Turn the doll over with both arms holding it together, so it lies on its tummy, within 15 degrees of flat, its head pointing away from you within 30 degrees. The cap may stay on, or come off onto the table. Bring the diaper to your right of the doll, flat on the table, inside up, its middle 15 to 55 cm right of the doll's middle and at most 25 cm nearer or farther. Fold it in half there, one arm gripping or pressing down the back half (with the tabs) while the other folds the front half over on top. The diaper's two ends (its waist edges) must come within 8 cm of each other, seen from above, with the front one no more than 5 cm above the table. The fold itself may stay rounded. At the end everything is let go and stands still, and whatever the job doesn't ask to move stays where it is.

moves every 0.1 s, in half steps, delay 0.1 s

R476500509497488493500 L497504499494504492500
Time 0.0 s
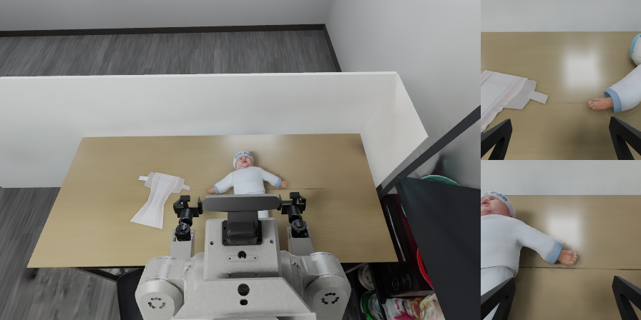C557 R559800389497537593600501503089e558787231 L435802388499539592600501501089e442787229

R454502520490474483500 L495504498489508481500
R439500525487466477500 L491502500487510477500
R451492532492468475500 L490498502490508478500
R455494530492468475500 L495498503490508478500
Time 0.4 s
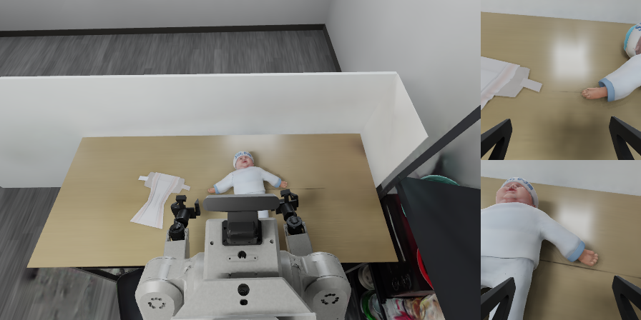C557 R547800392483544588597492522089e567789237 L433805386510548587599487495089e439787231

R454498529491468476500 L495502503487510477500
R449496528489468476500 L495502503488510479500e466506521
R453494531491468476500 L491500504490510478500
R454492533493468477500 L492504502488510479500
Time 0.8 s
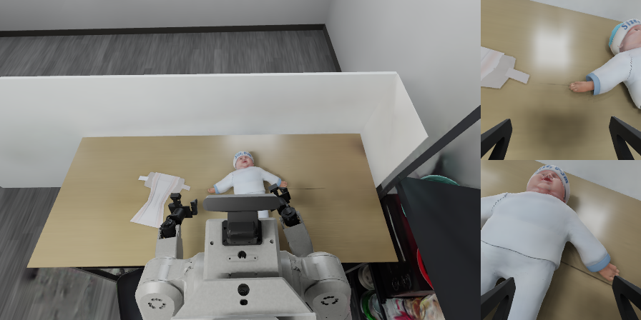C557 R534801395470554578588483545089e580790250 L432805385525553581595471490089e435788234

R456494534493470477500 L489506501488508479500
R457496536492470475500 L495504503487510477495e455502521
R455494535492470475500 L495504503487510477495e443498520
R457492536492470475500 L487504502486510480500
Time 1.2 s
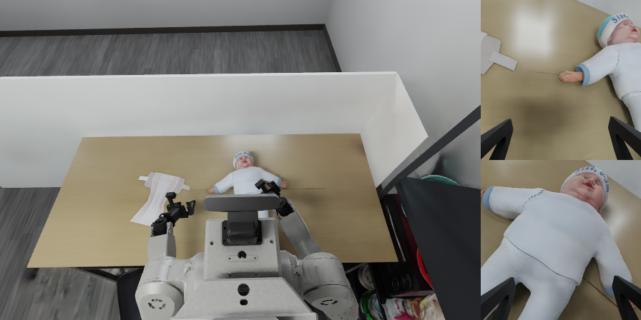C557 R521802399461564566572477565089e591790269 L432807384540555573588453487085e428789238

R459490539492468475500 L484504503487510482500
R454492539492468475500e536476631 L495504503487510477500e432490519
R452494543492466473500e528470639 L496506502487510477500e398474513
R445492544492464473500e512470643 L491506500486512480500e378464513
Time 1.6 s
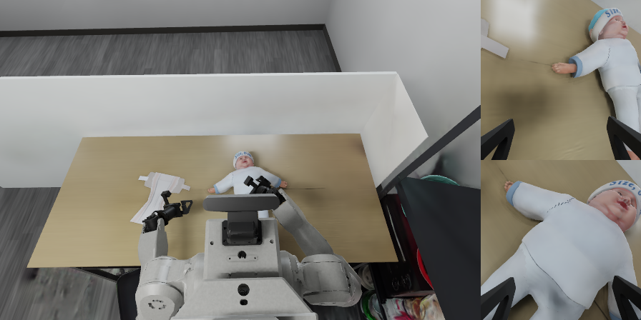C557 R510802402456572554555474579089e597787288 L430808384553554565578439486085e415787241

R440492546489462472500e498470645 L483512497484512481500e382460516
R441492548490460469500e492462652 L484512499485512478500e390458521
R435490550490460469500e487452659 L488512497485512478500e398456524
R431492550489458468500e480444664 L488510499490506489500
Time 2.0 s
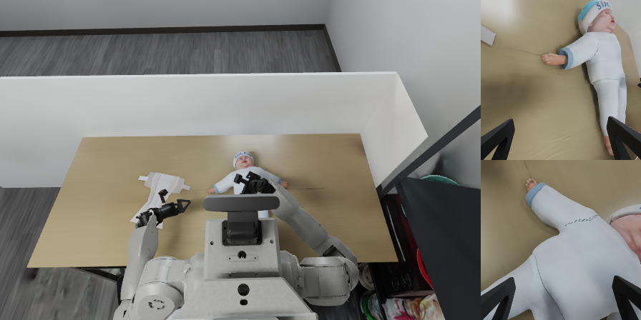C557 R500803405456580540535474590089e596783306 L428810383566552555567427488085e397781244

R429494551487456468500e470438667 L492504502
R428500554486452467500e457434666 L504500503e458474504
R425504557486450465500e445432663 L510498502e447466505
R428510558487450464500e432432656 Le439462507
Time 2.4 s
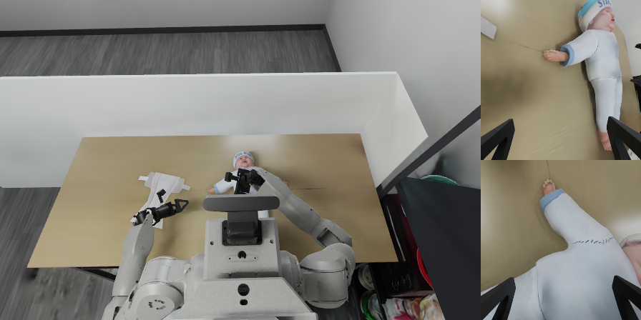C557 R491805408459588525514478597089e592777323 L428811383568551553565425488085e389777246

R432518561487448464500e422432648 L492500502
R436526561487448464500e413434634
R441532561487450464500e405438622 L507500501e447460510
R449534560489456468500e407444602 L506502499e431450513
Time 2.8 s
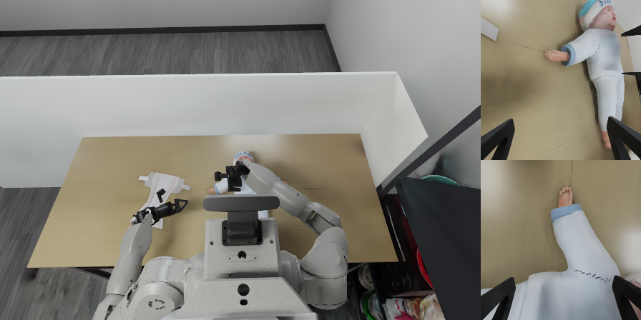C557 R481811413469595508485487598089e582770340 L427810384567550555566425488085e382772247

R459528553492464475500e417452581 L496502497e427444515
R470516545496476482500e436462557 L486498502
R490504531500490491500
R496504520499494494500 L508502498e454460515
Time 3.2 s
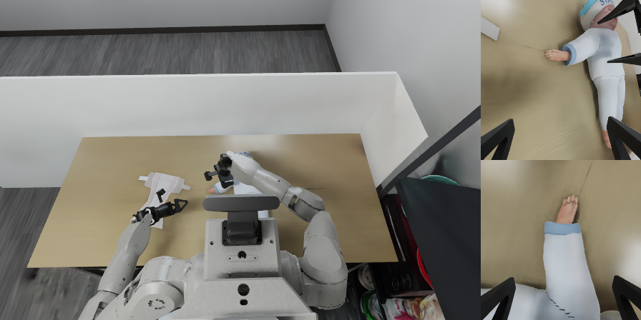C557 R471814419479598498464494593089e569764352 L425810384566552554568427488085e373765248

R506514517498494492500 L508502498e443452520
R504518518498494492500 L495502498
R501510517499494494500 L486496507
R493502519501494493500 Le471472514
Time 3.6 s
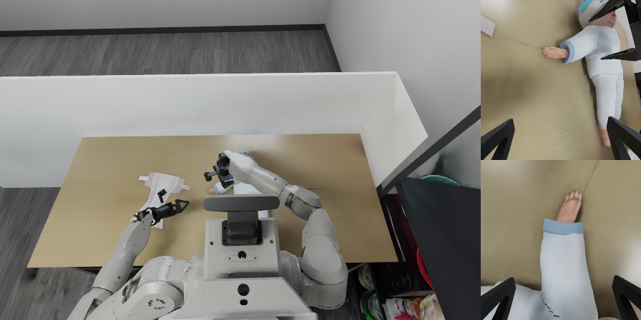C557 R473820420484599494460499592089e565762354 L425809384566552554567427488085e368760250

R495500518501494493500e484476523 L511506495e467468514
R495502518500494496500e486476522
R502500519501496497500 L490494507
R509498520
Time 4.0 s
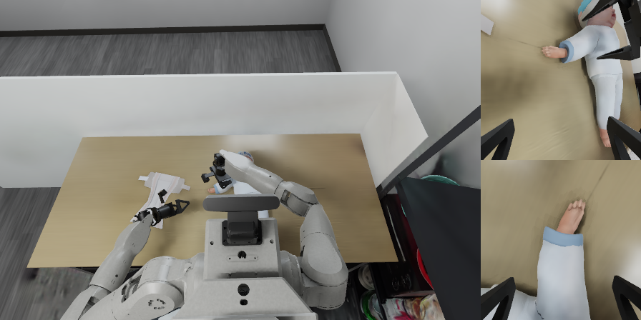C557 R470821420487599491454502589089e562760357 L426810384566552554567427488085e365758251

R509498514 L505504497e486486507
R510498513 L503504496e487486506
R510498513 L497500499
R507498510
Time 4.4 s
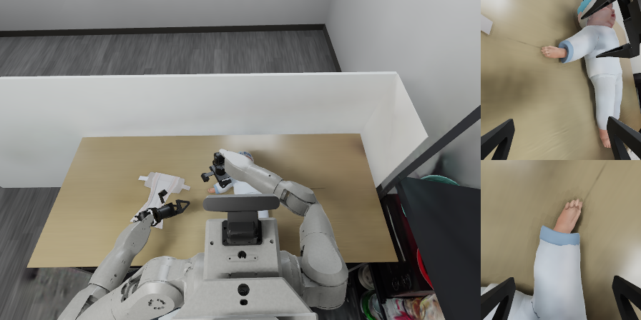C557 R470821421487599492454501589089e561759357 L427811383567552553567426488085e364757252

R505498506
R502500504
hold
hold
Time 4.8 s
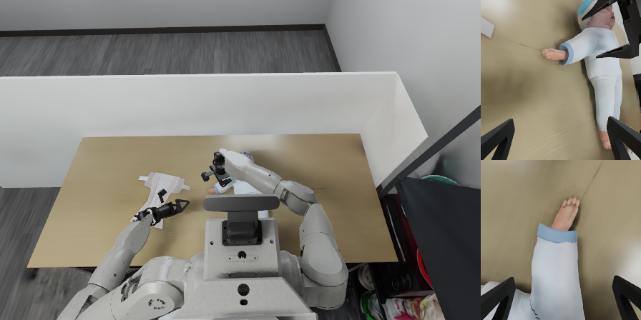C557 R470820421488599493454501589089e561759357 L427810383567551554566426488085e364756252

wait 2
R498524490
R494544483
R496540482
R497544479
R493540486
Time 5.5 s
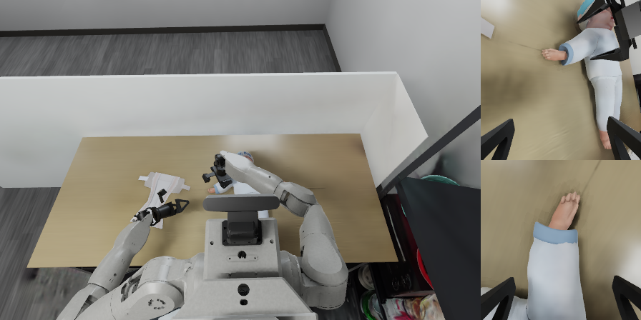C557 R471827421488599494455500589089e561761356 L427810383567551554566426488085e364756252

R492534493
R493522494
R494520492
R495520494
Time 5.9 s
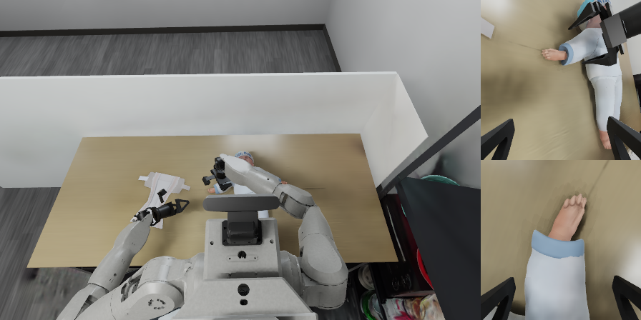C557 R470831421488599494455500589089e559763355 L427810383567551554566426488085e364756252

R494520492
R496520491
R494520492
R495520494
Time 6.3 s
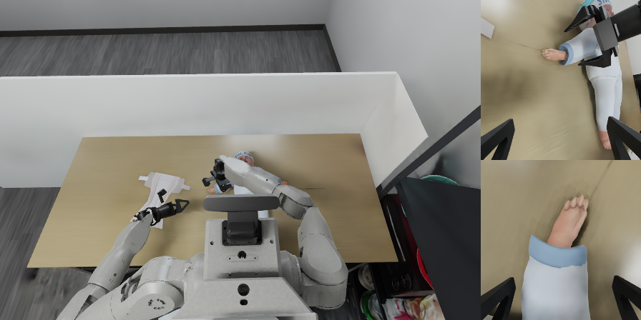C557 R470834421488599494455500589089e558763354 L427810383567551554566426488085e364756252

R495516494
R497510493499498498460
R497504493499498498460
R496502495500498500460
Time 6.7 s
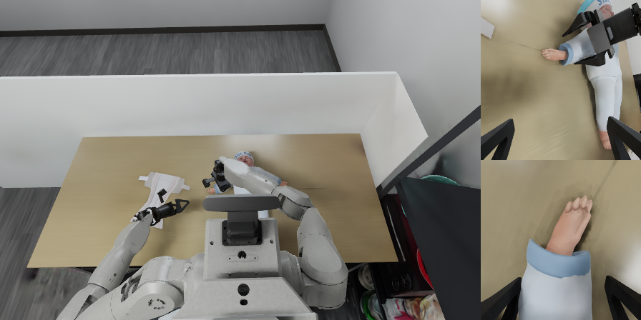C557 R470836420489599493455501589062e557764354 L427810383567551554566426488085e364756252

R495500498501498502460
R495500498501498502460
R496500500501500502460
R497502499500500500460
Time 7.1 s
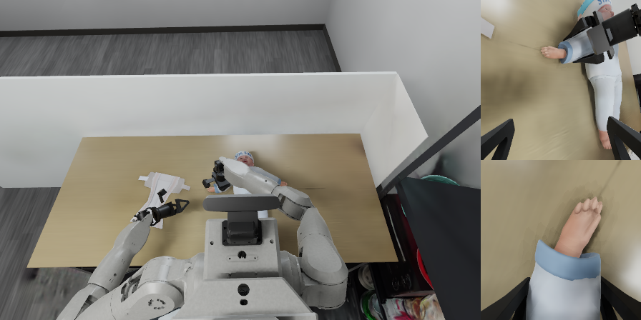C557 R470836420489599493455501589059e556764354 L427810383567551554566426488085e364756252

R497502499
R496500500
R496498500
hold
R498500528501512502490
R497500555501526502490
R500504560502530499490 L530502497
R504504556501526497490 L561502493e513518505
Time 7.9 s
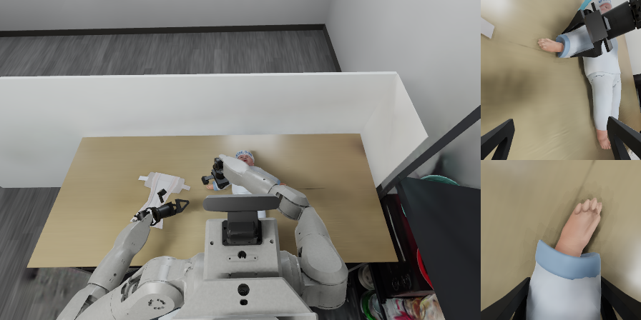C557 R468836426486599494465501594059e552763355 L427811383566553554568427489085e365757252

R508502549501522497490 L581502488e521526503
R511502550501522497490 L583494494
R512502549500524500490 L574494498
R517504550499524498490 L575494500
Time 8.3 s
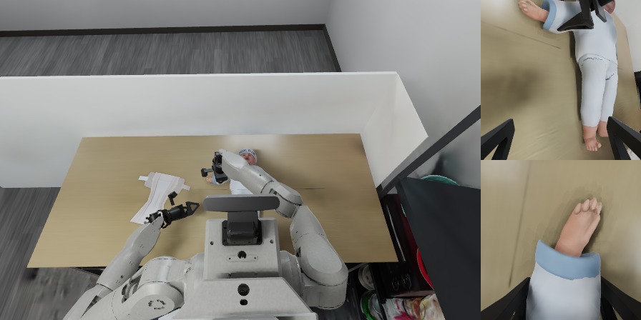C557 R467836435486599496479501598059e545760357 L442812381566553553567427489085e369762252

R519502549501524497490 L578496496
R519502549501524497490 L580498495
R520502546499522498490 L576496497
R517502532501514497490 L576496497
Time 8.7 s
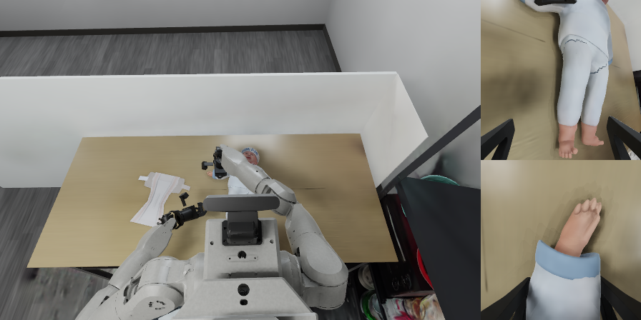C557 R468836443485599498493501600059e538758358 L457813379566553553567427489085e375769253

R512502512501506497490 L576496497
R512502503 L570496498
R515502504 L547494502e539530499
R515502504 L533504509e537526503
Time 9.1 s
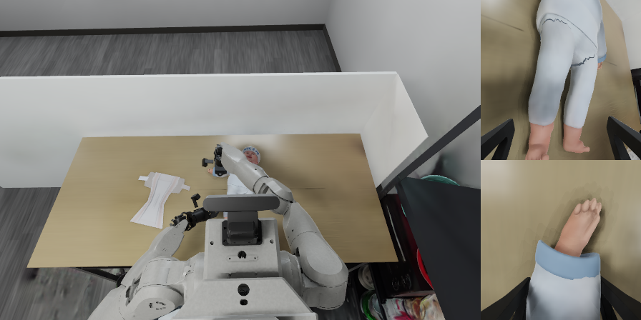C557 R468836445485599499496501600059e536756359 L470814378567552553566426489085e383775253

R516502506 L529514510
R513502505 L527514511
R510500502 L524516509
R504500500 L517514508
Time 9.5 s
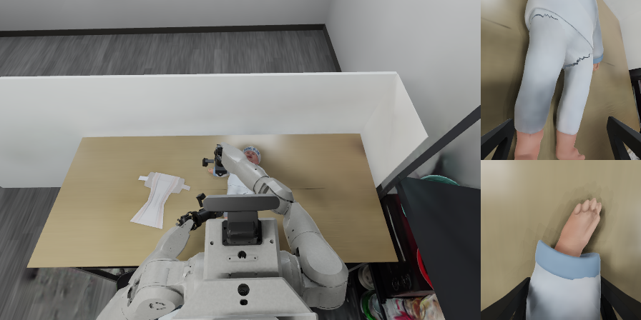C557 R469836445485599499497500600059e536756359 L475816379567551553566426488085e387778254

R506502499 L515510508
L514508507
L513508505
Re503492507 L513508505
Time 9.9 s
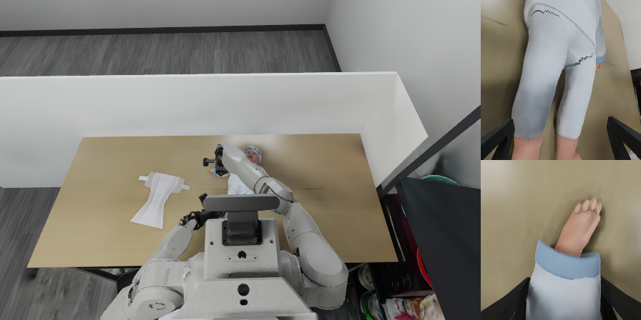C557 R470836445486599499497500600059e537756359 L477817380567551554566426488085e390780255

Re503492507 L512508506
L507504506
L504500503
hold
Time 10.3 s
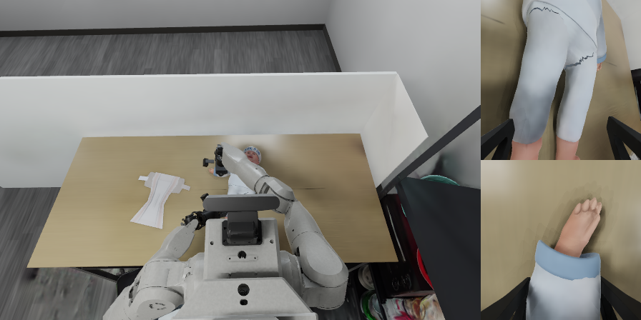C557 R470836445486599499496500600059e538756359 L479818380567551554566426488085e390781256

hold
L489524510500508500500
L475546516500516500500
L488560526499512503500
L505552529
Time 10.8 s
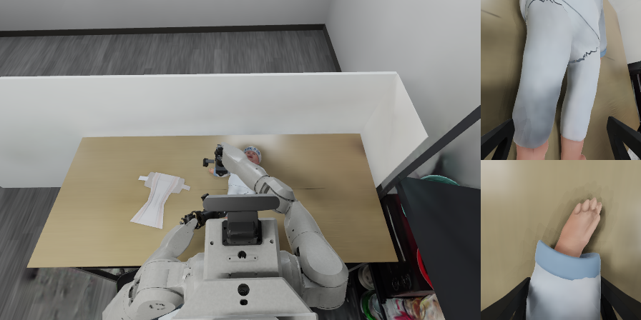C557 R470836445486599499496500600059e538756359 L476826382571552548565426484085e390781260

L521524521
L533516513
L526516518
L522520518
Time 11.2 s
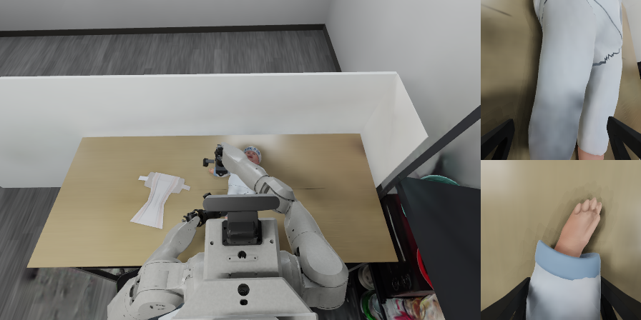C557 R470836445486599499496500600059e538756359 L480831385570552548566426484085e393783264

L514510516
L514506511
L513508509
L515510508
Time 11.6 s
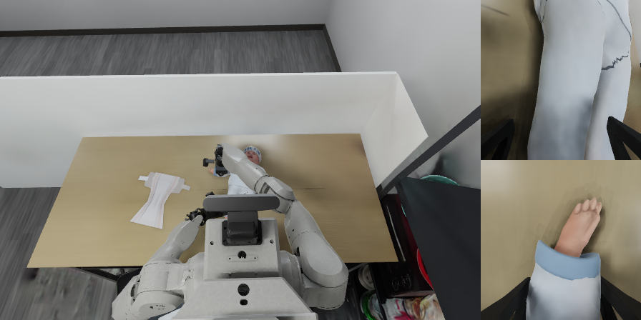C557 R470836445486599499496500600059e538756359 L482834388570552549566426484085e395785266

L515508508
L513508509
L513508509
L510508506
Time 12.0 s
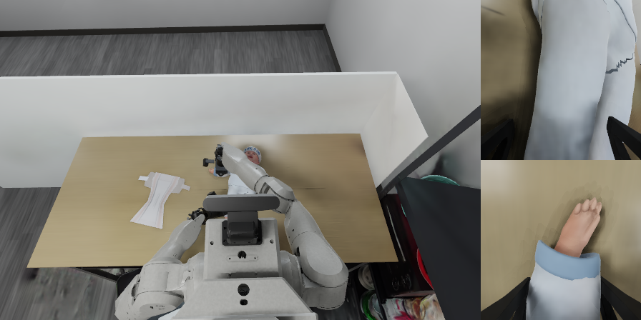C557 R470836445486599499496500600059e538756359 L485834390571551549565426484084e397786268

L507506501500500500460
L506504499500500500460
L504502498500500500460
L504502498500500500460
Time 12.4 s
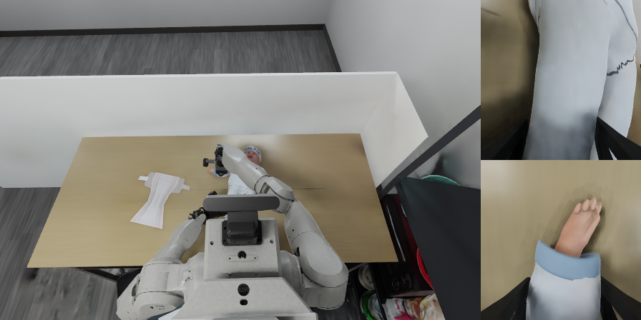C557 R470836445486599499496500600059e538756359 L485835390571551549565426484058e398786268

L504502498500500500460
L502500499500500500460
L502500499500500500460
hold
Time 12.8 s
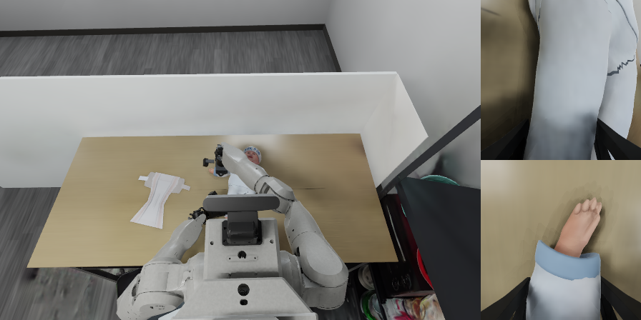C557 R470836445486599499496500600059e539756359 L486835390571551549565426484056e398787268

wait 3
R498468501499500507490
R496438500501500515490 L500498500501500502490
R503422501500500518490
R504446500497500512490
R512444501500500513490 L495496503501500506490
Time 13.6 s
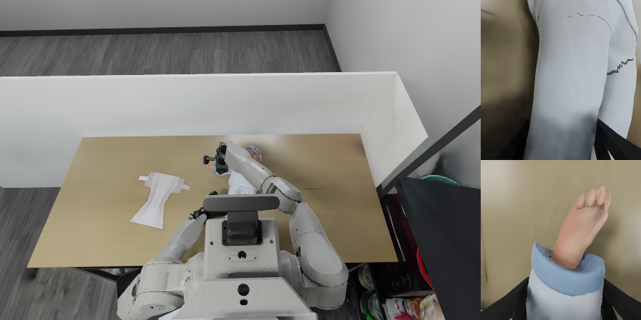C557 R470827445477597500497499600059e547757359 L486835390570551549565426483056e398787268

R520432500501500517490 L492494502502500510490
R526418499501500522490 L493490503505500511490
R528418502506500517490 L488478503510500513490
R516416501513500514490 L481470507515498517490
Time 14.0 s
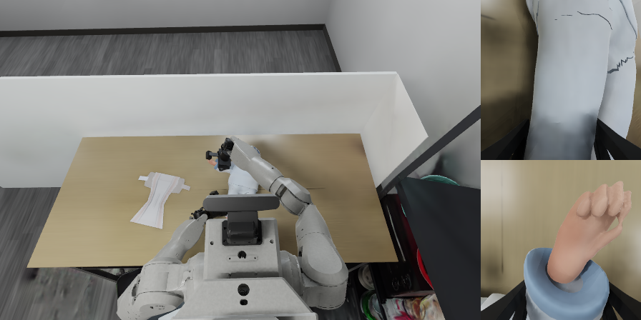C557 R472815444465594501497498600060e557759358 L486834390567555551570432481056e397786268

R506416499516498515490 L477468508516498519490
R501414497517498512490 L474458515517498516490
R500416496518500509490 L475456512519498517490
R499414494519500508490 L474456510519498517490
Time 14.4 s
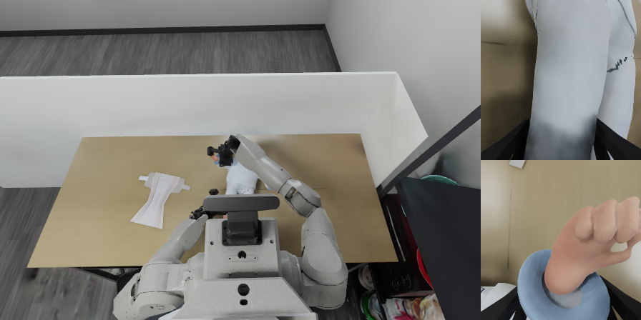C557 R471801443458590511497487599059e566760356 L482827391559557557579444474055e394785268

R501440497513500505490 L480470509514498511490
R500428496516500506490 L475462512516496515490
R494400492524500509490 L466446516524494522490
R491374486529498510490e523508487 L454432520531492528490
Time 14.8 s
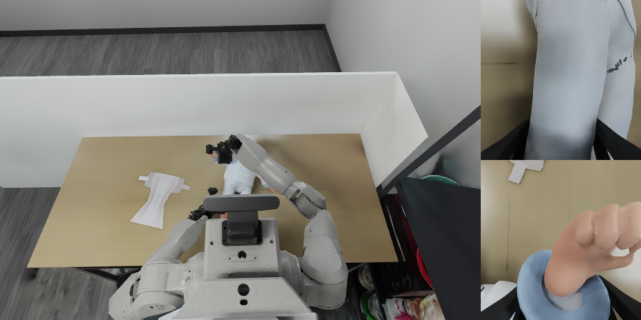C557 R470788440454586522499475597059e570761354 L478821393550558564586458470055e391782268

R491372486531498510490e515506490 L453430522531492528490e476484491
R486386489530498512490 L448438520527490529490e479486492
R484398485527498511490 L446440521527488529490
R481406487526500512490 L439442520525488530490
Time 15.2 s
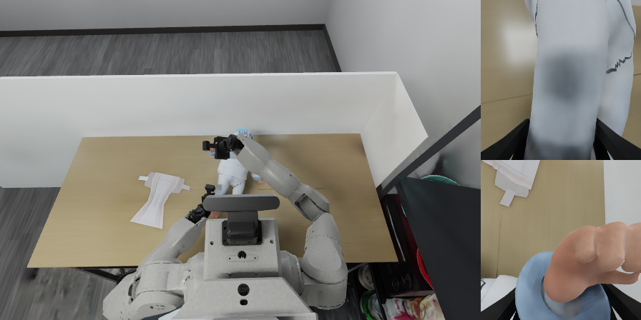C557 R466767437447577536501458591059e573763353 L470809396536552577593482469055e386780267

R473406490526500512490 L431440524526488532490
R461410496526500512490 L426440526526486532490
R453412500526500512490e453514498 L422440528526484532490
R449420504526502512490e443516496 L422442530525482530490
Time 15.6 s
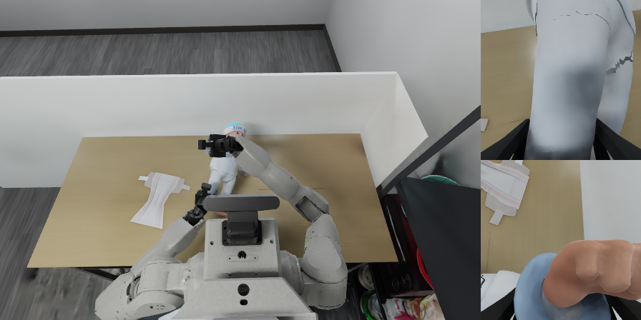C557 R460754434442568545504447584059e570764352 L458801400519546587597507475055e381776267

R443428507526504512490 L422444528525482530490
R463450506519502507490 L451462519517490518490
R465454505516504506490 L459468515516492519490e494496496
R460452508517506508490e449510495 L451464519518488525490e498498496
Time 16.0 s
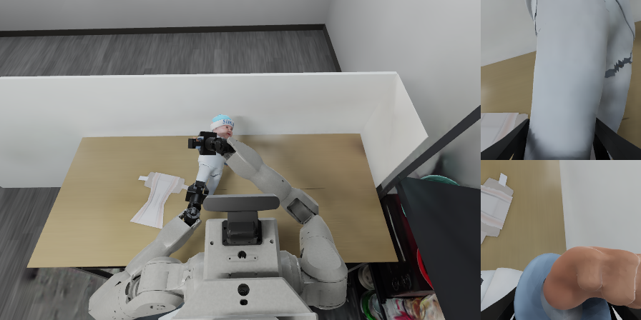C557 R451747434439560552508439579059e560767351 L446795403504538592596525485055e378773267

R454450511519508508490e438516490 L443462520523484531490
R452450511520508510490 L439464520523480534490
R471460514516510510490 L452468516519482535490
R485462511512510512490 L467470514518484533490e530522497
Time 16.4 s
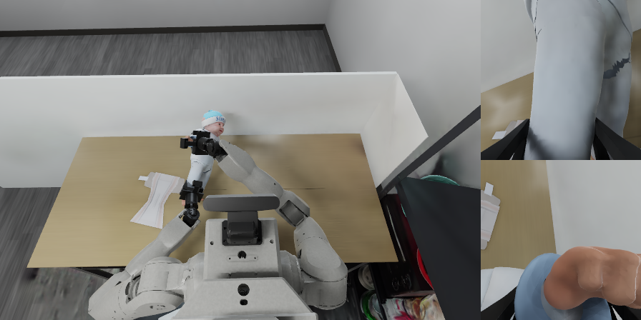C557 R441741435439552560515433573059e552769348 L434791406484525596588548502055e379775267

R501468511510512511490e464522475 L482472509515484533490e545534492
R511472510508512512490e466526470 L493474503515482531490
R518476509507514510490 L497474499515482533490
R527476510507514510490 L500474500514484535490e555534494
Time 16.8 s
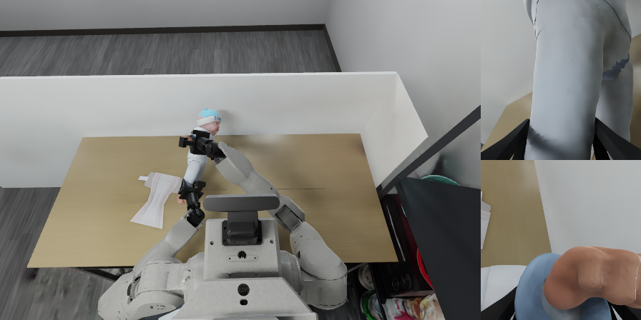C557 R443741435441549564523434571059e548773344 L433789406470513595573567514055e387780267

R538482511505512511490 L507480501514484535490e569540487
R546496509503512512490e489534454 L513490494514480535490e576542488
R557520508497512512490e489540443 L519508489508484536490
R565530511494514512490 L519514489503486539490
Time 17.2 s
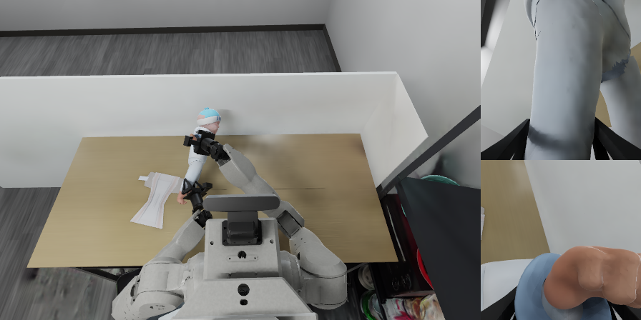C557 R450743436442546567533438571059e547778337 L436789406460498592553581525054e396785266

R563538508493512512490 L514510491503488539490e541520494
R563526508493508512490 L515502495504490536490e549522488
R551518505496506511490 L511502495502492523490
R547532502494504510490e494524454 L510510493498492523490
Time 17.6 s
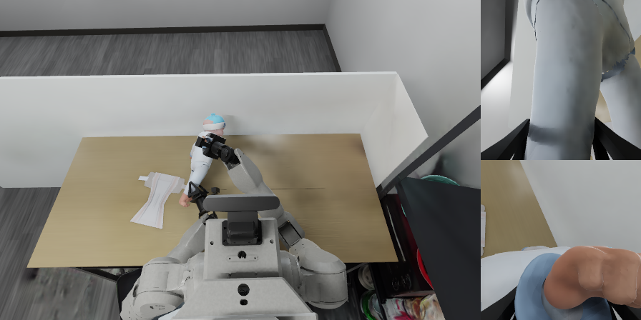C557 R460751437442547567542447573059e547784327 L441793403457490590534591526054e403789265

R548540504494502512490e489526448 L504512494498492528490e525510492
R554542507493504512490 L501506497501492530490e534512488
R547548506492504511490 L500510496499492527490
R545552505493502512490 L506518493497494526490
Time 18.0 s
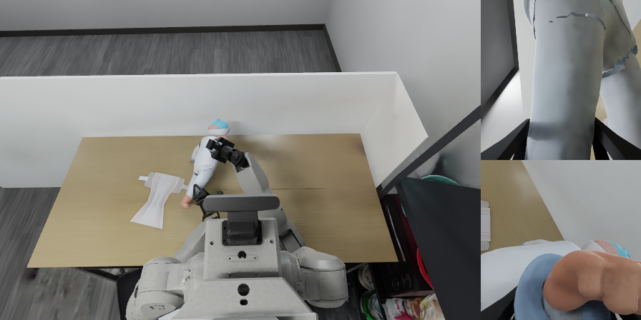C557 R468761437439546564547456576059e547788319 L444798402457487589517596523054e409790263

R547554506493502514490 L505516497496496529490e540510481
R531532505497502508490 L500500500501496522490e550512474
R527536505494500507490 L503504496501494517490
R533544509494500510490 L510510493498496519490
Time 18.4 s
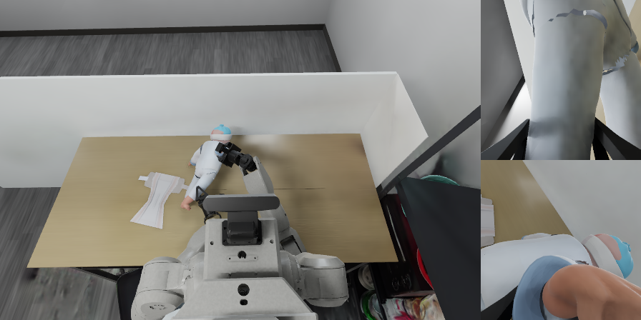C557 R474771437436546562549463579059e548791312 L446804401457486589505598518054e415792260

R544554513492502515490 L509510500495500527490e543508479
R528534507495502509490 L502502499500498518490e550508474
R522536505495500509490e512504488 L502502495499496516490
R528546507495500513490e514504487 L505504496495496522490
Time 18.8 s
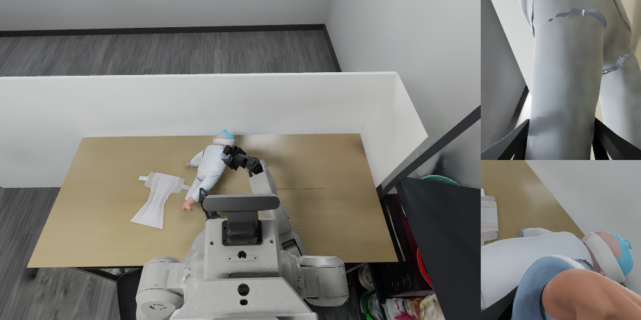C557 R479782438433544559552472580058e549792308 L448809400459487590493599511054e422793257

R537554513493500519490 L506504504494500529490e521502492
R531534510496502511490 L504498503500500518490e535504486
R520536506498500510490 L500502500499498516490
R520546506499498516490 L499504503498500523490
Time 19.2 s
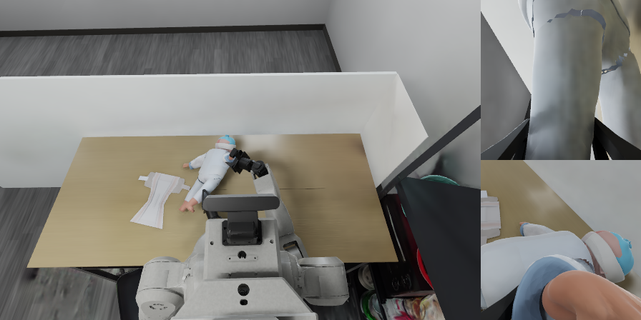C557 R484791439429541557554481582058e550793305 L450814401462488592482598505054e425794256

R529554510499502521490 L499504507495504527490e505500497
R528556507503502521490 L495504509492504521490e519502489
R518544505508500521490e508504485 L493500503493498514490
R518544505507502519490e511502490 L498506501491498509490
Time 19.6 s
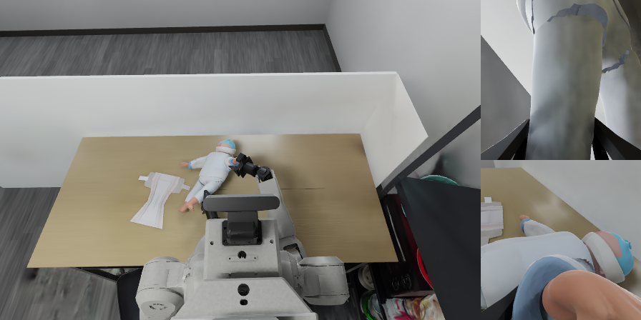C557 R488801440422528557556488582058e550794302 L450816402466489594467594499053e427794255

R516528506502504510490 L499504503494500505490e533502485
R519526502502502510490 L500500500498500501535e555502476
R520524500503502512490 L505500497500498496535
R522528499504502514490 L508500494501498497531
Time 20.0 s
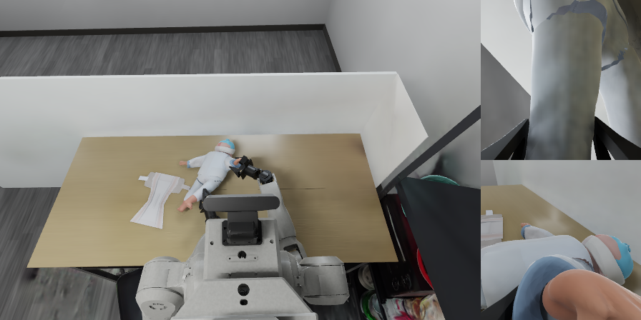C557 R490806441421520558558491581058e550794301 L449817403466491594466594496077e432794253

R514516496503502512490 L503496496501500502510e549500481
R508512498500500509490e511500499 L496494500e562500477
R508512498500500509490e513500500 L498498496
R512508501502500510490 L518502496
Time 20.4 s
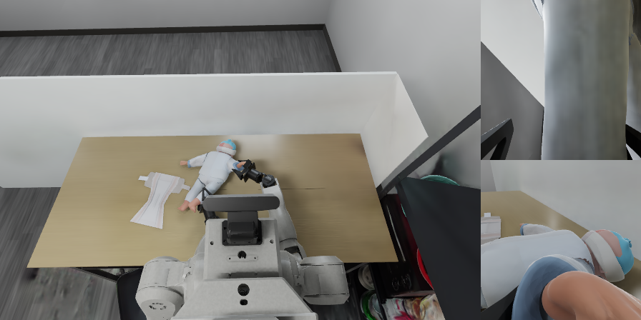C557 R492809440421512560559493580058e550795300 L449817403464491593466594496087e439794251

R508510498502498510490 L507498501e552496484
R505508497501498511490 L488496503e561496484
R504506498499500507490 L490500498
L514504496
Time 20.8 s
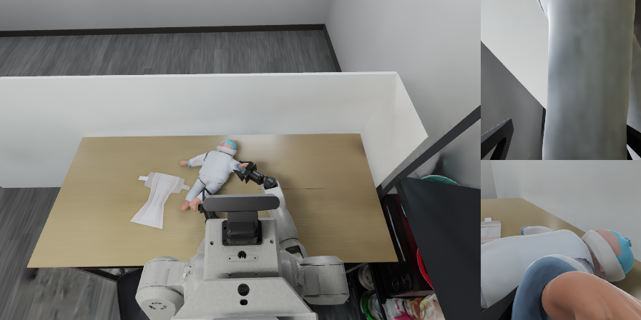C557 R494811440420507560559493580058e552795300 L449816403465491593466594497087e445794250

L504504498
L492500502
L492500502
hold
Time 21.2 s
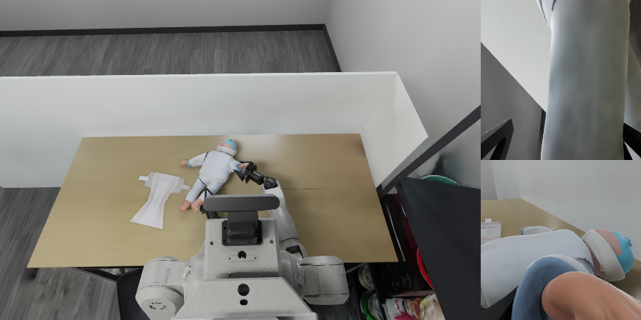C557 R494811440420507560559494580058e551795300 L450816403466491594465594497087e446794249

hold
hold
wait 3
R501500506500494500490 L501500497495500485500
R502500513500488500490 L501500493488500470500
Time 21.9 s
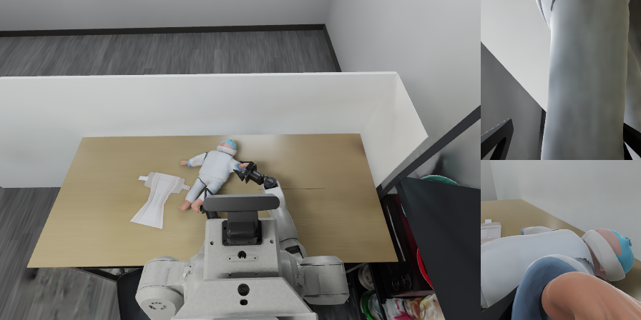C557 R494811440420507560559495580058e551794302 L450817403467492594467594496087e447794248

R503500516499482498490 L502496490485500463500
R505498520501482497490 L503494492486500465500
R504498518502484499490 L500494491486500467500
R504498518502484499490 L500494491486500467500
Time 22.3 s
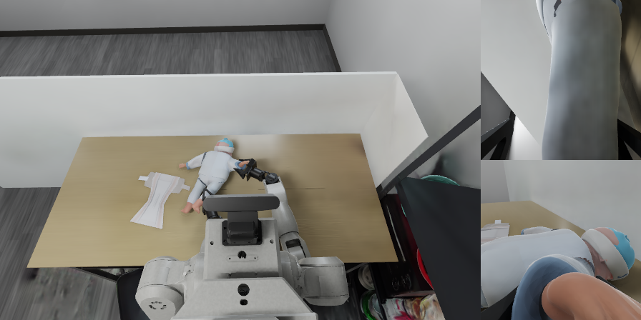C557 R494811443414506550550496586058e553792309 L451818401467513594492598484087e449793245

R505496520502484499490 L502492490487498464500e489498490
R505496520503484496490 L498492490486498465500e481498493
R510496511503490496534 L494490492486498467500
R512498503501496497534 L485486492487498468500
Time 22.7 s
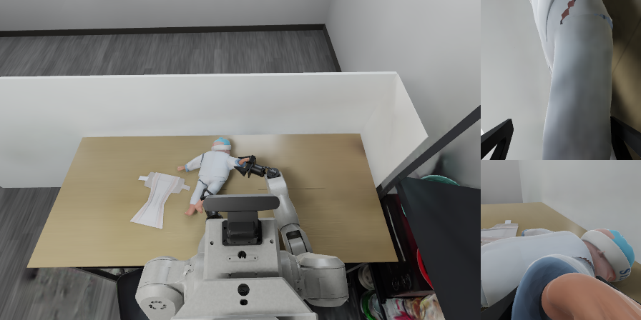C557 R493810446409506542542495591061e554790315 L453817400474530592517595474087e449792243

R520524495496500491529 L488492488485498467500e484498494
R529552491490500485509 L501488488486500467500e481500498
R533566486489500481500 L502484490486500467500
R537570485489500481500 L498480490486500467500
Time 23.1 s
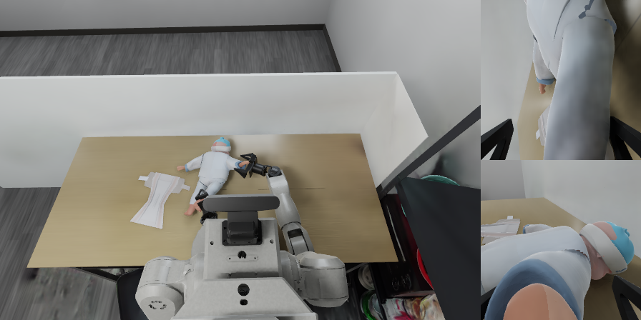C557 R497815445410512541542498591089e557790316 L452816397482546587539585464087e448792242

R547558478490500483500 L494474487486498465500
R559546474491500486500 L498474486486498465500e483502501
R573530468498500490500 L496472486488498466500e479502503
R578516463501500493500 L490474489490500469500
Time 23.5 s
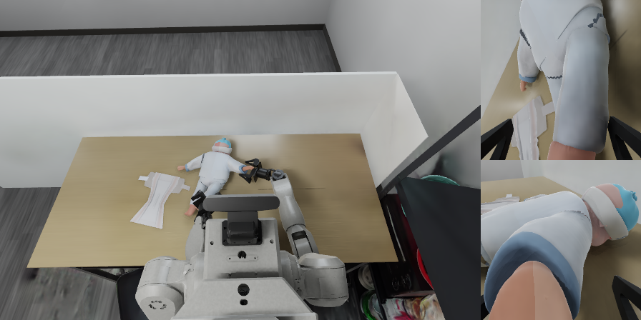C557 R505824441411522540542502591089e562791313 L453812394495558581559567456087e448792242

R561510474 L486480493493498481500
R555506472500504496500 L490480494495496480500
R559500466498508496500 L496480491494494474500
R554498465500508496500 L494478492497494475500
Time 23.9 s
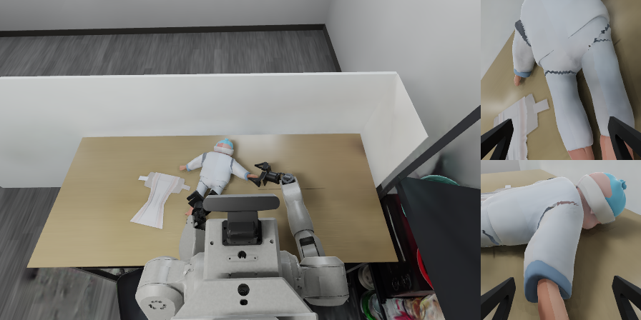C557 R517823436413523543545501589089e568792305 L450808392503562579570555454087e447792242

R555508458497514495493 L484478494499492478500e502500499
R564504457497520493493 L486480493497492475500e499500498
R565502450495520494500 L483480492498490477500
R564502448495522494495 L475480494500490476500
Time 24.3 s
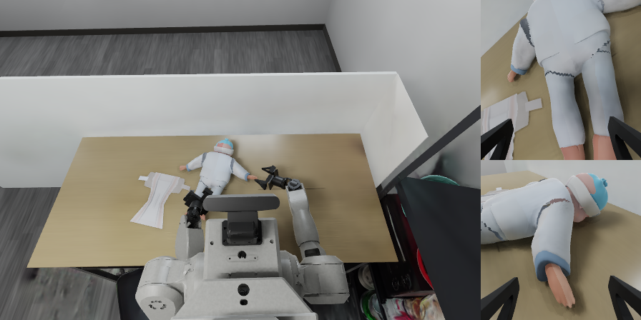C557 R528822429419525553556503583082e572794293 L446804392507561579580544459087e450792243

R563498450495524494495 L481482493499490474500
R557494448497522495500 L481484493499492474500e502500504
R557498447496522495495 L462490500499492478500e484504508
R560498449496524495495 L444496504497492479500
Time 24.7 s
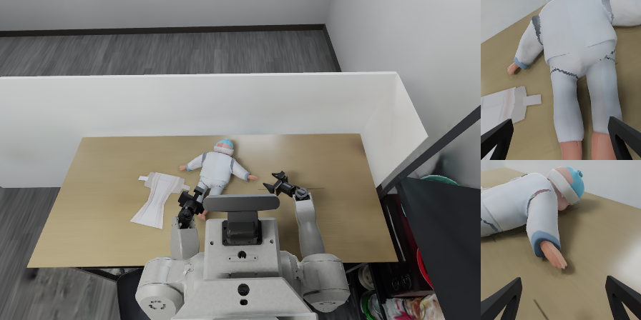C557 R540820421430529565569505572075e574795277 L442800391514560579589527464087e452792244

R557496453495524494500e509496425 L431500508497490484500
R553496453495522494494e506494429 L438502514499494485500
R552492451496522495494 L439508516498496487500e460508523
R552492451496522495500 L434514516498496487500e452508525
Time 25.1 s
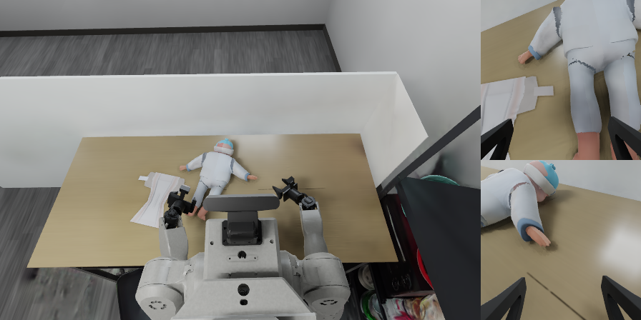C557 R552818413443533575580506559065e574795265 L428801392515559579594517469087e448793247

R536498469498514496500 L452508511
R529498468498512496495 L448508511497498495500
R541492465497518495495 L451510514498500490500
R555488458496524495500 L433508518498496487500
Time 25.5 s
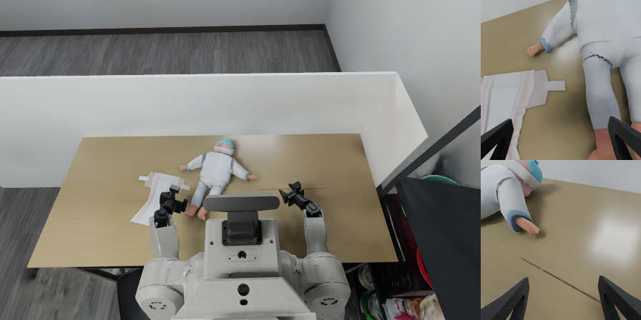C557 R561816407453536581587506548060e572793255 L419804393519560578595510470087e442794250

R537498467496516495500 L444506513500496496500
R531498468496514497495 L457508512501498493500
R540496463496518495494 L455516512499500489500
R553488457497524495500 L434520516499496489500
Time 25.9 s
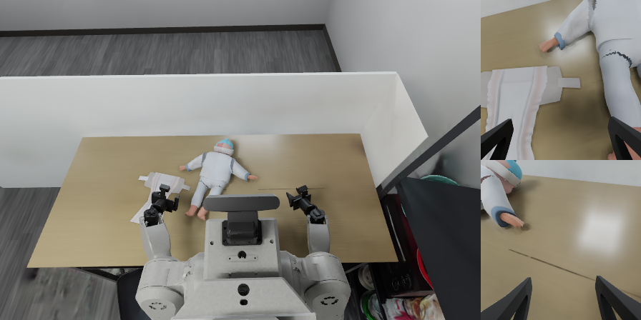C557 R569815401464539585593507536055e569792248 L408806395520559578596505472087e438795254

R536494469497516495500 L449512513
R532498469496514497495 L460516514500500496500
R544494466496518495495 L458532513501500493500
R557490457496524495500 L443540516501498493500
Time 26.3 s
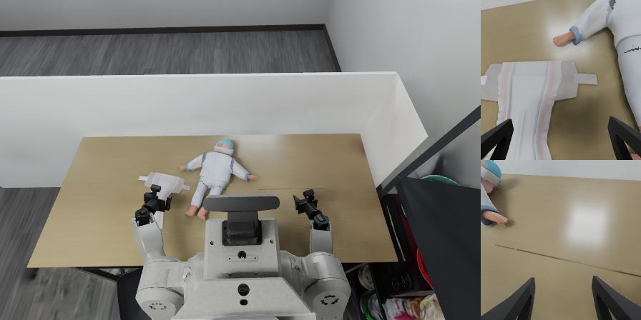C557 R578814395477542588597506523049e565791241 L398811398521558579596501474087e435796258

R536492469497514495500 L455528508
R530496470498514496494 L467530509501500497500
R542492467497518495494 L466540512505502497500
R555490458496524495500 L456554514
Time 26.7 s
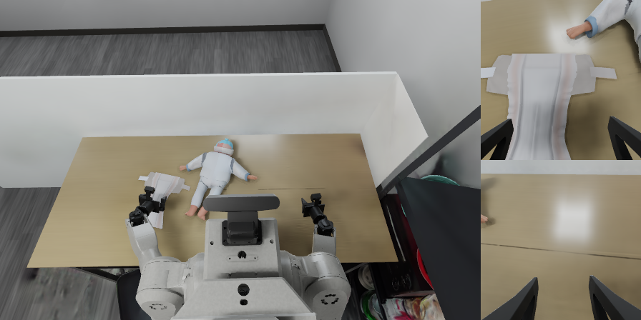C557 R587812389489544589599505510043e560789236 L389818399520556580597501475087e432796261

R535492470496516497500 L467540505
R533494471496516497495e497490475 L470534507501500497500
R542490467497518495495e499488474 L466540512
R551486463497520493500 L460548514504500498500e469498519
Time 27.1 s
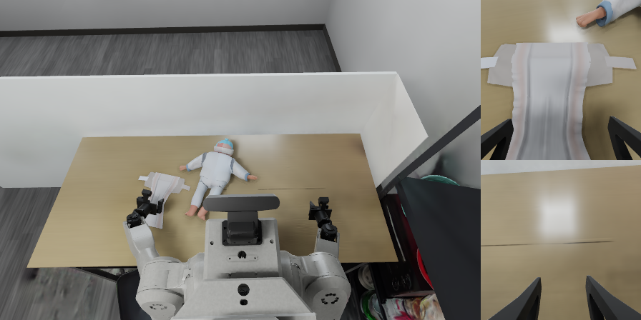C557 R595810382501546589600505497038e556788233 L382828400520555581597501475087e429796264

R538492469496514495500 L466538507e474496510
R529494477496512497495 L484512503
R525492482498510496494e506492484 L496500502
R526490481500512496500e509490482 L502494504
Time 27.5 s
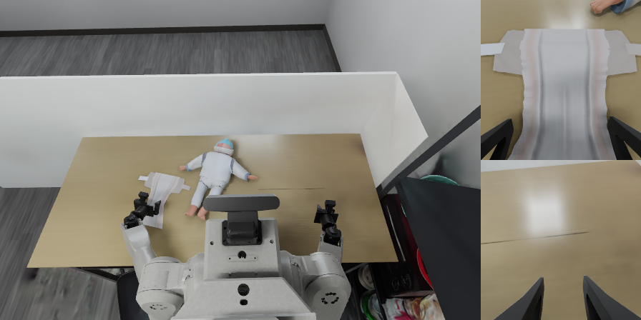C557 R602809377510548587599504486032e555787229 L377834400520556581597500476087e426795266

R524496480497508495500 L502496504
R520496486497506495500 L501496502
R518492491500506496500 L499496503
R516492492500506496500e513494490
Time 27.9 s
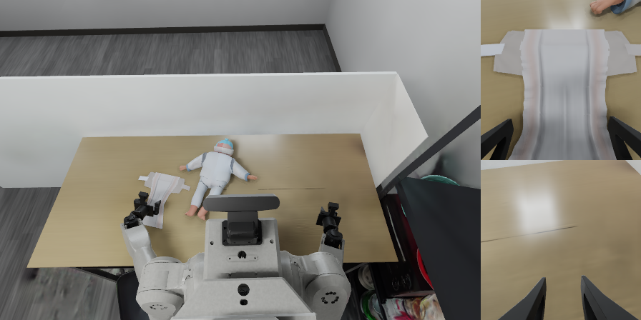C557 R606809374516550585598502481032e555785227 L377834400520556581597500476087e426795266

R516492492500506496500e519492489
R515494490
R514494491498502496500
R507494497
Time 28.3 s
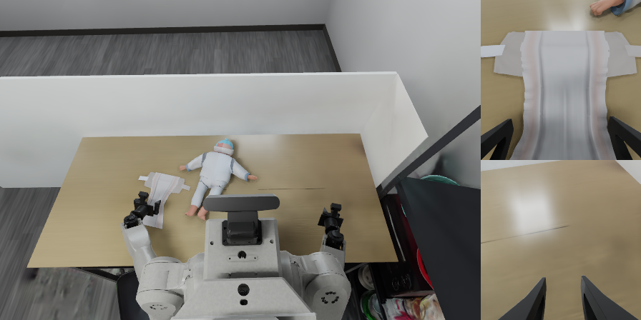C557 R608809372519550584597503477032e556785226 L377833400520556581597500476087e426795266

R504494500
R504494503
R504496503
R503496501
hold
L503506501502500499495
L505512502502500499495
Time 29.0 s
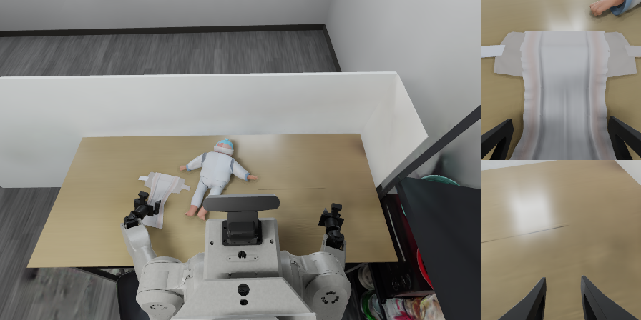C557 R609808372519550584597502476032e556785226 L377833401520555581597501476086e426795266

L505516502
L507518501
L509520500
L509518500
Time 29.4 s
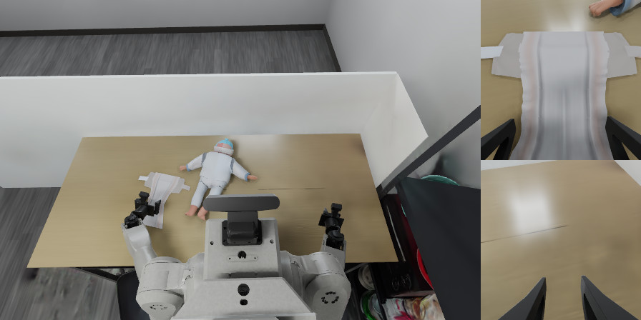C557 R609808372519550584597502476032e556785226 L378835401520554581597501475083e427796267

L507518501
L507520501498502501500
L505514502
L503514501
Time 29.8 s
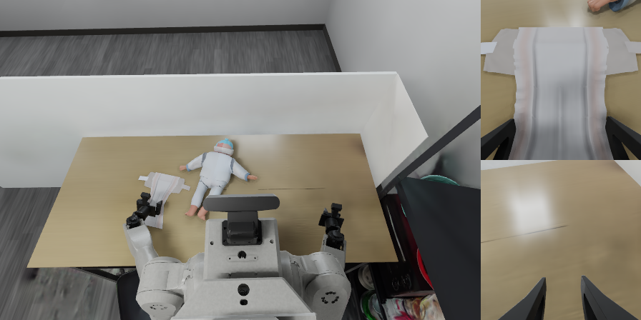C557 R609808372519550584597502476032e556785226 L380838401521555581597500475083e427796267

L500514500
L500518500
L502520499
L502520499
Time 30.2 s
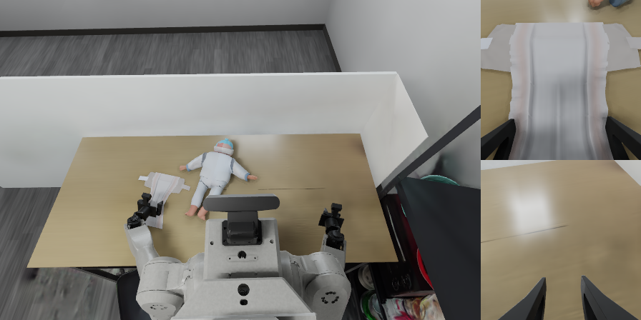C557 R609808372519551584597502476032e556785226 L379840402521555581597500475083e427796268

L502520499
L499520498
L502520499
L502520499
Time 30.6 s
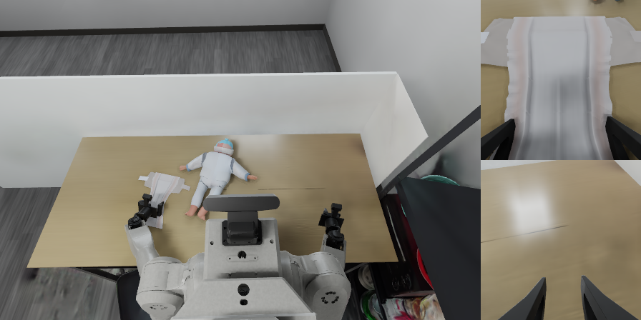C557 R609808372519551584597502476032e556785226 L379842402521554582597501474083e427796268

L500500500500500500500
L500500500
hold
L499504498
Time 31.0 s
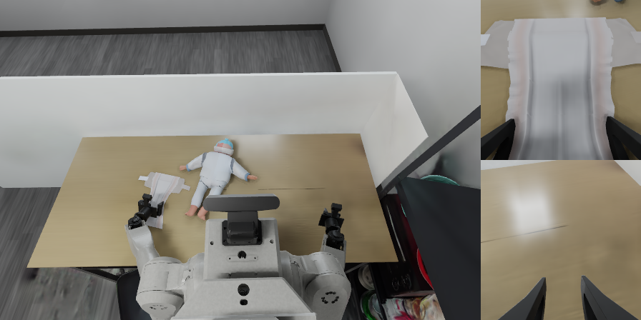C557 R609808372519551584597502476032e556785226 L379842402521554582597501474082e427796268

L502504499500500500495
L502506499500500500495
L502506499500500500490
L499504498500500500490
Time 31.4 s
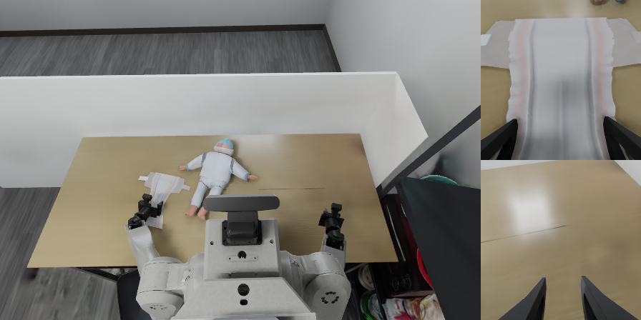C557 R609808372519551584597502476032e556785226 L379842402520553582597502475075e427796268

L501504497500500500490
L504504498500500500490
L501504497500500500490
L501504497500500500490
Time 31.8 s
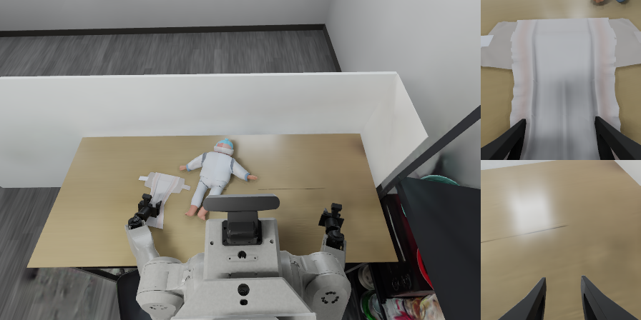C557 R609808372519551584597502476032e556785226 L378842403520553582597502475058e427796269

L501504497497500499490
L502502499497500499490
L500502500500500500490
L502502499500502500490
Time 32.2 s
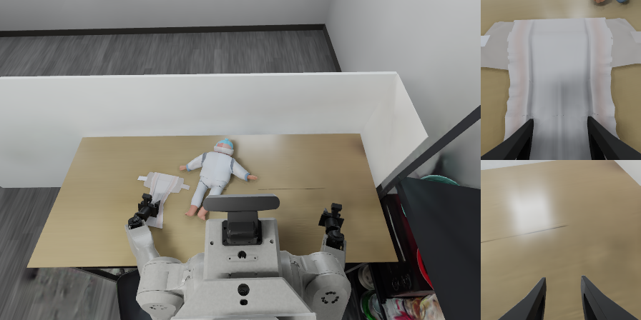C557 R609808372519551584597502476032e556785226 L378842403520553582597502475048e427796269

L502502499500500500495
L500502500500500500495
L500460500500500500495
L500418500502500499505
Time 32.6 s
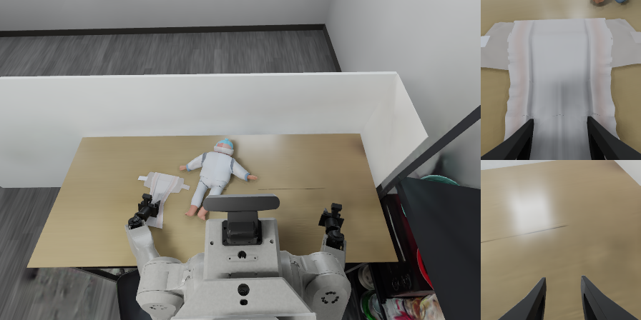C557 R609808372519551584597502476032e556785226 L379842402520554582597501475048e427796268

L499388503
L495380504509500500500
L496386500508498498500
L498386496506496499500
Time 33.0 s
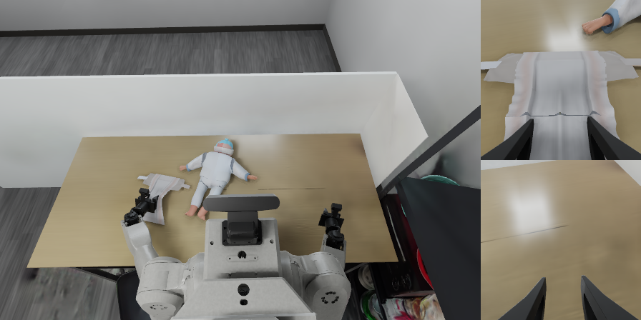C557 R609808372519551584597502476032e556785226 L380821403521552583597500475048e427796266

L500386496507496501500e488496484
L505386496507496501500e487496486
L503388492507494501500
L502386490507492501500
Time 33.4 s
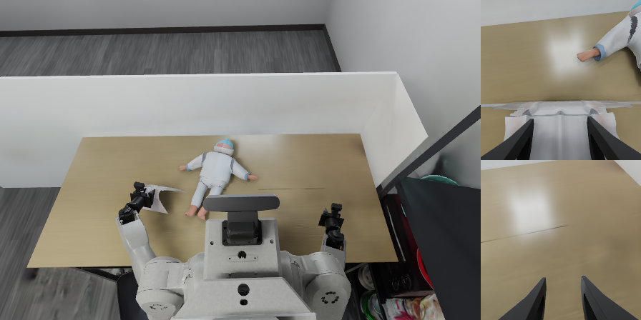C557 R609808372519551584597502476032e556785226 L381801402519550585598499478048e426795264

L506386490509492500500
L509386491509492500500
L510388493509490500500
L507386492507490501500
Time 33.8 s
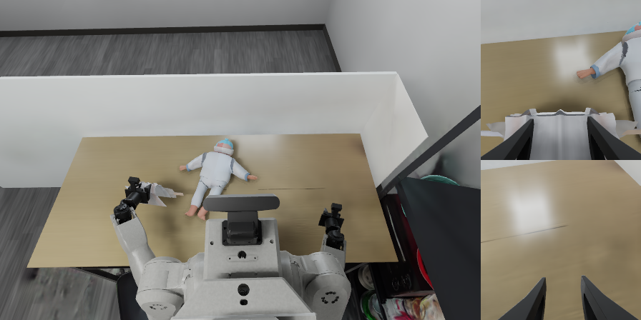C557 R609808372519551584597502476032e556785226 L383782399514547587599499485048e426795265

L505422497507496501500
L501462502
L496490502
L496496500
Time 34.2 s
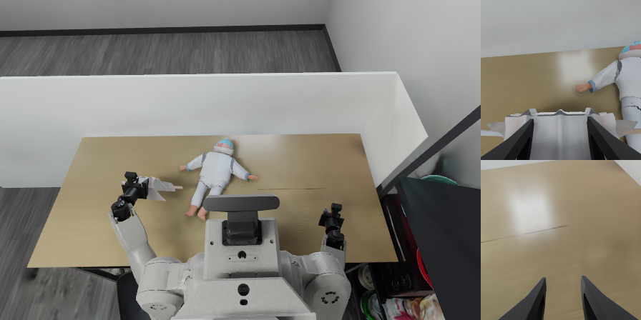C557 R609808372519551584597502476032e556785226 L384771399512545589599500486048e427796267

L497494499
L497494499
hold
hold
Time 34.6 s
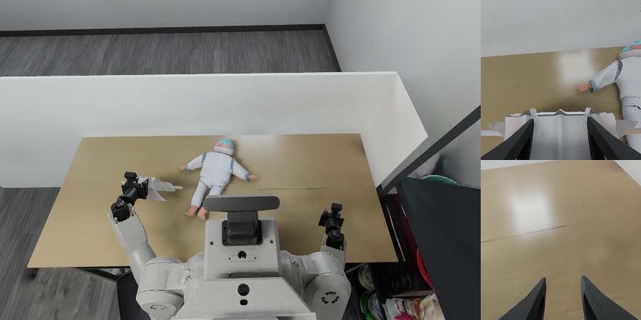C557 R609808372519551584597502476032e556785226 L384771399512544589599500487048e427796267

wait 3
L504500503e501500502
L512500512502500499500e503500505
L525500526503502496500e504502514
L546498540506506495500e508502521
L559494554508508494500e510504531
L570488564510510493500e512504539
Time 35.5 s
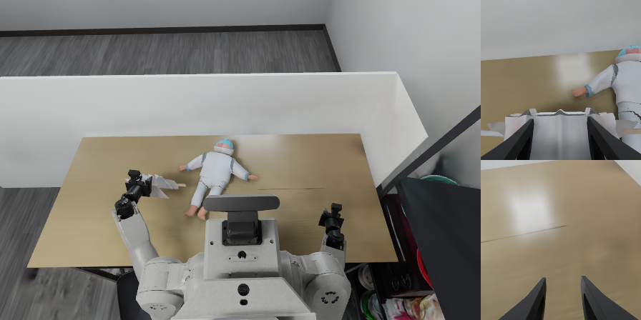C557 R609808372519551584597502476032e556785226 L391771405515541590599498484048e427796270

L583484573511510490500e512504545
L598482580513510490500e516502548
L613480584512512488500e519502553
L624474585512512488500e520500557
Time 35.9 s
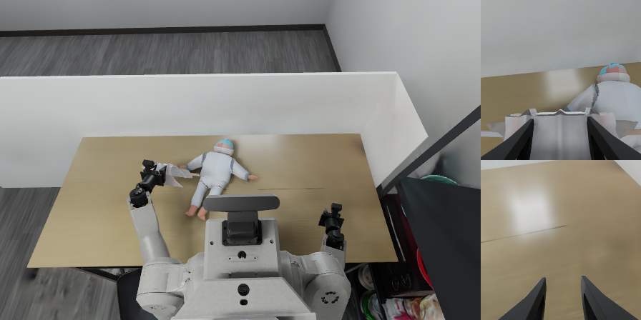C557 R609808372519551584597502476032e556785226 L409769420524533591597493476048e430796278

L634468587514512487500e520498561
L648462585514514487500e521496563
L657462580511514486500e523494567
L667458573511514486500e524492569
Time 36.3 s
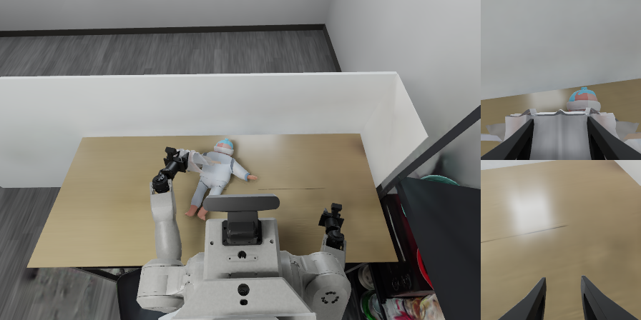C557 R609808372519551584597502476032e556785226 L438764436535524591594487467048e433796289

L676456567509516487500e524490570
L684456557507516488500e524488570
L686456547506514488500e524486570
L689460535504514489500e524484569
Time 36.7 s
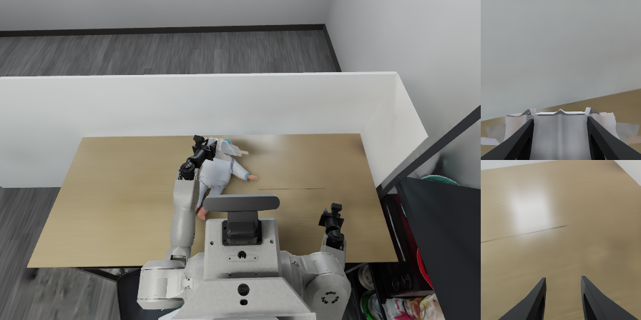C557 R609808372519551584597502476032e556785226 L475757447546516587588481457048e438794301

L689466521503514492500e523480567
L687474511499512494500e523478567
L683480500498512496500e520476566
L676488490497512499500e519474564
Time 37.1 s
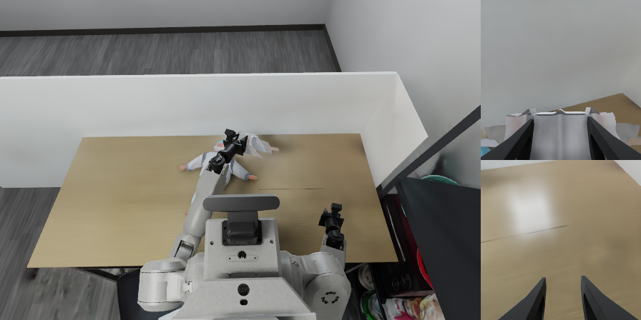C557 R609808372519551584597502476032e556785226 L513755449554515583583476450048e441790313

L663498480497510504500e518474562
L652510475496508506500e517472559
L641520466495506509500e516472557
L627530464494506510500e515470555
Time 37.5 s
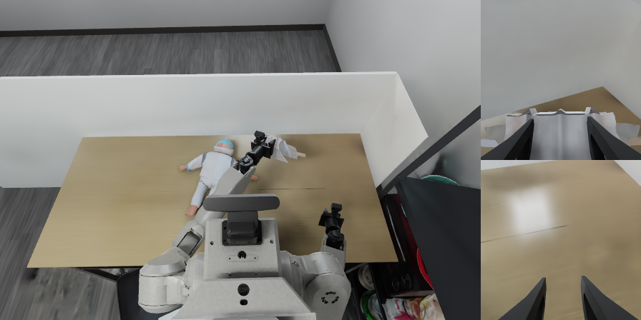C557 R609808372519551584597502476032e556785226 L544759443558520579581477446048e444786324

L613536462494504512500e513470551
L593542463496502515500e512470549
L578546463497500517500e511470546
L565550465497500517500e510472544
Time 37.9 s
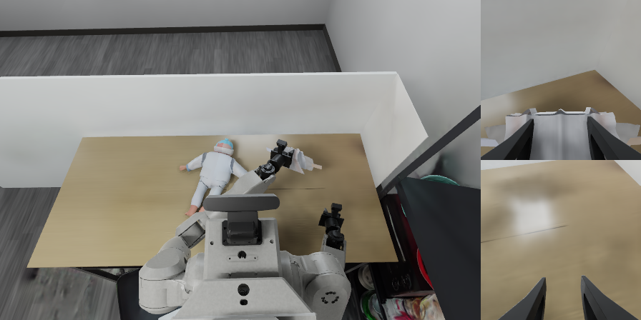C557 R609808372519551584597502476032e556785226 L564769434557530577582482446048e446781333

L552552469498498519500e508472540
L539550475498498519500e507474539
L527546478499496516500e507474534
L518542483501496515500e505478529
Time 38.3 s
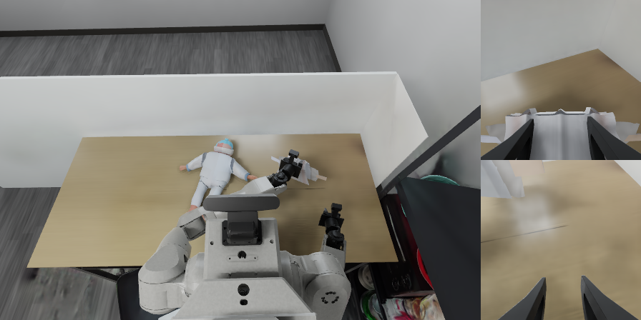C557 R609808372519551584597502476032e556785226 L572782427551539577585490448048e447776339

L511538486501496515500e503480525
L506532490502498513500e504482522
L506522495502498510500e504484518
L504514498502498508500e504488514
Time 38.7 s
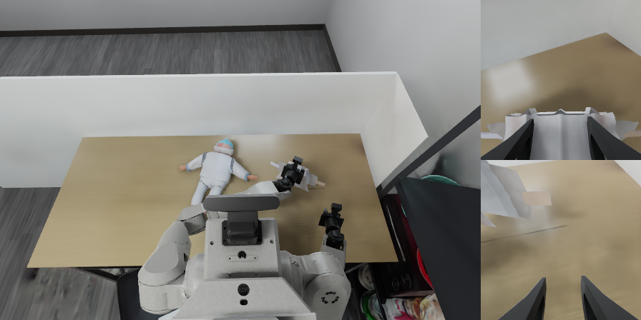C557 R609808372519551584597502476032e556785226 L574790424546543578586498450048e447773343

L502506499e504492509
L504498498e503496505
L504496500
L503496501
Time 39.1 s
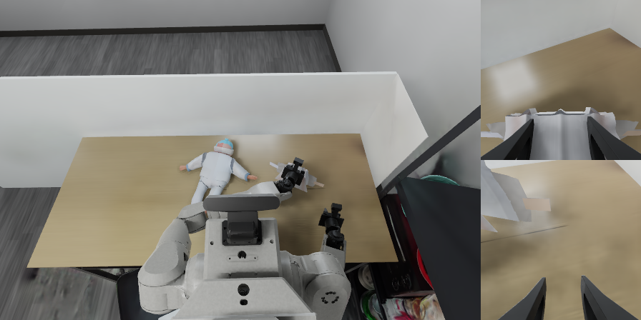C557 R609808372519551584597502476032e556785226 L574791424545544578587500450048e448772344

hold
L502496499
L504498498
L497526488499500503500
L492554477497500504500
L488564475495498504500
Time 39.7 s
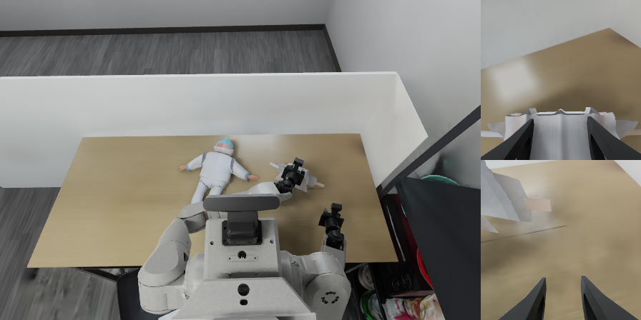C557 R609808372519551584597502476032e556785226 L574793423545544578587500450048e447774343

L476556458493498503500e485536454
L465546444491500504500e472542445
L462540443491500504500
L464538442491500504500
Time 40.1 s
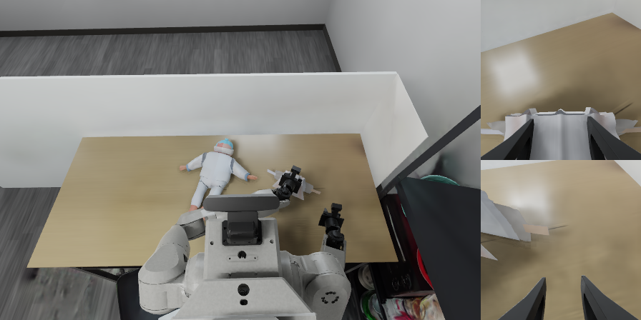C557 R609808372519551584597502476032e556785226 L569802414543549576587500451048e444779336

L463536440490500507500
L465534444492500506500e475534443
L465534446487500506500e483536435
L465548435482498509500
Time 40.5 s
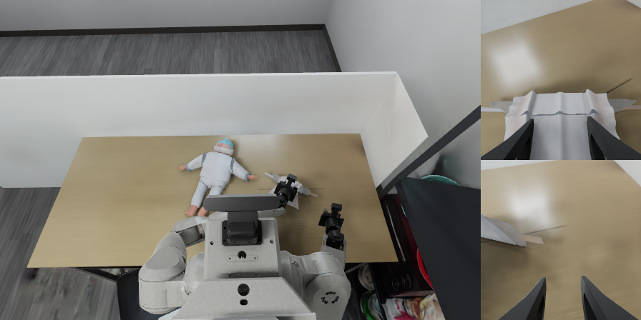C557 R609808372519551584597502476032e556785226 L562807405540554574588502452048e439783329

L472544436482500509500
L468538442484500508500
L466538441482500509500e491530429
L467536445483500510500e497532424
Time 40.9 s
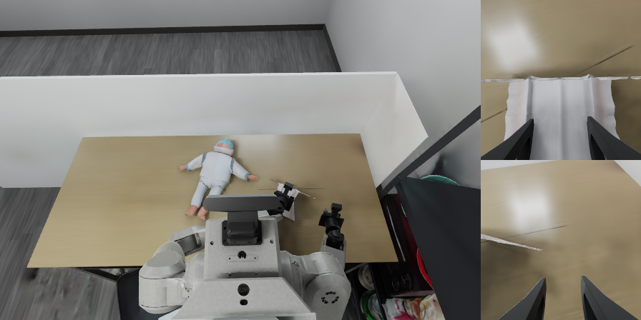C557 R609808372519551584597502476032e556785226 L557814394537565566587501451048e437788319

L491548480487500506500e516522450
L518554516494502501500
L532546540
L522542551
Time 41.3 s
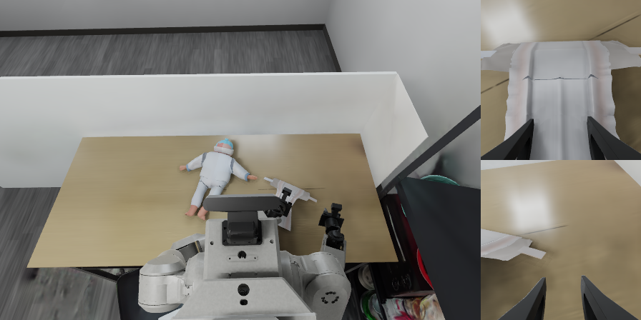C557 R609808372519551584597502476032e556785226 L558825393535571562587500450048e440790313

L520546546e537498507
L515542528e532502494
L510544511505498497500
L504546500510500493500
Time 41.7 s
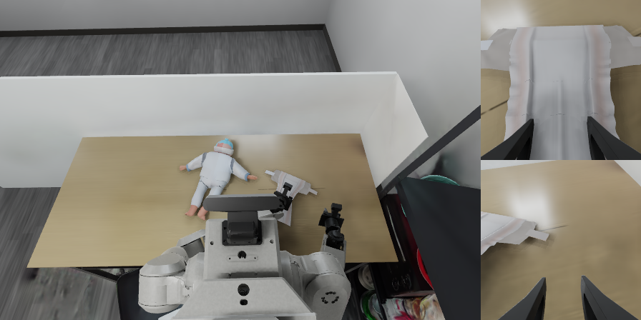C557 R609808372519551584597502476032e556785226 L560831402535567565588501452048e445790316

L503544496512502492500
L494538501507500497500
L488530503508498498500
L496522500507500497500e500506482
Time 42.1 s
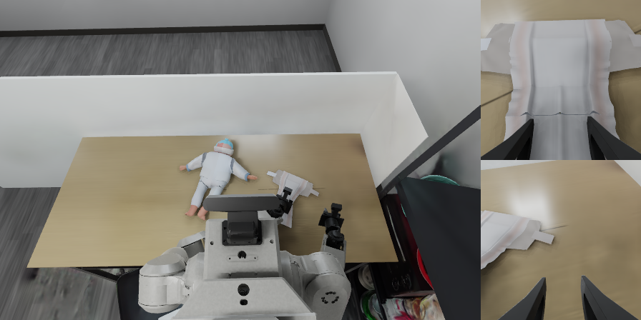C557 R609808372519551584597502476032e556785226 L561837402538561569587501451048e445790314

L497520499507500497500e500506482
L498526492505500497500
L496526495504500498500
L498520496505500497500
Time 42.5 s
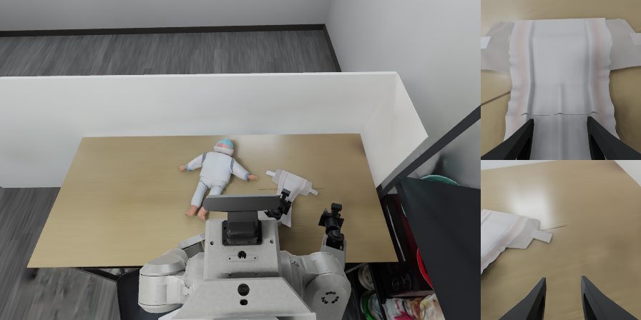C557 R609808372519551584597502476032e556785226 L561840402540556572587501451048e445791313

L498518496505500497500
L497514495
L499510494
L498506496
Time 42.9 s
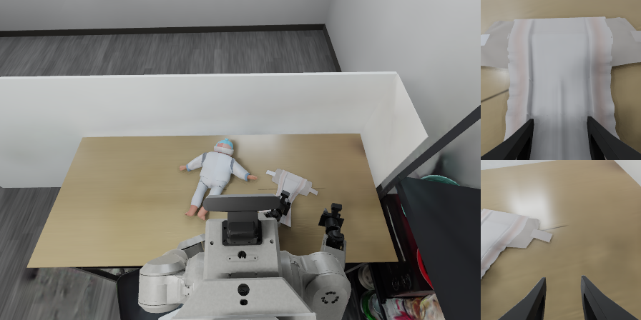C557 R609808372519551584597502476032e556785226 L561842402540554574587502451048e445791312

L498504496
L498504496
L498504496
L500504496
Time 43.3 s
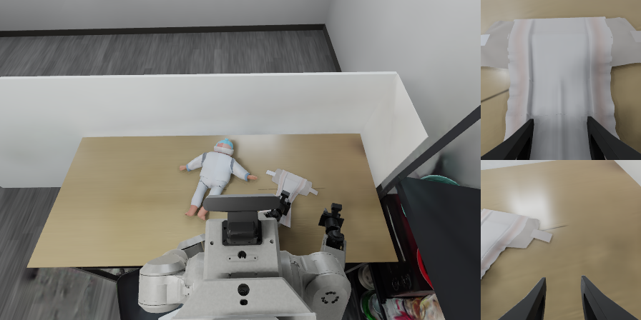C557 R609808372519551584597502476032e556785226 L561842402540554574587502451048e445791312

L500504496
hold
hold
hold
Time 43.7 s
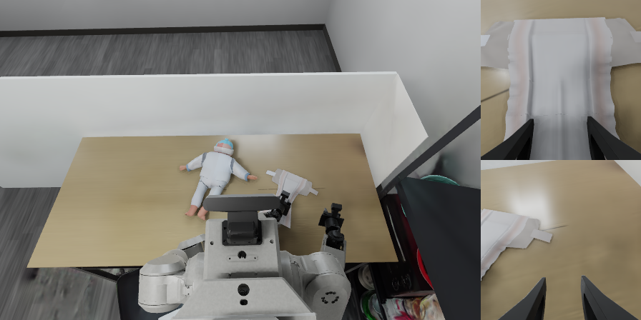C557 R609808372519551584597502476032e556785226 L561842402540553574587501451048e445791312

L499500498497500499524
L499498498498500501524
L498468501500500500516
L498438505
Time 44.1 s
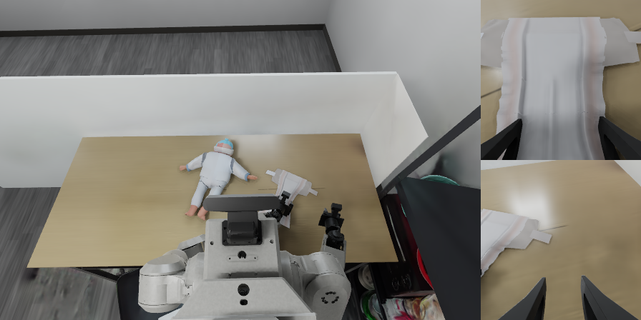C557 R609808372519551584597502476032e556784226 L562842400541555573587501450070e444791312

Re518494491 L496446506
Re521494492 L492454535504514498489
L488460554502528499489
R471512494501502502500 L472470575504530503481
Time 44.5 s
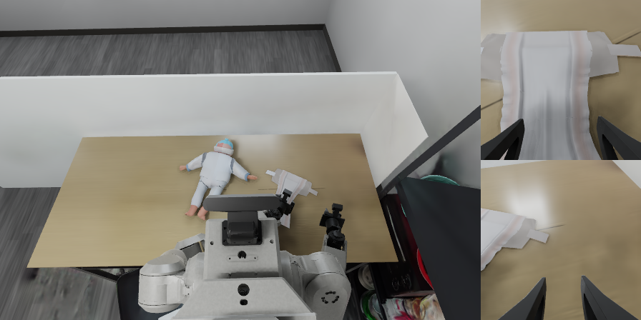C557 R610808371520551584597500476032e557784224 L564834399552556565580496440059e440789316

R445522486503504505500 L462474589508524503489
R432530482502504508500 L476484571507522501494
R435534475500506509500e470480465 L480490560505522502488
R440530475501506506500e481476465 L485492553504526500488
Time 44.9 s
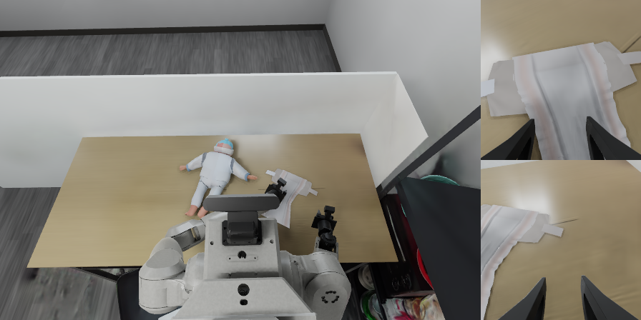C557 R598813369521550584596505473032e551782221 L558831414561554558569499428042e433783328

R447526476501504506500 L485492553504524500493
R443528478501504506500 L477490564505522502488
R439530478501506506500e484478470 L476486571505524502488
R435530480502506508500e496478469 L481484567505522502494
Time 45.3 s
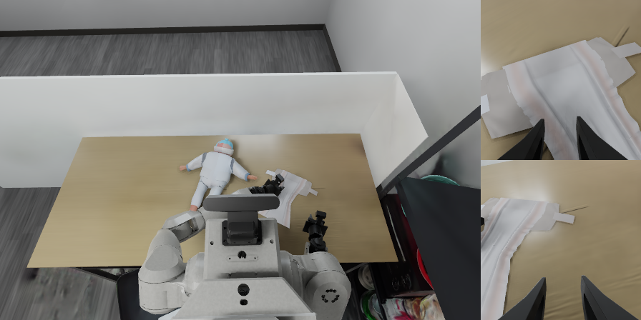C557 R587817366522549584595508471032e546778216 L557832420572554544553497416022e431777337

R440532475499504507500 L481484567505522502488
R449532476500506504500 L486488560504526500488
R444530480501506506500e502484477 L485492558505524502493
R436542486499504507500e515490484 L489502561505522502491
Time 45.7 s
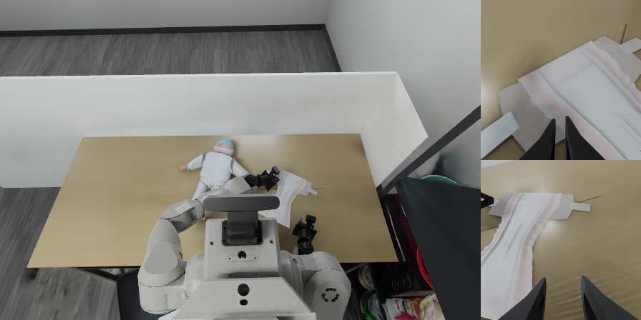C557 R575821363523549584594512467032e544775212 L553833430578555531539498408009e432770346

R440546495498502505500 L495512555506520499490
R462540500 L498518552504518500500
R476526500e531504501 L502510532503512501500
R475520508e544508504 L503512521
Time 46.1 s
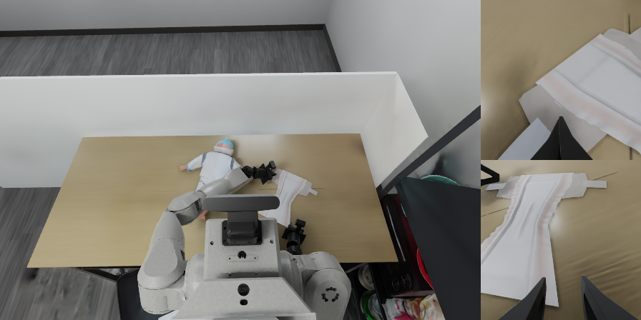C557 R566829361523551583593514466032e544775211 L551837438581554522527499404000e439766351

R476522509 L507518510
R490520511 L506522508
R486520509e525510510 L505518506
R483516506e530506508 L505514506
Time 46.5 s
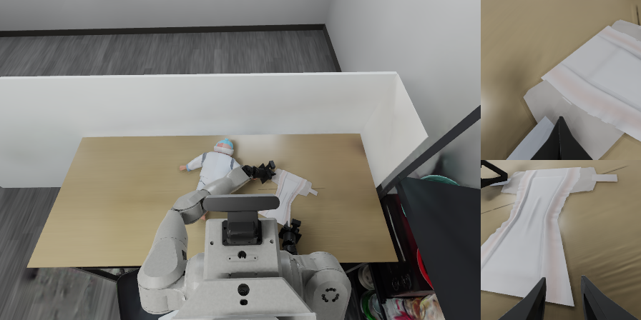C557 R562832363523550583593513466032e548776213 L552840440581554522527500404000e444765352

R483514506 L504514505
R497512504 L504512505
R497514504 L504512503
R490512502e523504507 L501518502
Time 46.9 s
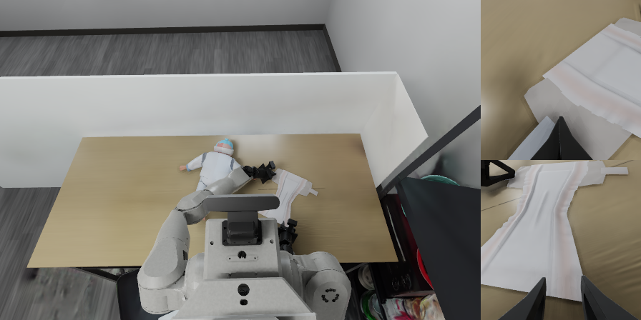C557 R559834364522550584593514467032e550777214 L553841441583552523526500403000e447765352

R493510503e528504507 L496518502
R495506503 L493518499
R503504501 L492518497
R504502498 L491516495
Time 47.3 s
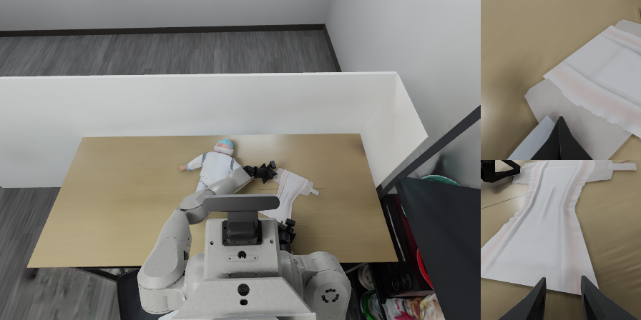C557 R557835365521550584594514468032e553778215 L554841441583551523526500403000e449765352

R501504497 L491516495
L491516495
L491516495
L491516495
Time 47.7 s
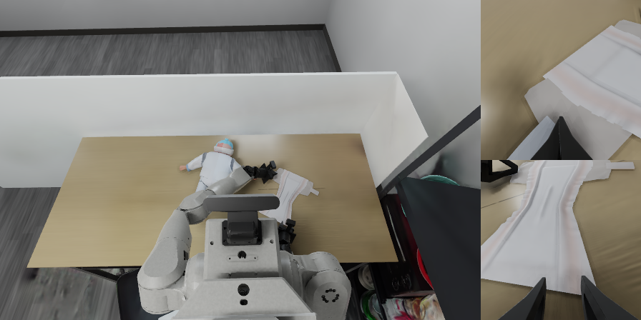C557 R558836365522550584593514467032e553778215 L554841441583551523526500403000e449765352

L491516495
L491516495
R503502505 L491516495
R504506509 L491516495
R504506514501502502500 L491516495
R502506514 L491516495
R503506516e511510515 L491516495
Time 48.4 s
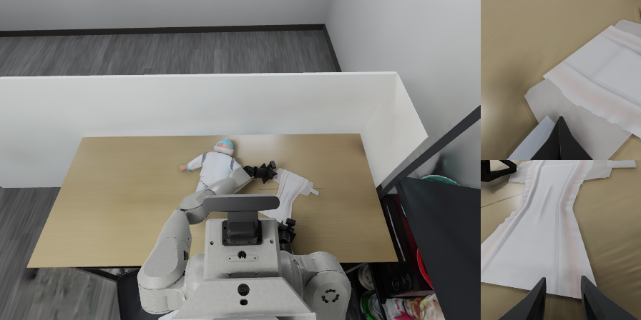C557 R558837367522550583593515466032e553779217 L554841441583551523526500403000e449765352

R503508516e514510516 L491516495
R505506515 L491516495
R504506514 L491516495
R502506510500502500500 L491516495
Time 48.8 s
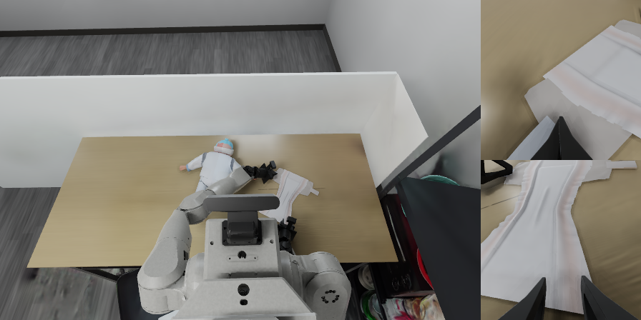C557 R559838369523550583593515466032e555781219 L554841441583551523526500403000e449765352

R501510506 L491516495
R499512503 L491516495
R498516501 L491516495
R497516499 L491516495
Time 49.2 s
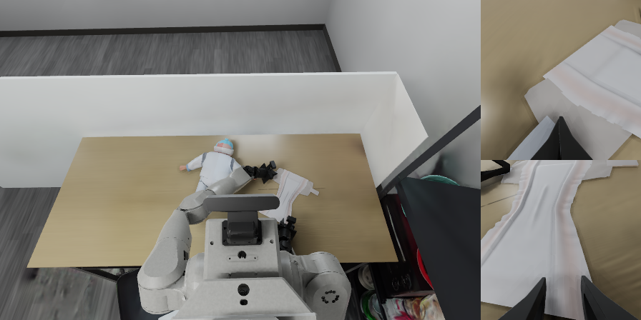C557 R560840370524550583593514465032e555782221 L554841441583551523526500403000e449765352

R498516501 L491516495
R498512501 L491516495
R497516499 L491516495
R500500500500500500500 L493516494
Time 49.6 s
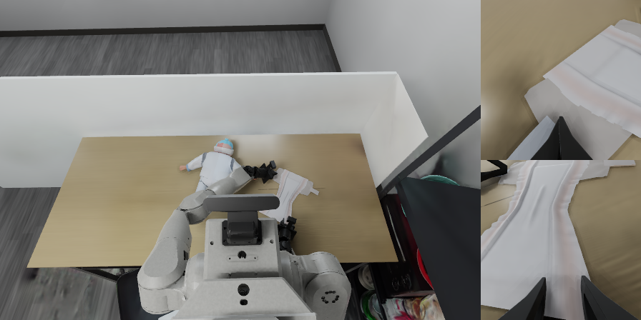C557 R561841371525548584592515464032e555782221 L554841442583551523526501404000e449765352

R500500500 L493516494
L493516494
R497502499 L492516493
R496504495500500500480 L493516494
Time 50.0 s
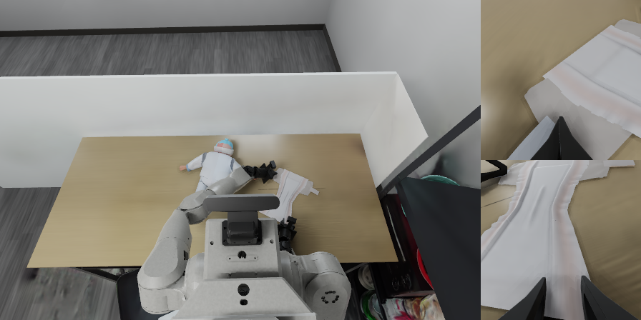C557 R561841371525548584592514464032e555782221 L554841442583551523526501404000e449765352

R494508492500500500480 L493516494
R497506493497500493478 L493516494
R500504496493500486490 L491516495
R503504496491500482494 L491516495
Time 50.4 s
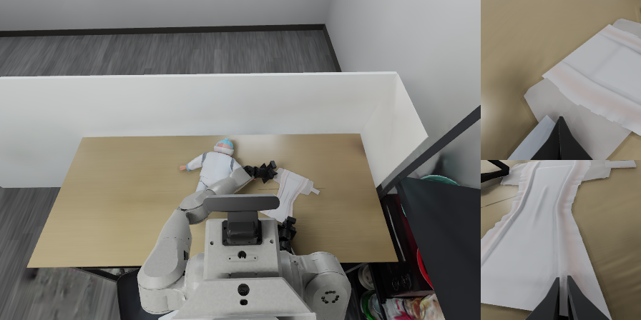C557 R560841371526547584593511465006e555782221 L554841441583551523526501403000e449765352

R505508496491502480495 L491514495
R502508495492502488495 L489516496
R504508494496502495495 L489516496
R505508496e509500500 L489514496
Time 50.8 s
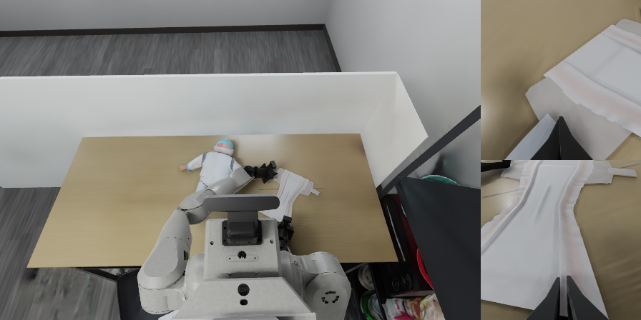C557 R559841371530548583594502465006e554783222 L555841441583551523526501403000e449765352

R505506496 L489516496
R505508496 L489514496
R505508496 L489514496
R505506496 L489514496
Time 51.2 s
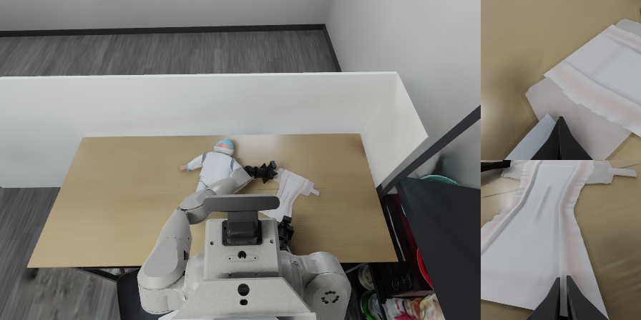C557 R559841371530548583594502465006e555783223 L555841441583551523526501403000e449765352

R505506496 L489514496
R503506496 L489514496
R503504496 L489514496
R506468504484500508495 L489514496
R510432511472500515495 L489514496
R516406524472502515495 L489514496
R520394537484502512495 L490514498
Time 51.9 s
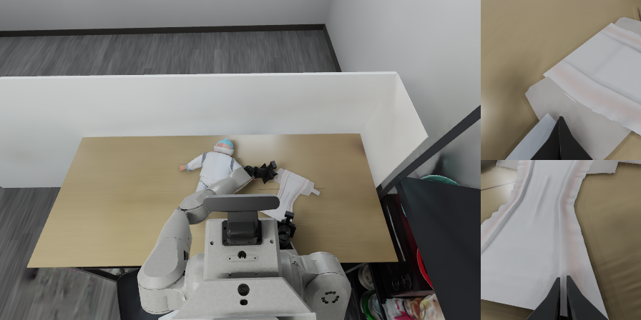C557 R561834371525565572594503466006e554784225 L555841441583551522525500403000e449765352

R525396548489502510495 L488514499
R528394560493502508495 L488514499
R533402571495502504495e511538588 L488514499
R535412574497502504495e520538599 L488514499
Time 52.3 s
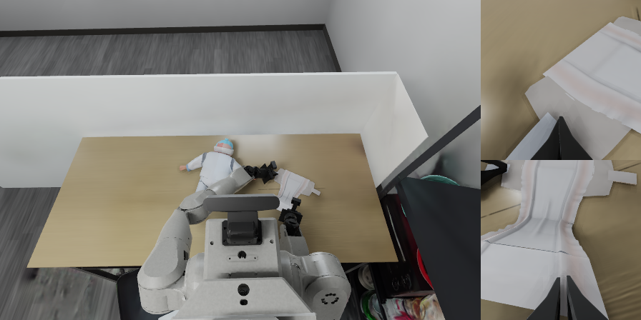C557 R565819378520575563593506464006e553789236 L555841440583551521525500403000e449765352

R539426577 L488514499
R540440576504500500495 L488514499
R527458558e576512568 L488512499
R534468562e584508566 L488514499
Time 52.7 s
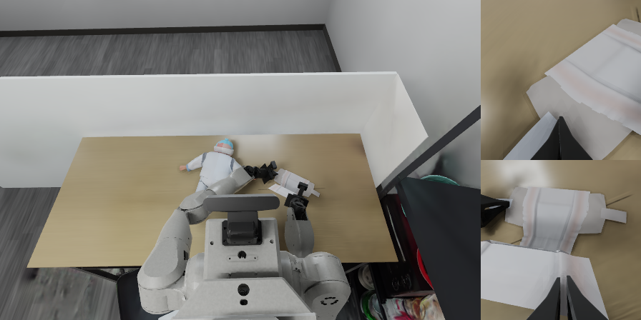C557 R571808391520576562592507462005e559794253 L555841441583551521525500403000e449765352

R535474570 L488514499
R534480562 L488514499
R534486563502500499496e549500565 L488514499
R534500563e553498566 L490512498
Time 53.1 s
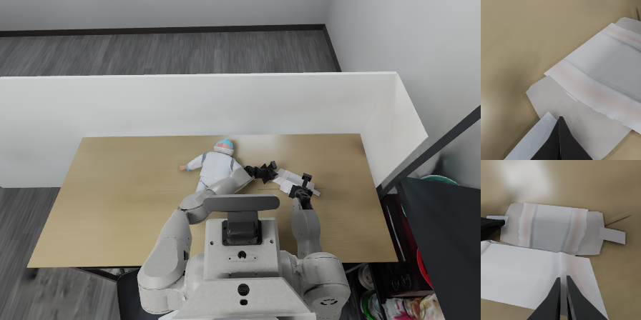C557 R578808402520576562592506462005e570795264 L555841441583551521525500403000e449765352

R531498561501498502496 L488514499
R529510557496498502496 L488514499
R530518559495500503496 L488514499
R521508541498500501521 L488514499
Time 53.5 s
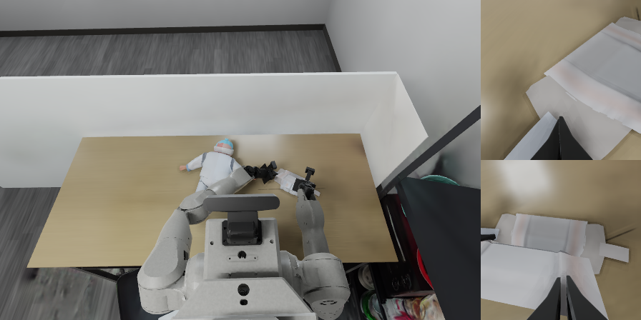C557 R584812412518579558592507462005e577795273 L555841441583551521525500403000e449765352

R510496522503500501521 L488512499
R495492504504500500517 L488514499
R492492502 L488514499
R490494502 L488514499
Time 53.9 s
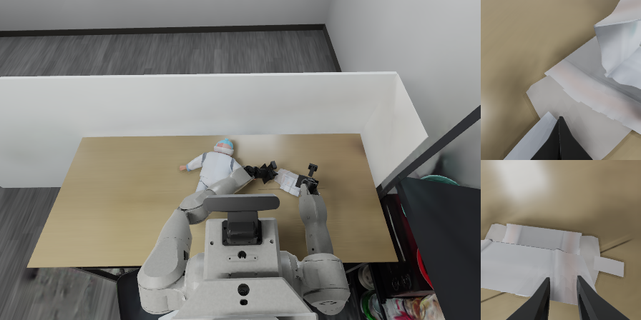C557 R588813415519580557592506462025e580794278 L555841441583551522525500403000e449765352

R490494502 L488514499
R492494502 L488512499
R495480504 L488514499
R499466507 L488514499
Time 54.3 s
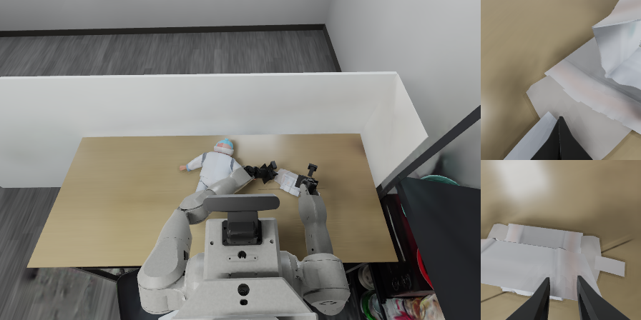C557 R586812414518579558592506462025e580794278 L555841441583551522525500403000e449765352

R505468511e542488518 L488514499
R510478515e543486517 L488514499
R518512525503502492500 L488512499
R513546527504504489500 L488512499
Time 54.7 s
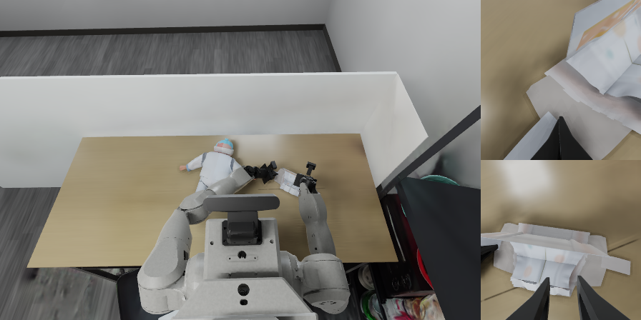C557 R586809416519578559592507462025e584793279 L555841441583551522525500403000e449765352

R504560522502502490500 L488514499
R505560524503502492500 L488514499
R513560532503504492500 L488512499
R507554528502502495500 L490512498
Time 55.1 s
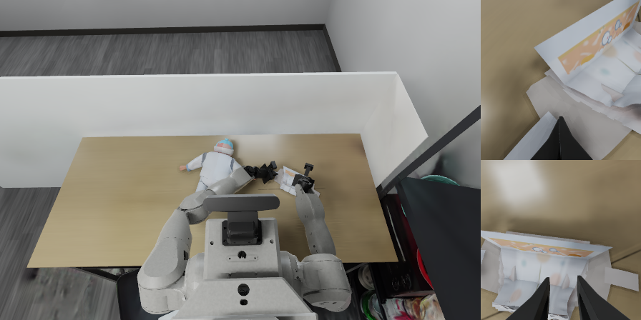C557 R585823421524577560592502461025e587792282 L555841441583551522525500403000e449765352

R518536542 L488514499
R525536552 L488514499
R523518549 L488514499
R528518549 L488514499
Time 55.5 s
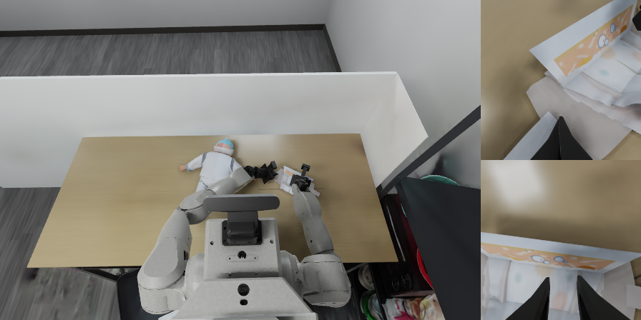C557 R587832428525576559592501460025e587791288 L555841441583551522525500403000e449765352

R527526556 L488512499
R519520540 L488514499
R524514542 L488514499
R528514549 L488512499
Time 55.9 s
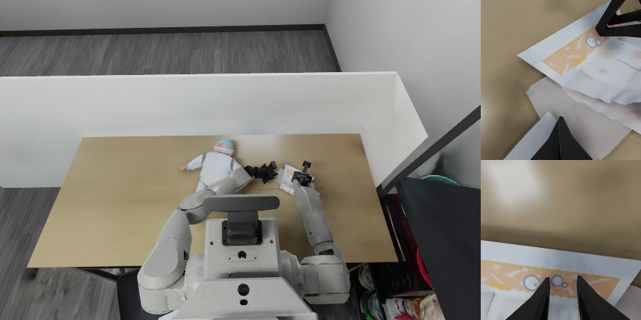C557 R590836436524576561592502461025e588790295 L555841441583551522525500403000e449765352

R533472528506502495500 L488512499
R529412504512502492500 L488514499
R524388462516498492521 L488514499
R529412426514496493521 L488514499
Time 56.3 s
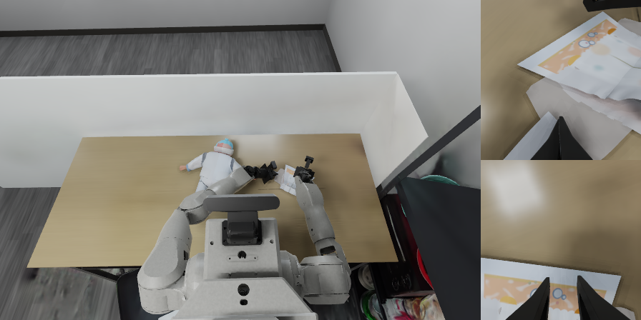C557 R594823439527570567592503461033e591788293 L555841441583551522525500403000e449765352

R534442398510494493535 L488512499
R534452389509492491524 L488512499
R530444391512492492535 L488514499
R531434388514492493524e552466371 L488514499
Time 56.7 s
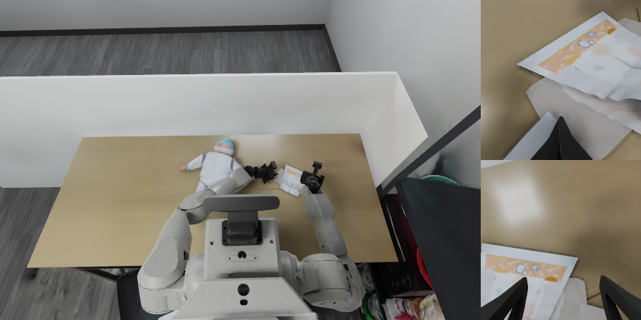C557 R600814421527564571593500464076e600786276 L555841441583551522525500403000e449765352

R520450424511494495514e532476409 L488512499
R509474454505496497500e517484448 L488514499
R501496479 L488514499
L488514499
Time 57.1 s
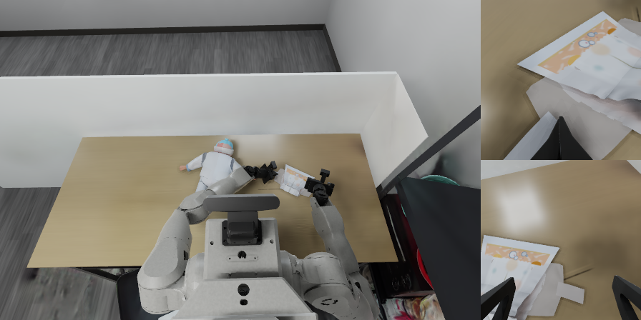C557 R603807410527560575594500466089e605783263 L555841441583551522525500403000e449765352

R501494506 L488514499
R501494506 L488512499
R503494505 L488514499
R502496504 L488514499
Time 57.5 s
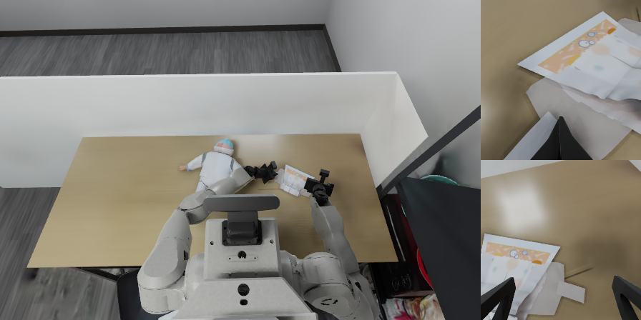C557 R603807411527560575594501466089e605783263 L555841441583551522525500403000e449765352

L488512499
L488514499
L481474498499500503514
L480468496499500503507
L467432500502500499505
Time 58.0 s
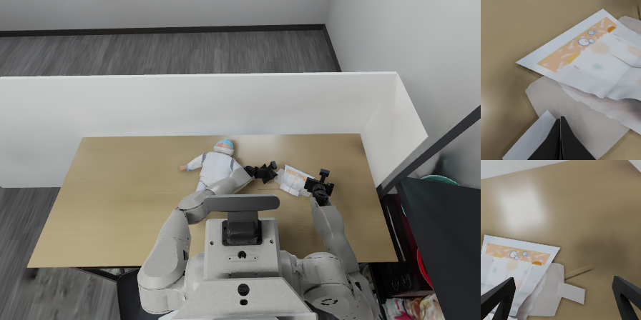C557 R603807411527560575594501466089e605783263 L553840438581555520524499403008e444765352

L473406508503498496517
L477390502504500494520
L478402510504500494534
L483410510504500494523
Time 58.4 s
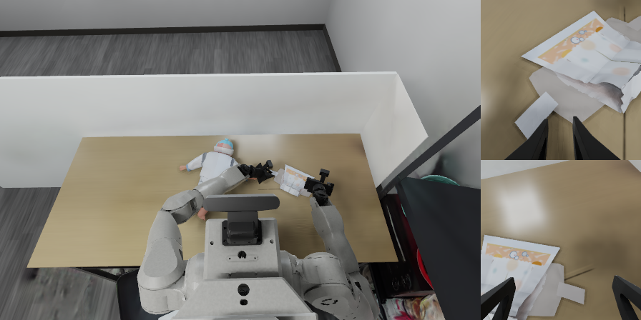C557 R603807411527560575594501466089e605783263 L545829436580556521525499403033e429764352

L486418507504500494535
L485420505504500494524
L482420504504500494535
L480418509505500496523
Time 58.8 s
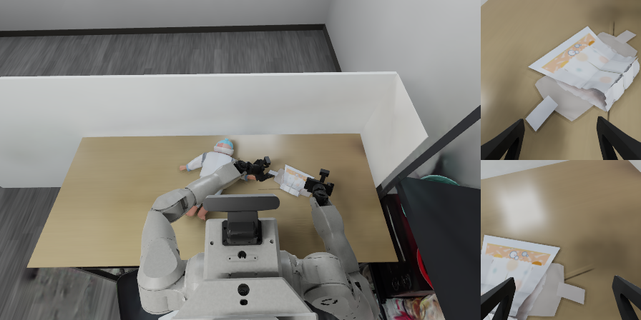C557 R603807411527560575594501466089e605783263 L541819435581556520525499403076e421761352

L490438511505500496513
L502458513504500494500
L511470508502500495500
L514472507502500495500
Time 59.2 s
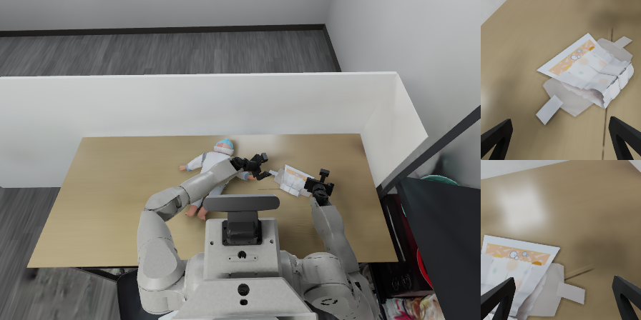C557 R603807411527560575594501466089e605783263 L538813436580555521526500403088e416759352

L514472507504500494500
L514474507504500494500
L511482504
L508486503
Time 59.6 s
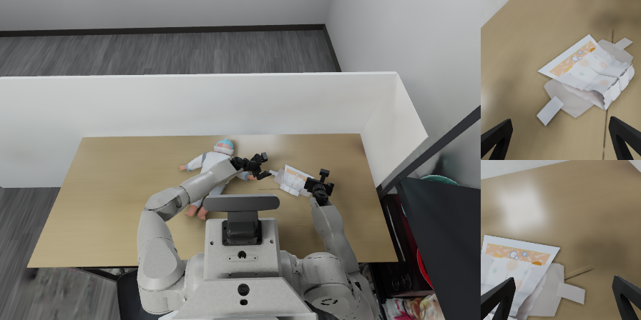C557 R603807411527560575594501466089e605783263 L539813436581555522526500403088e416759353

L504490503
L502494504
L501496502
hold
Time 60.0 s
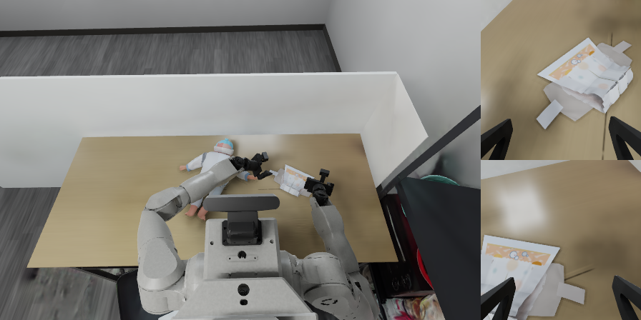C557 R603807411527560575594501466089e605783263 L539812436581554522526500403088e417759353

hold
hold
hold
hold
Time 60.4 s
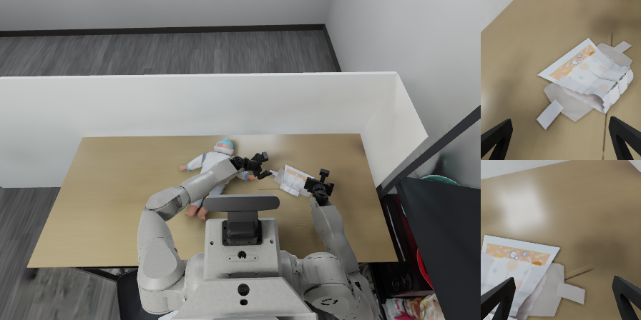C557 R603807411527560575594501466089e605783263 L539812436581554522526500403088e417759353

hold
hold
hold
hold
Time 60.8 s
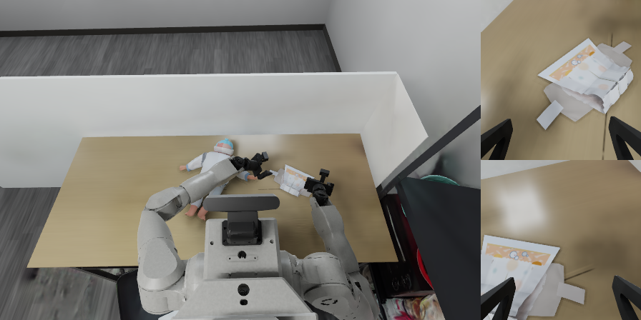C557 R603807411527560575594501466089e605783263 L539812436581554522526500403088e417759353

hold
hold
hold
hold
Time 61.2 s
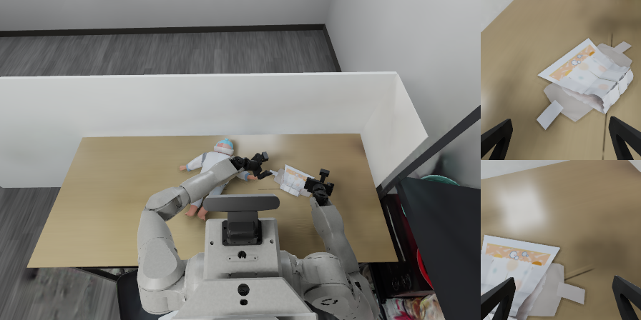C557 R603807411527560575594501466089e605783263 L539812436581554522526500403088e417759353

done
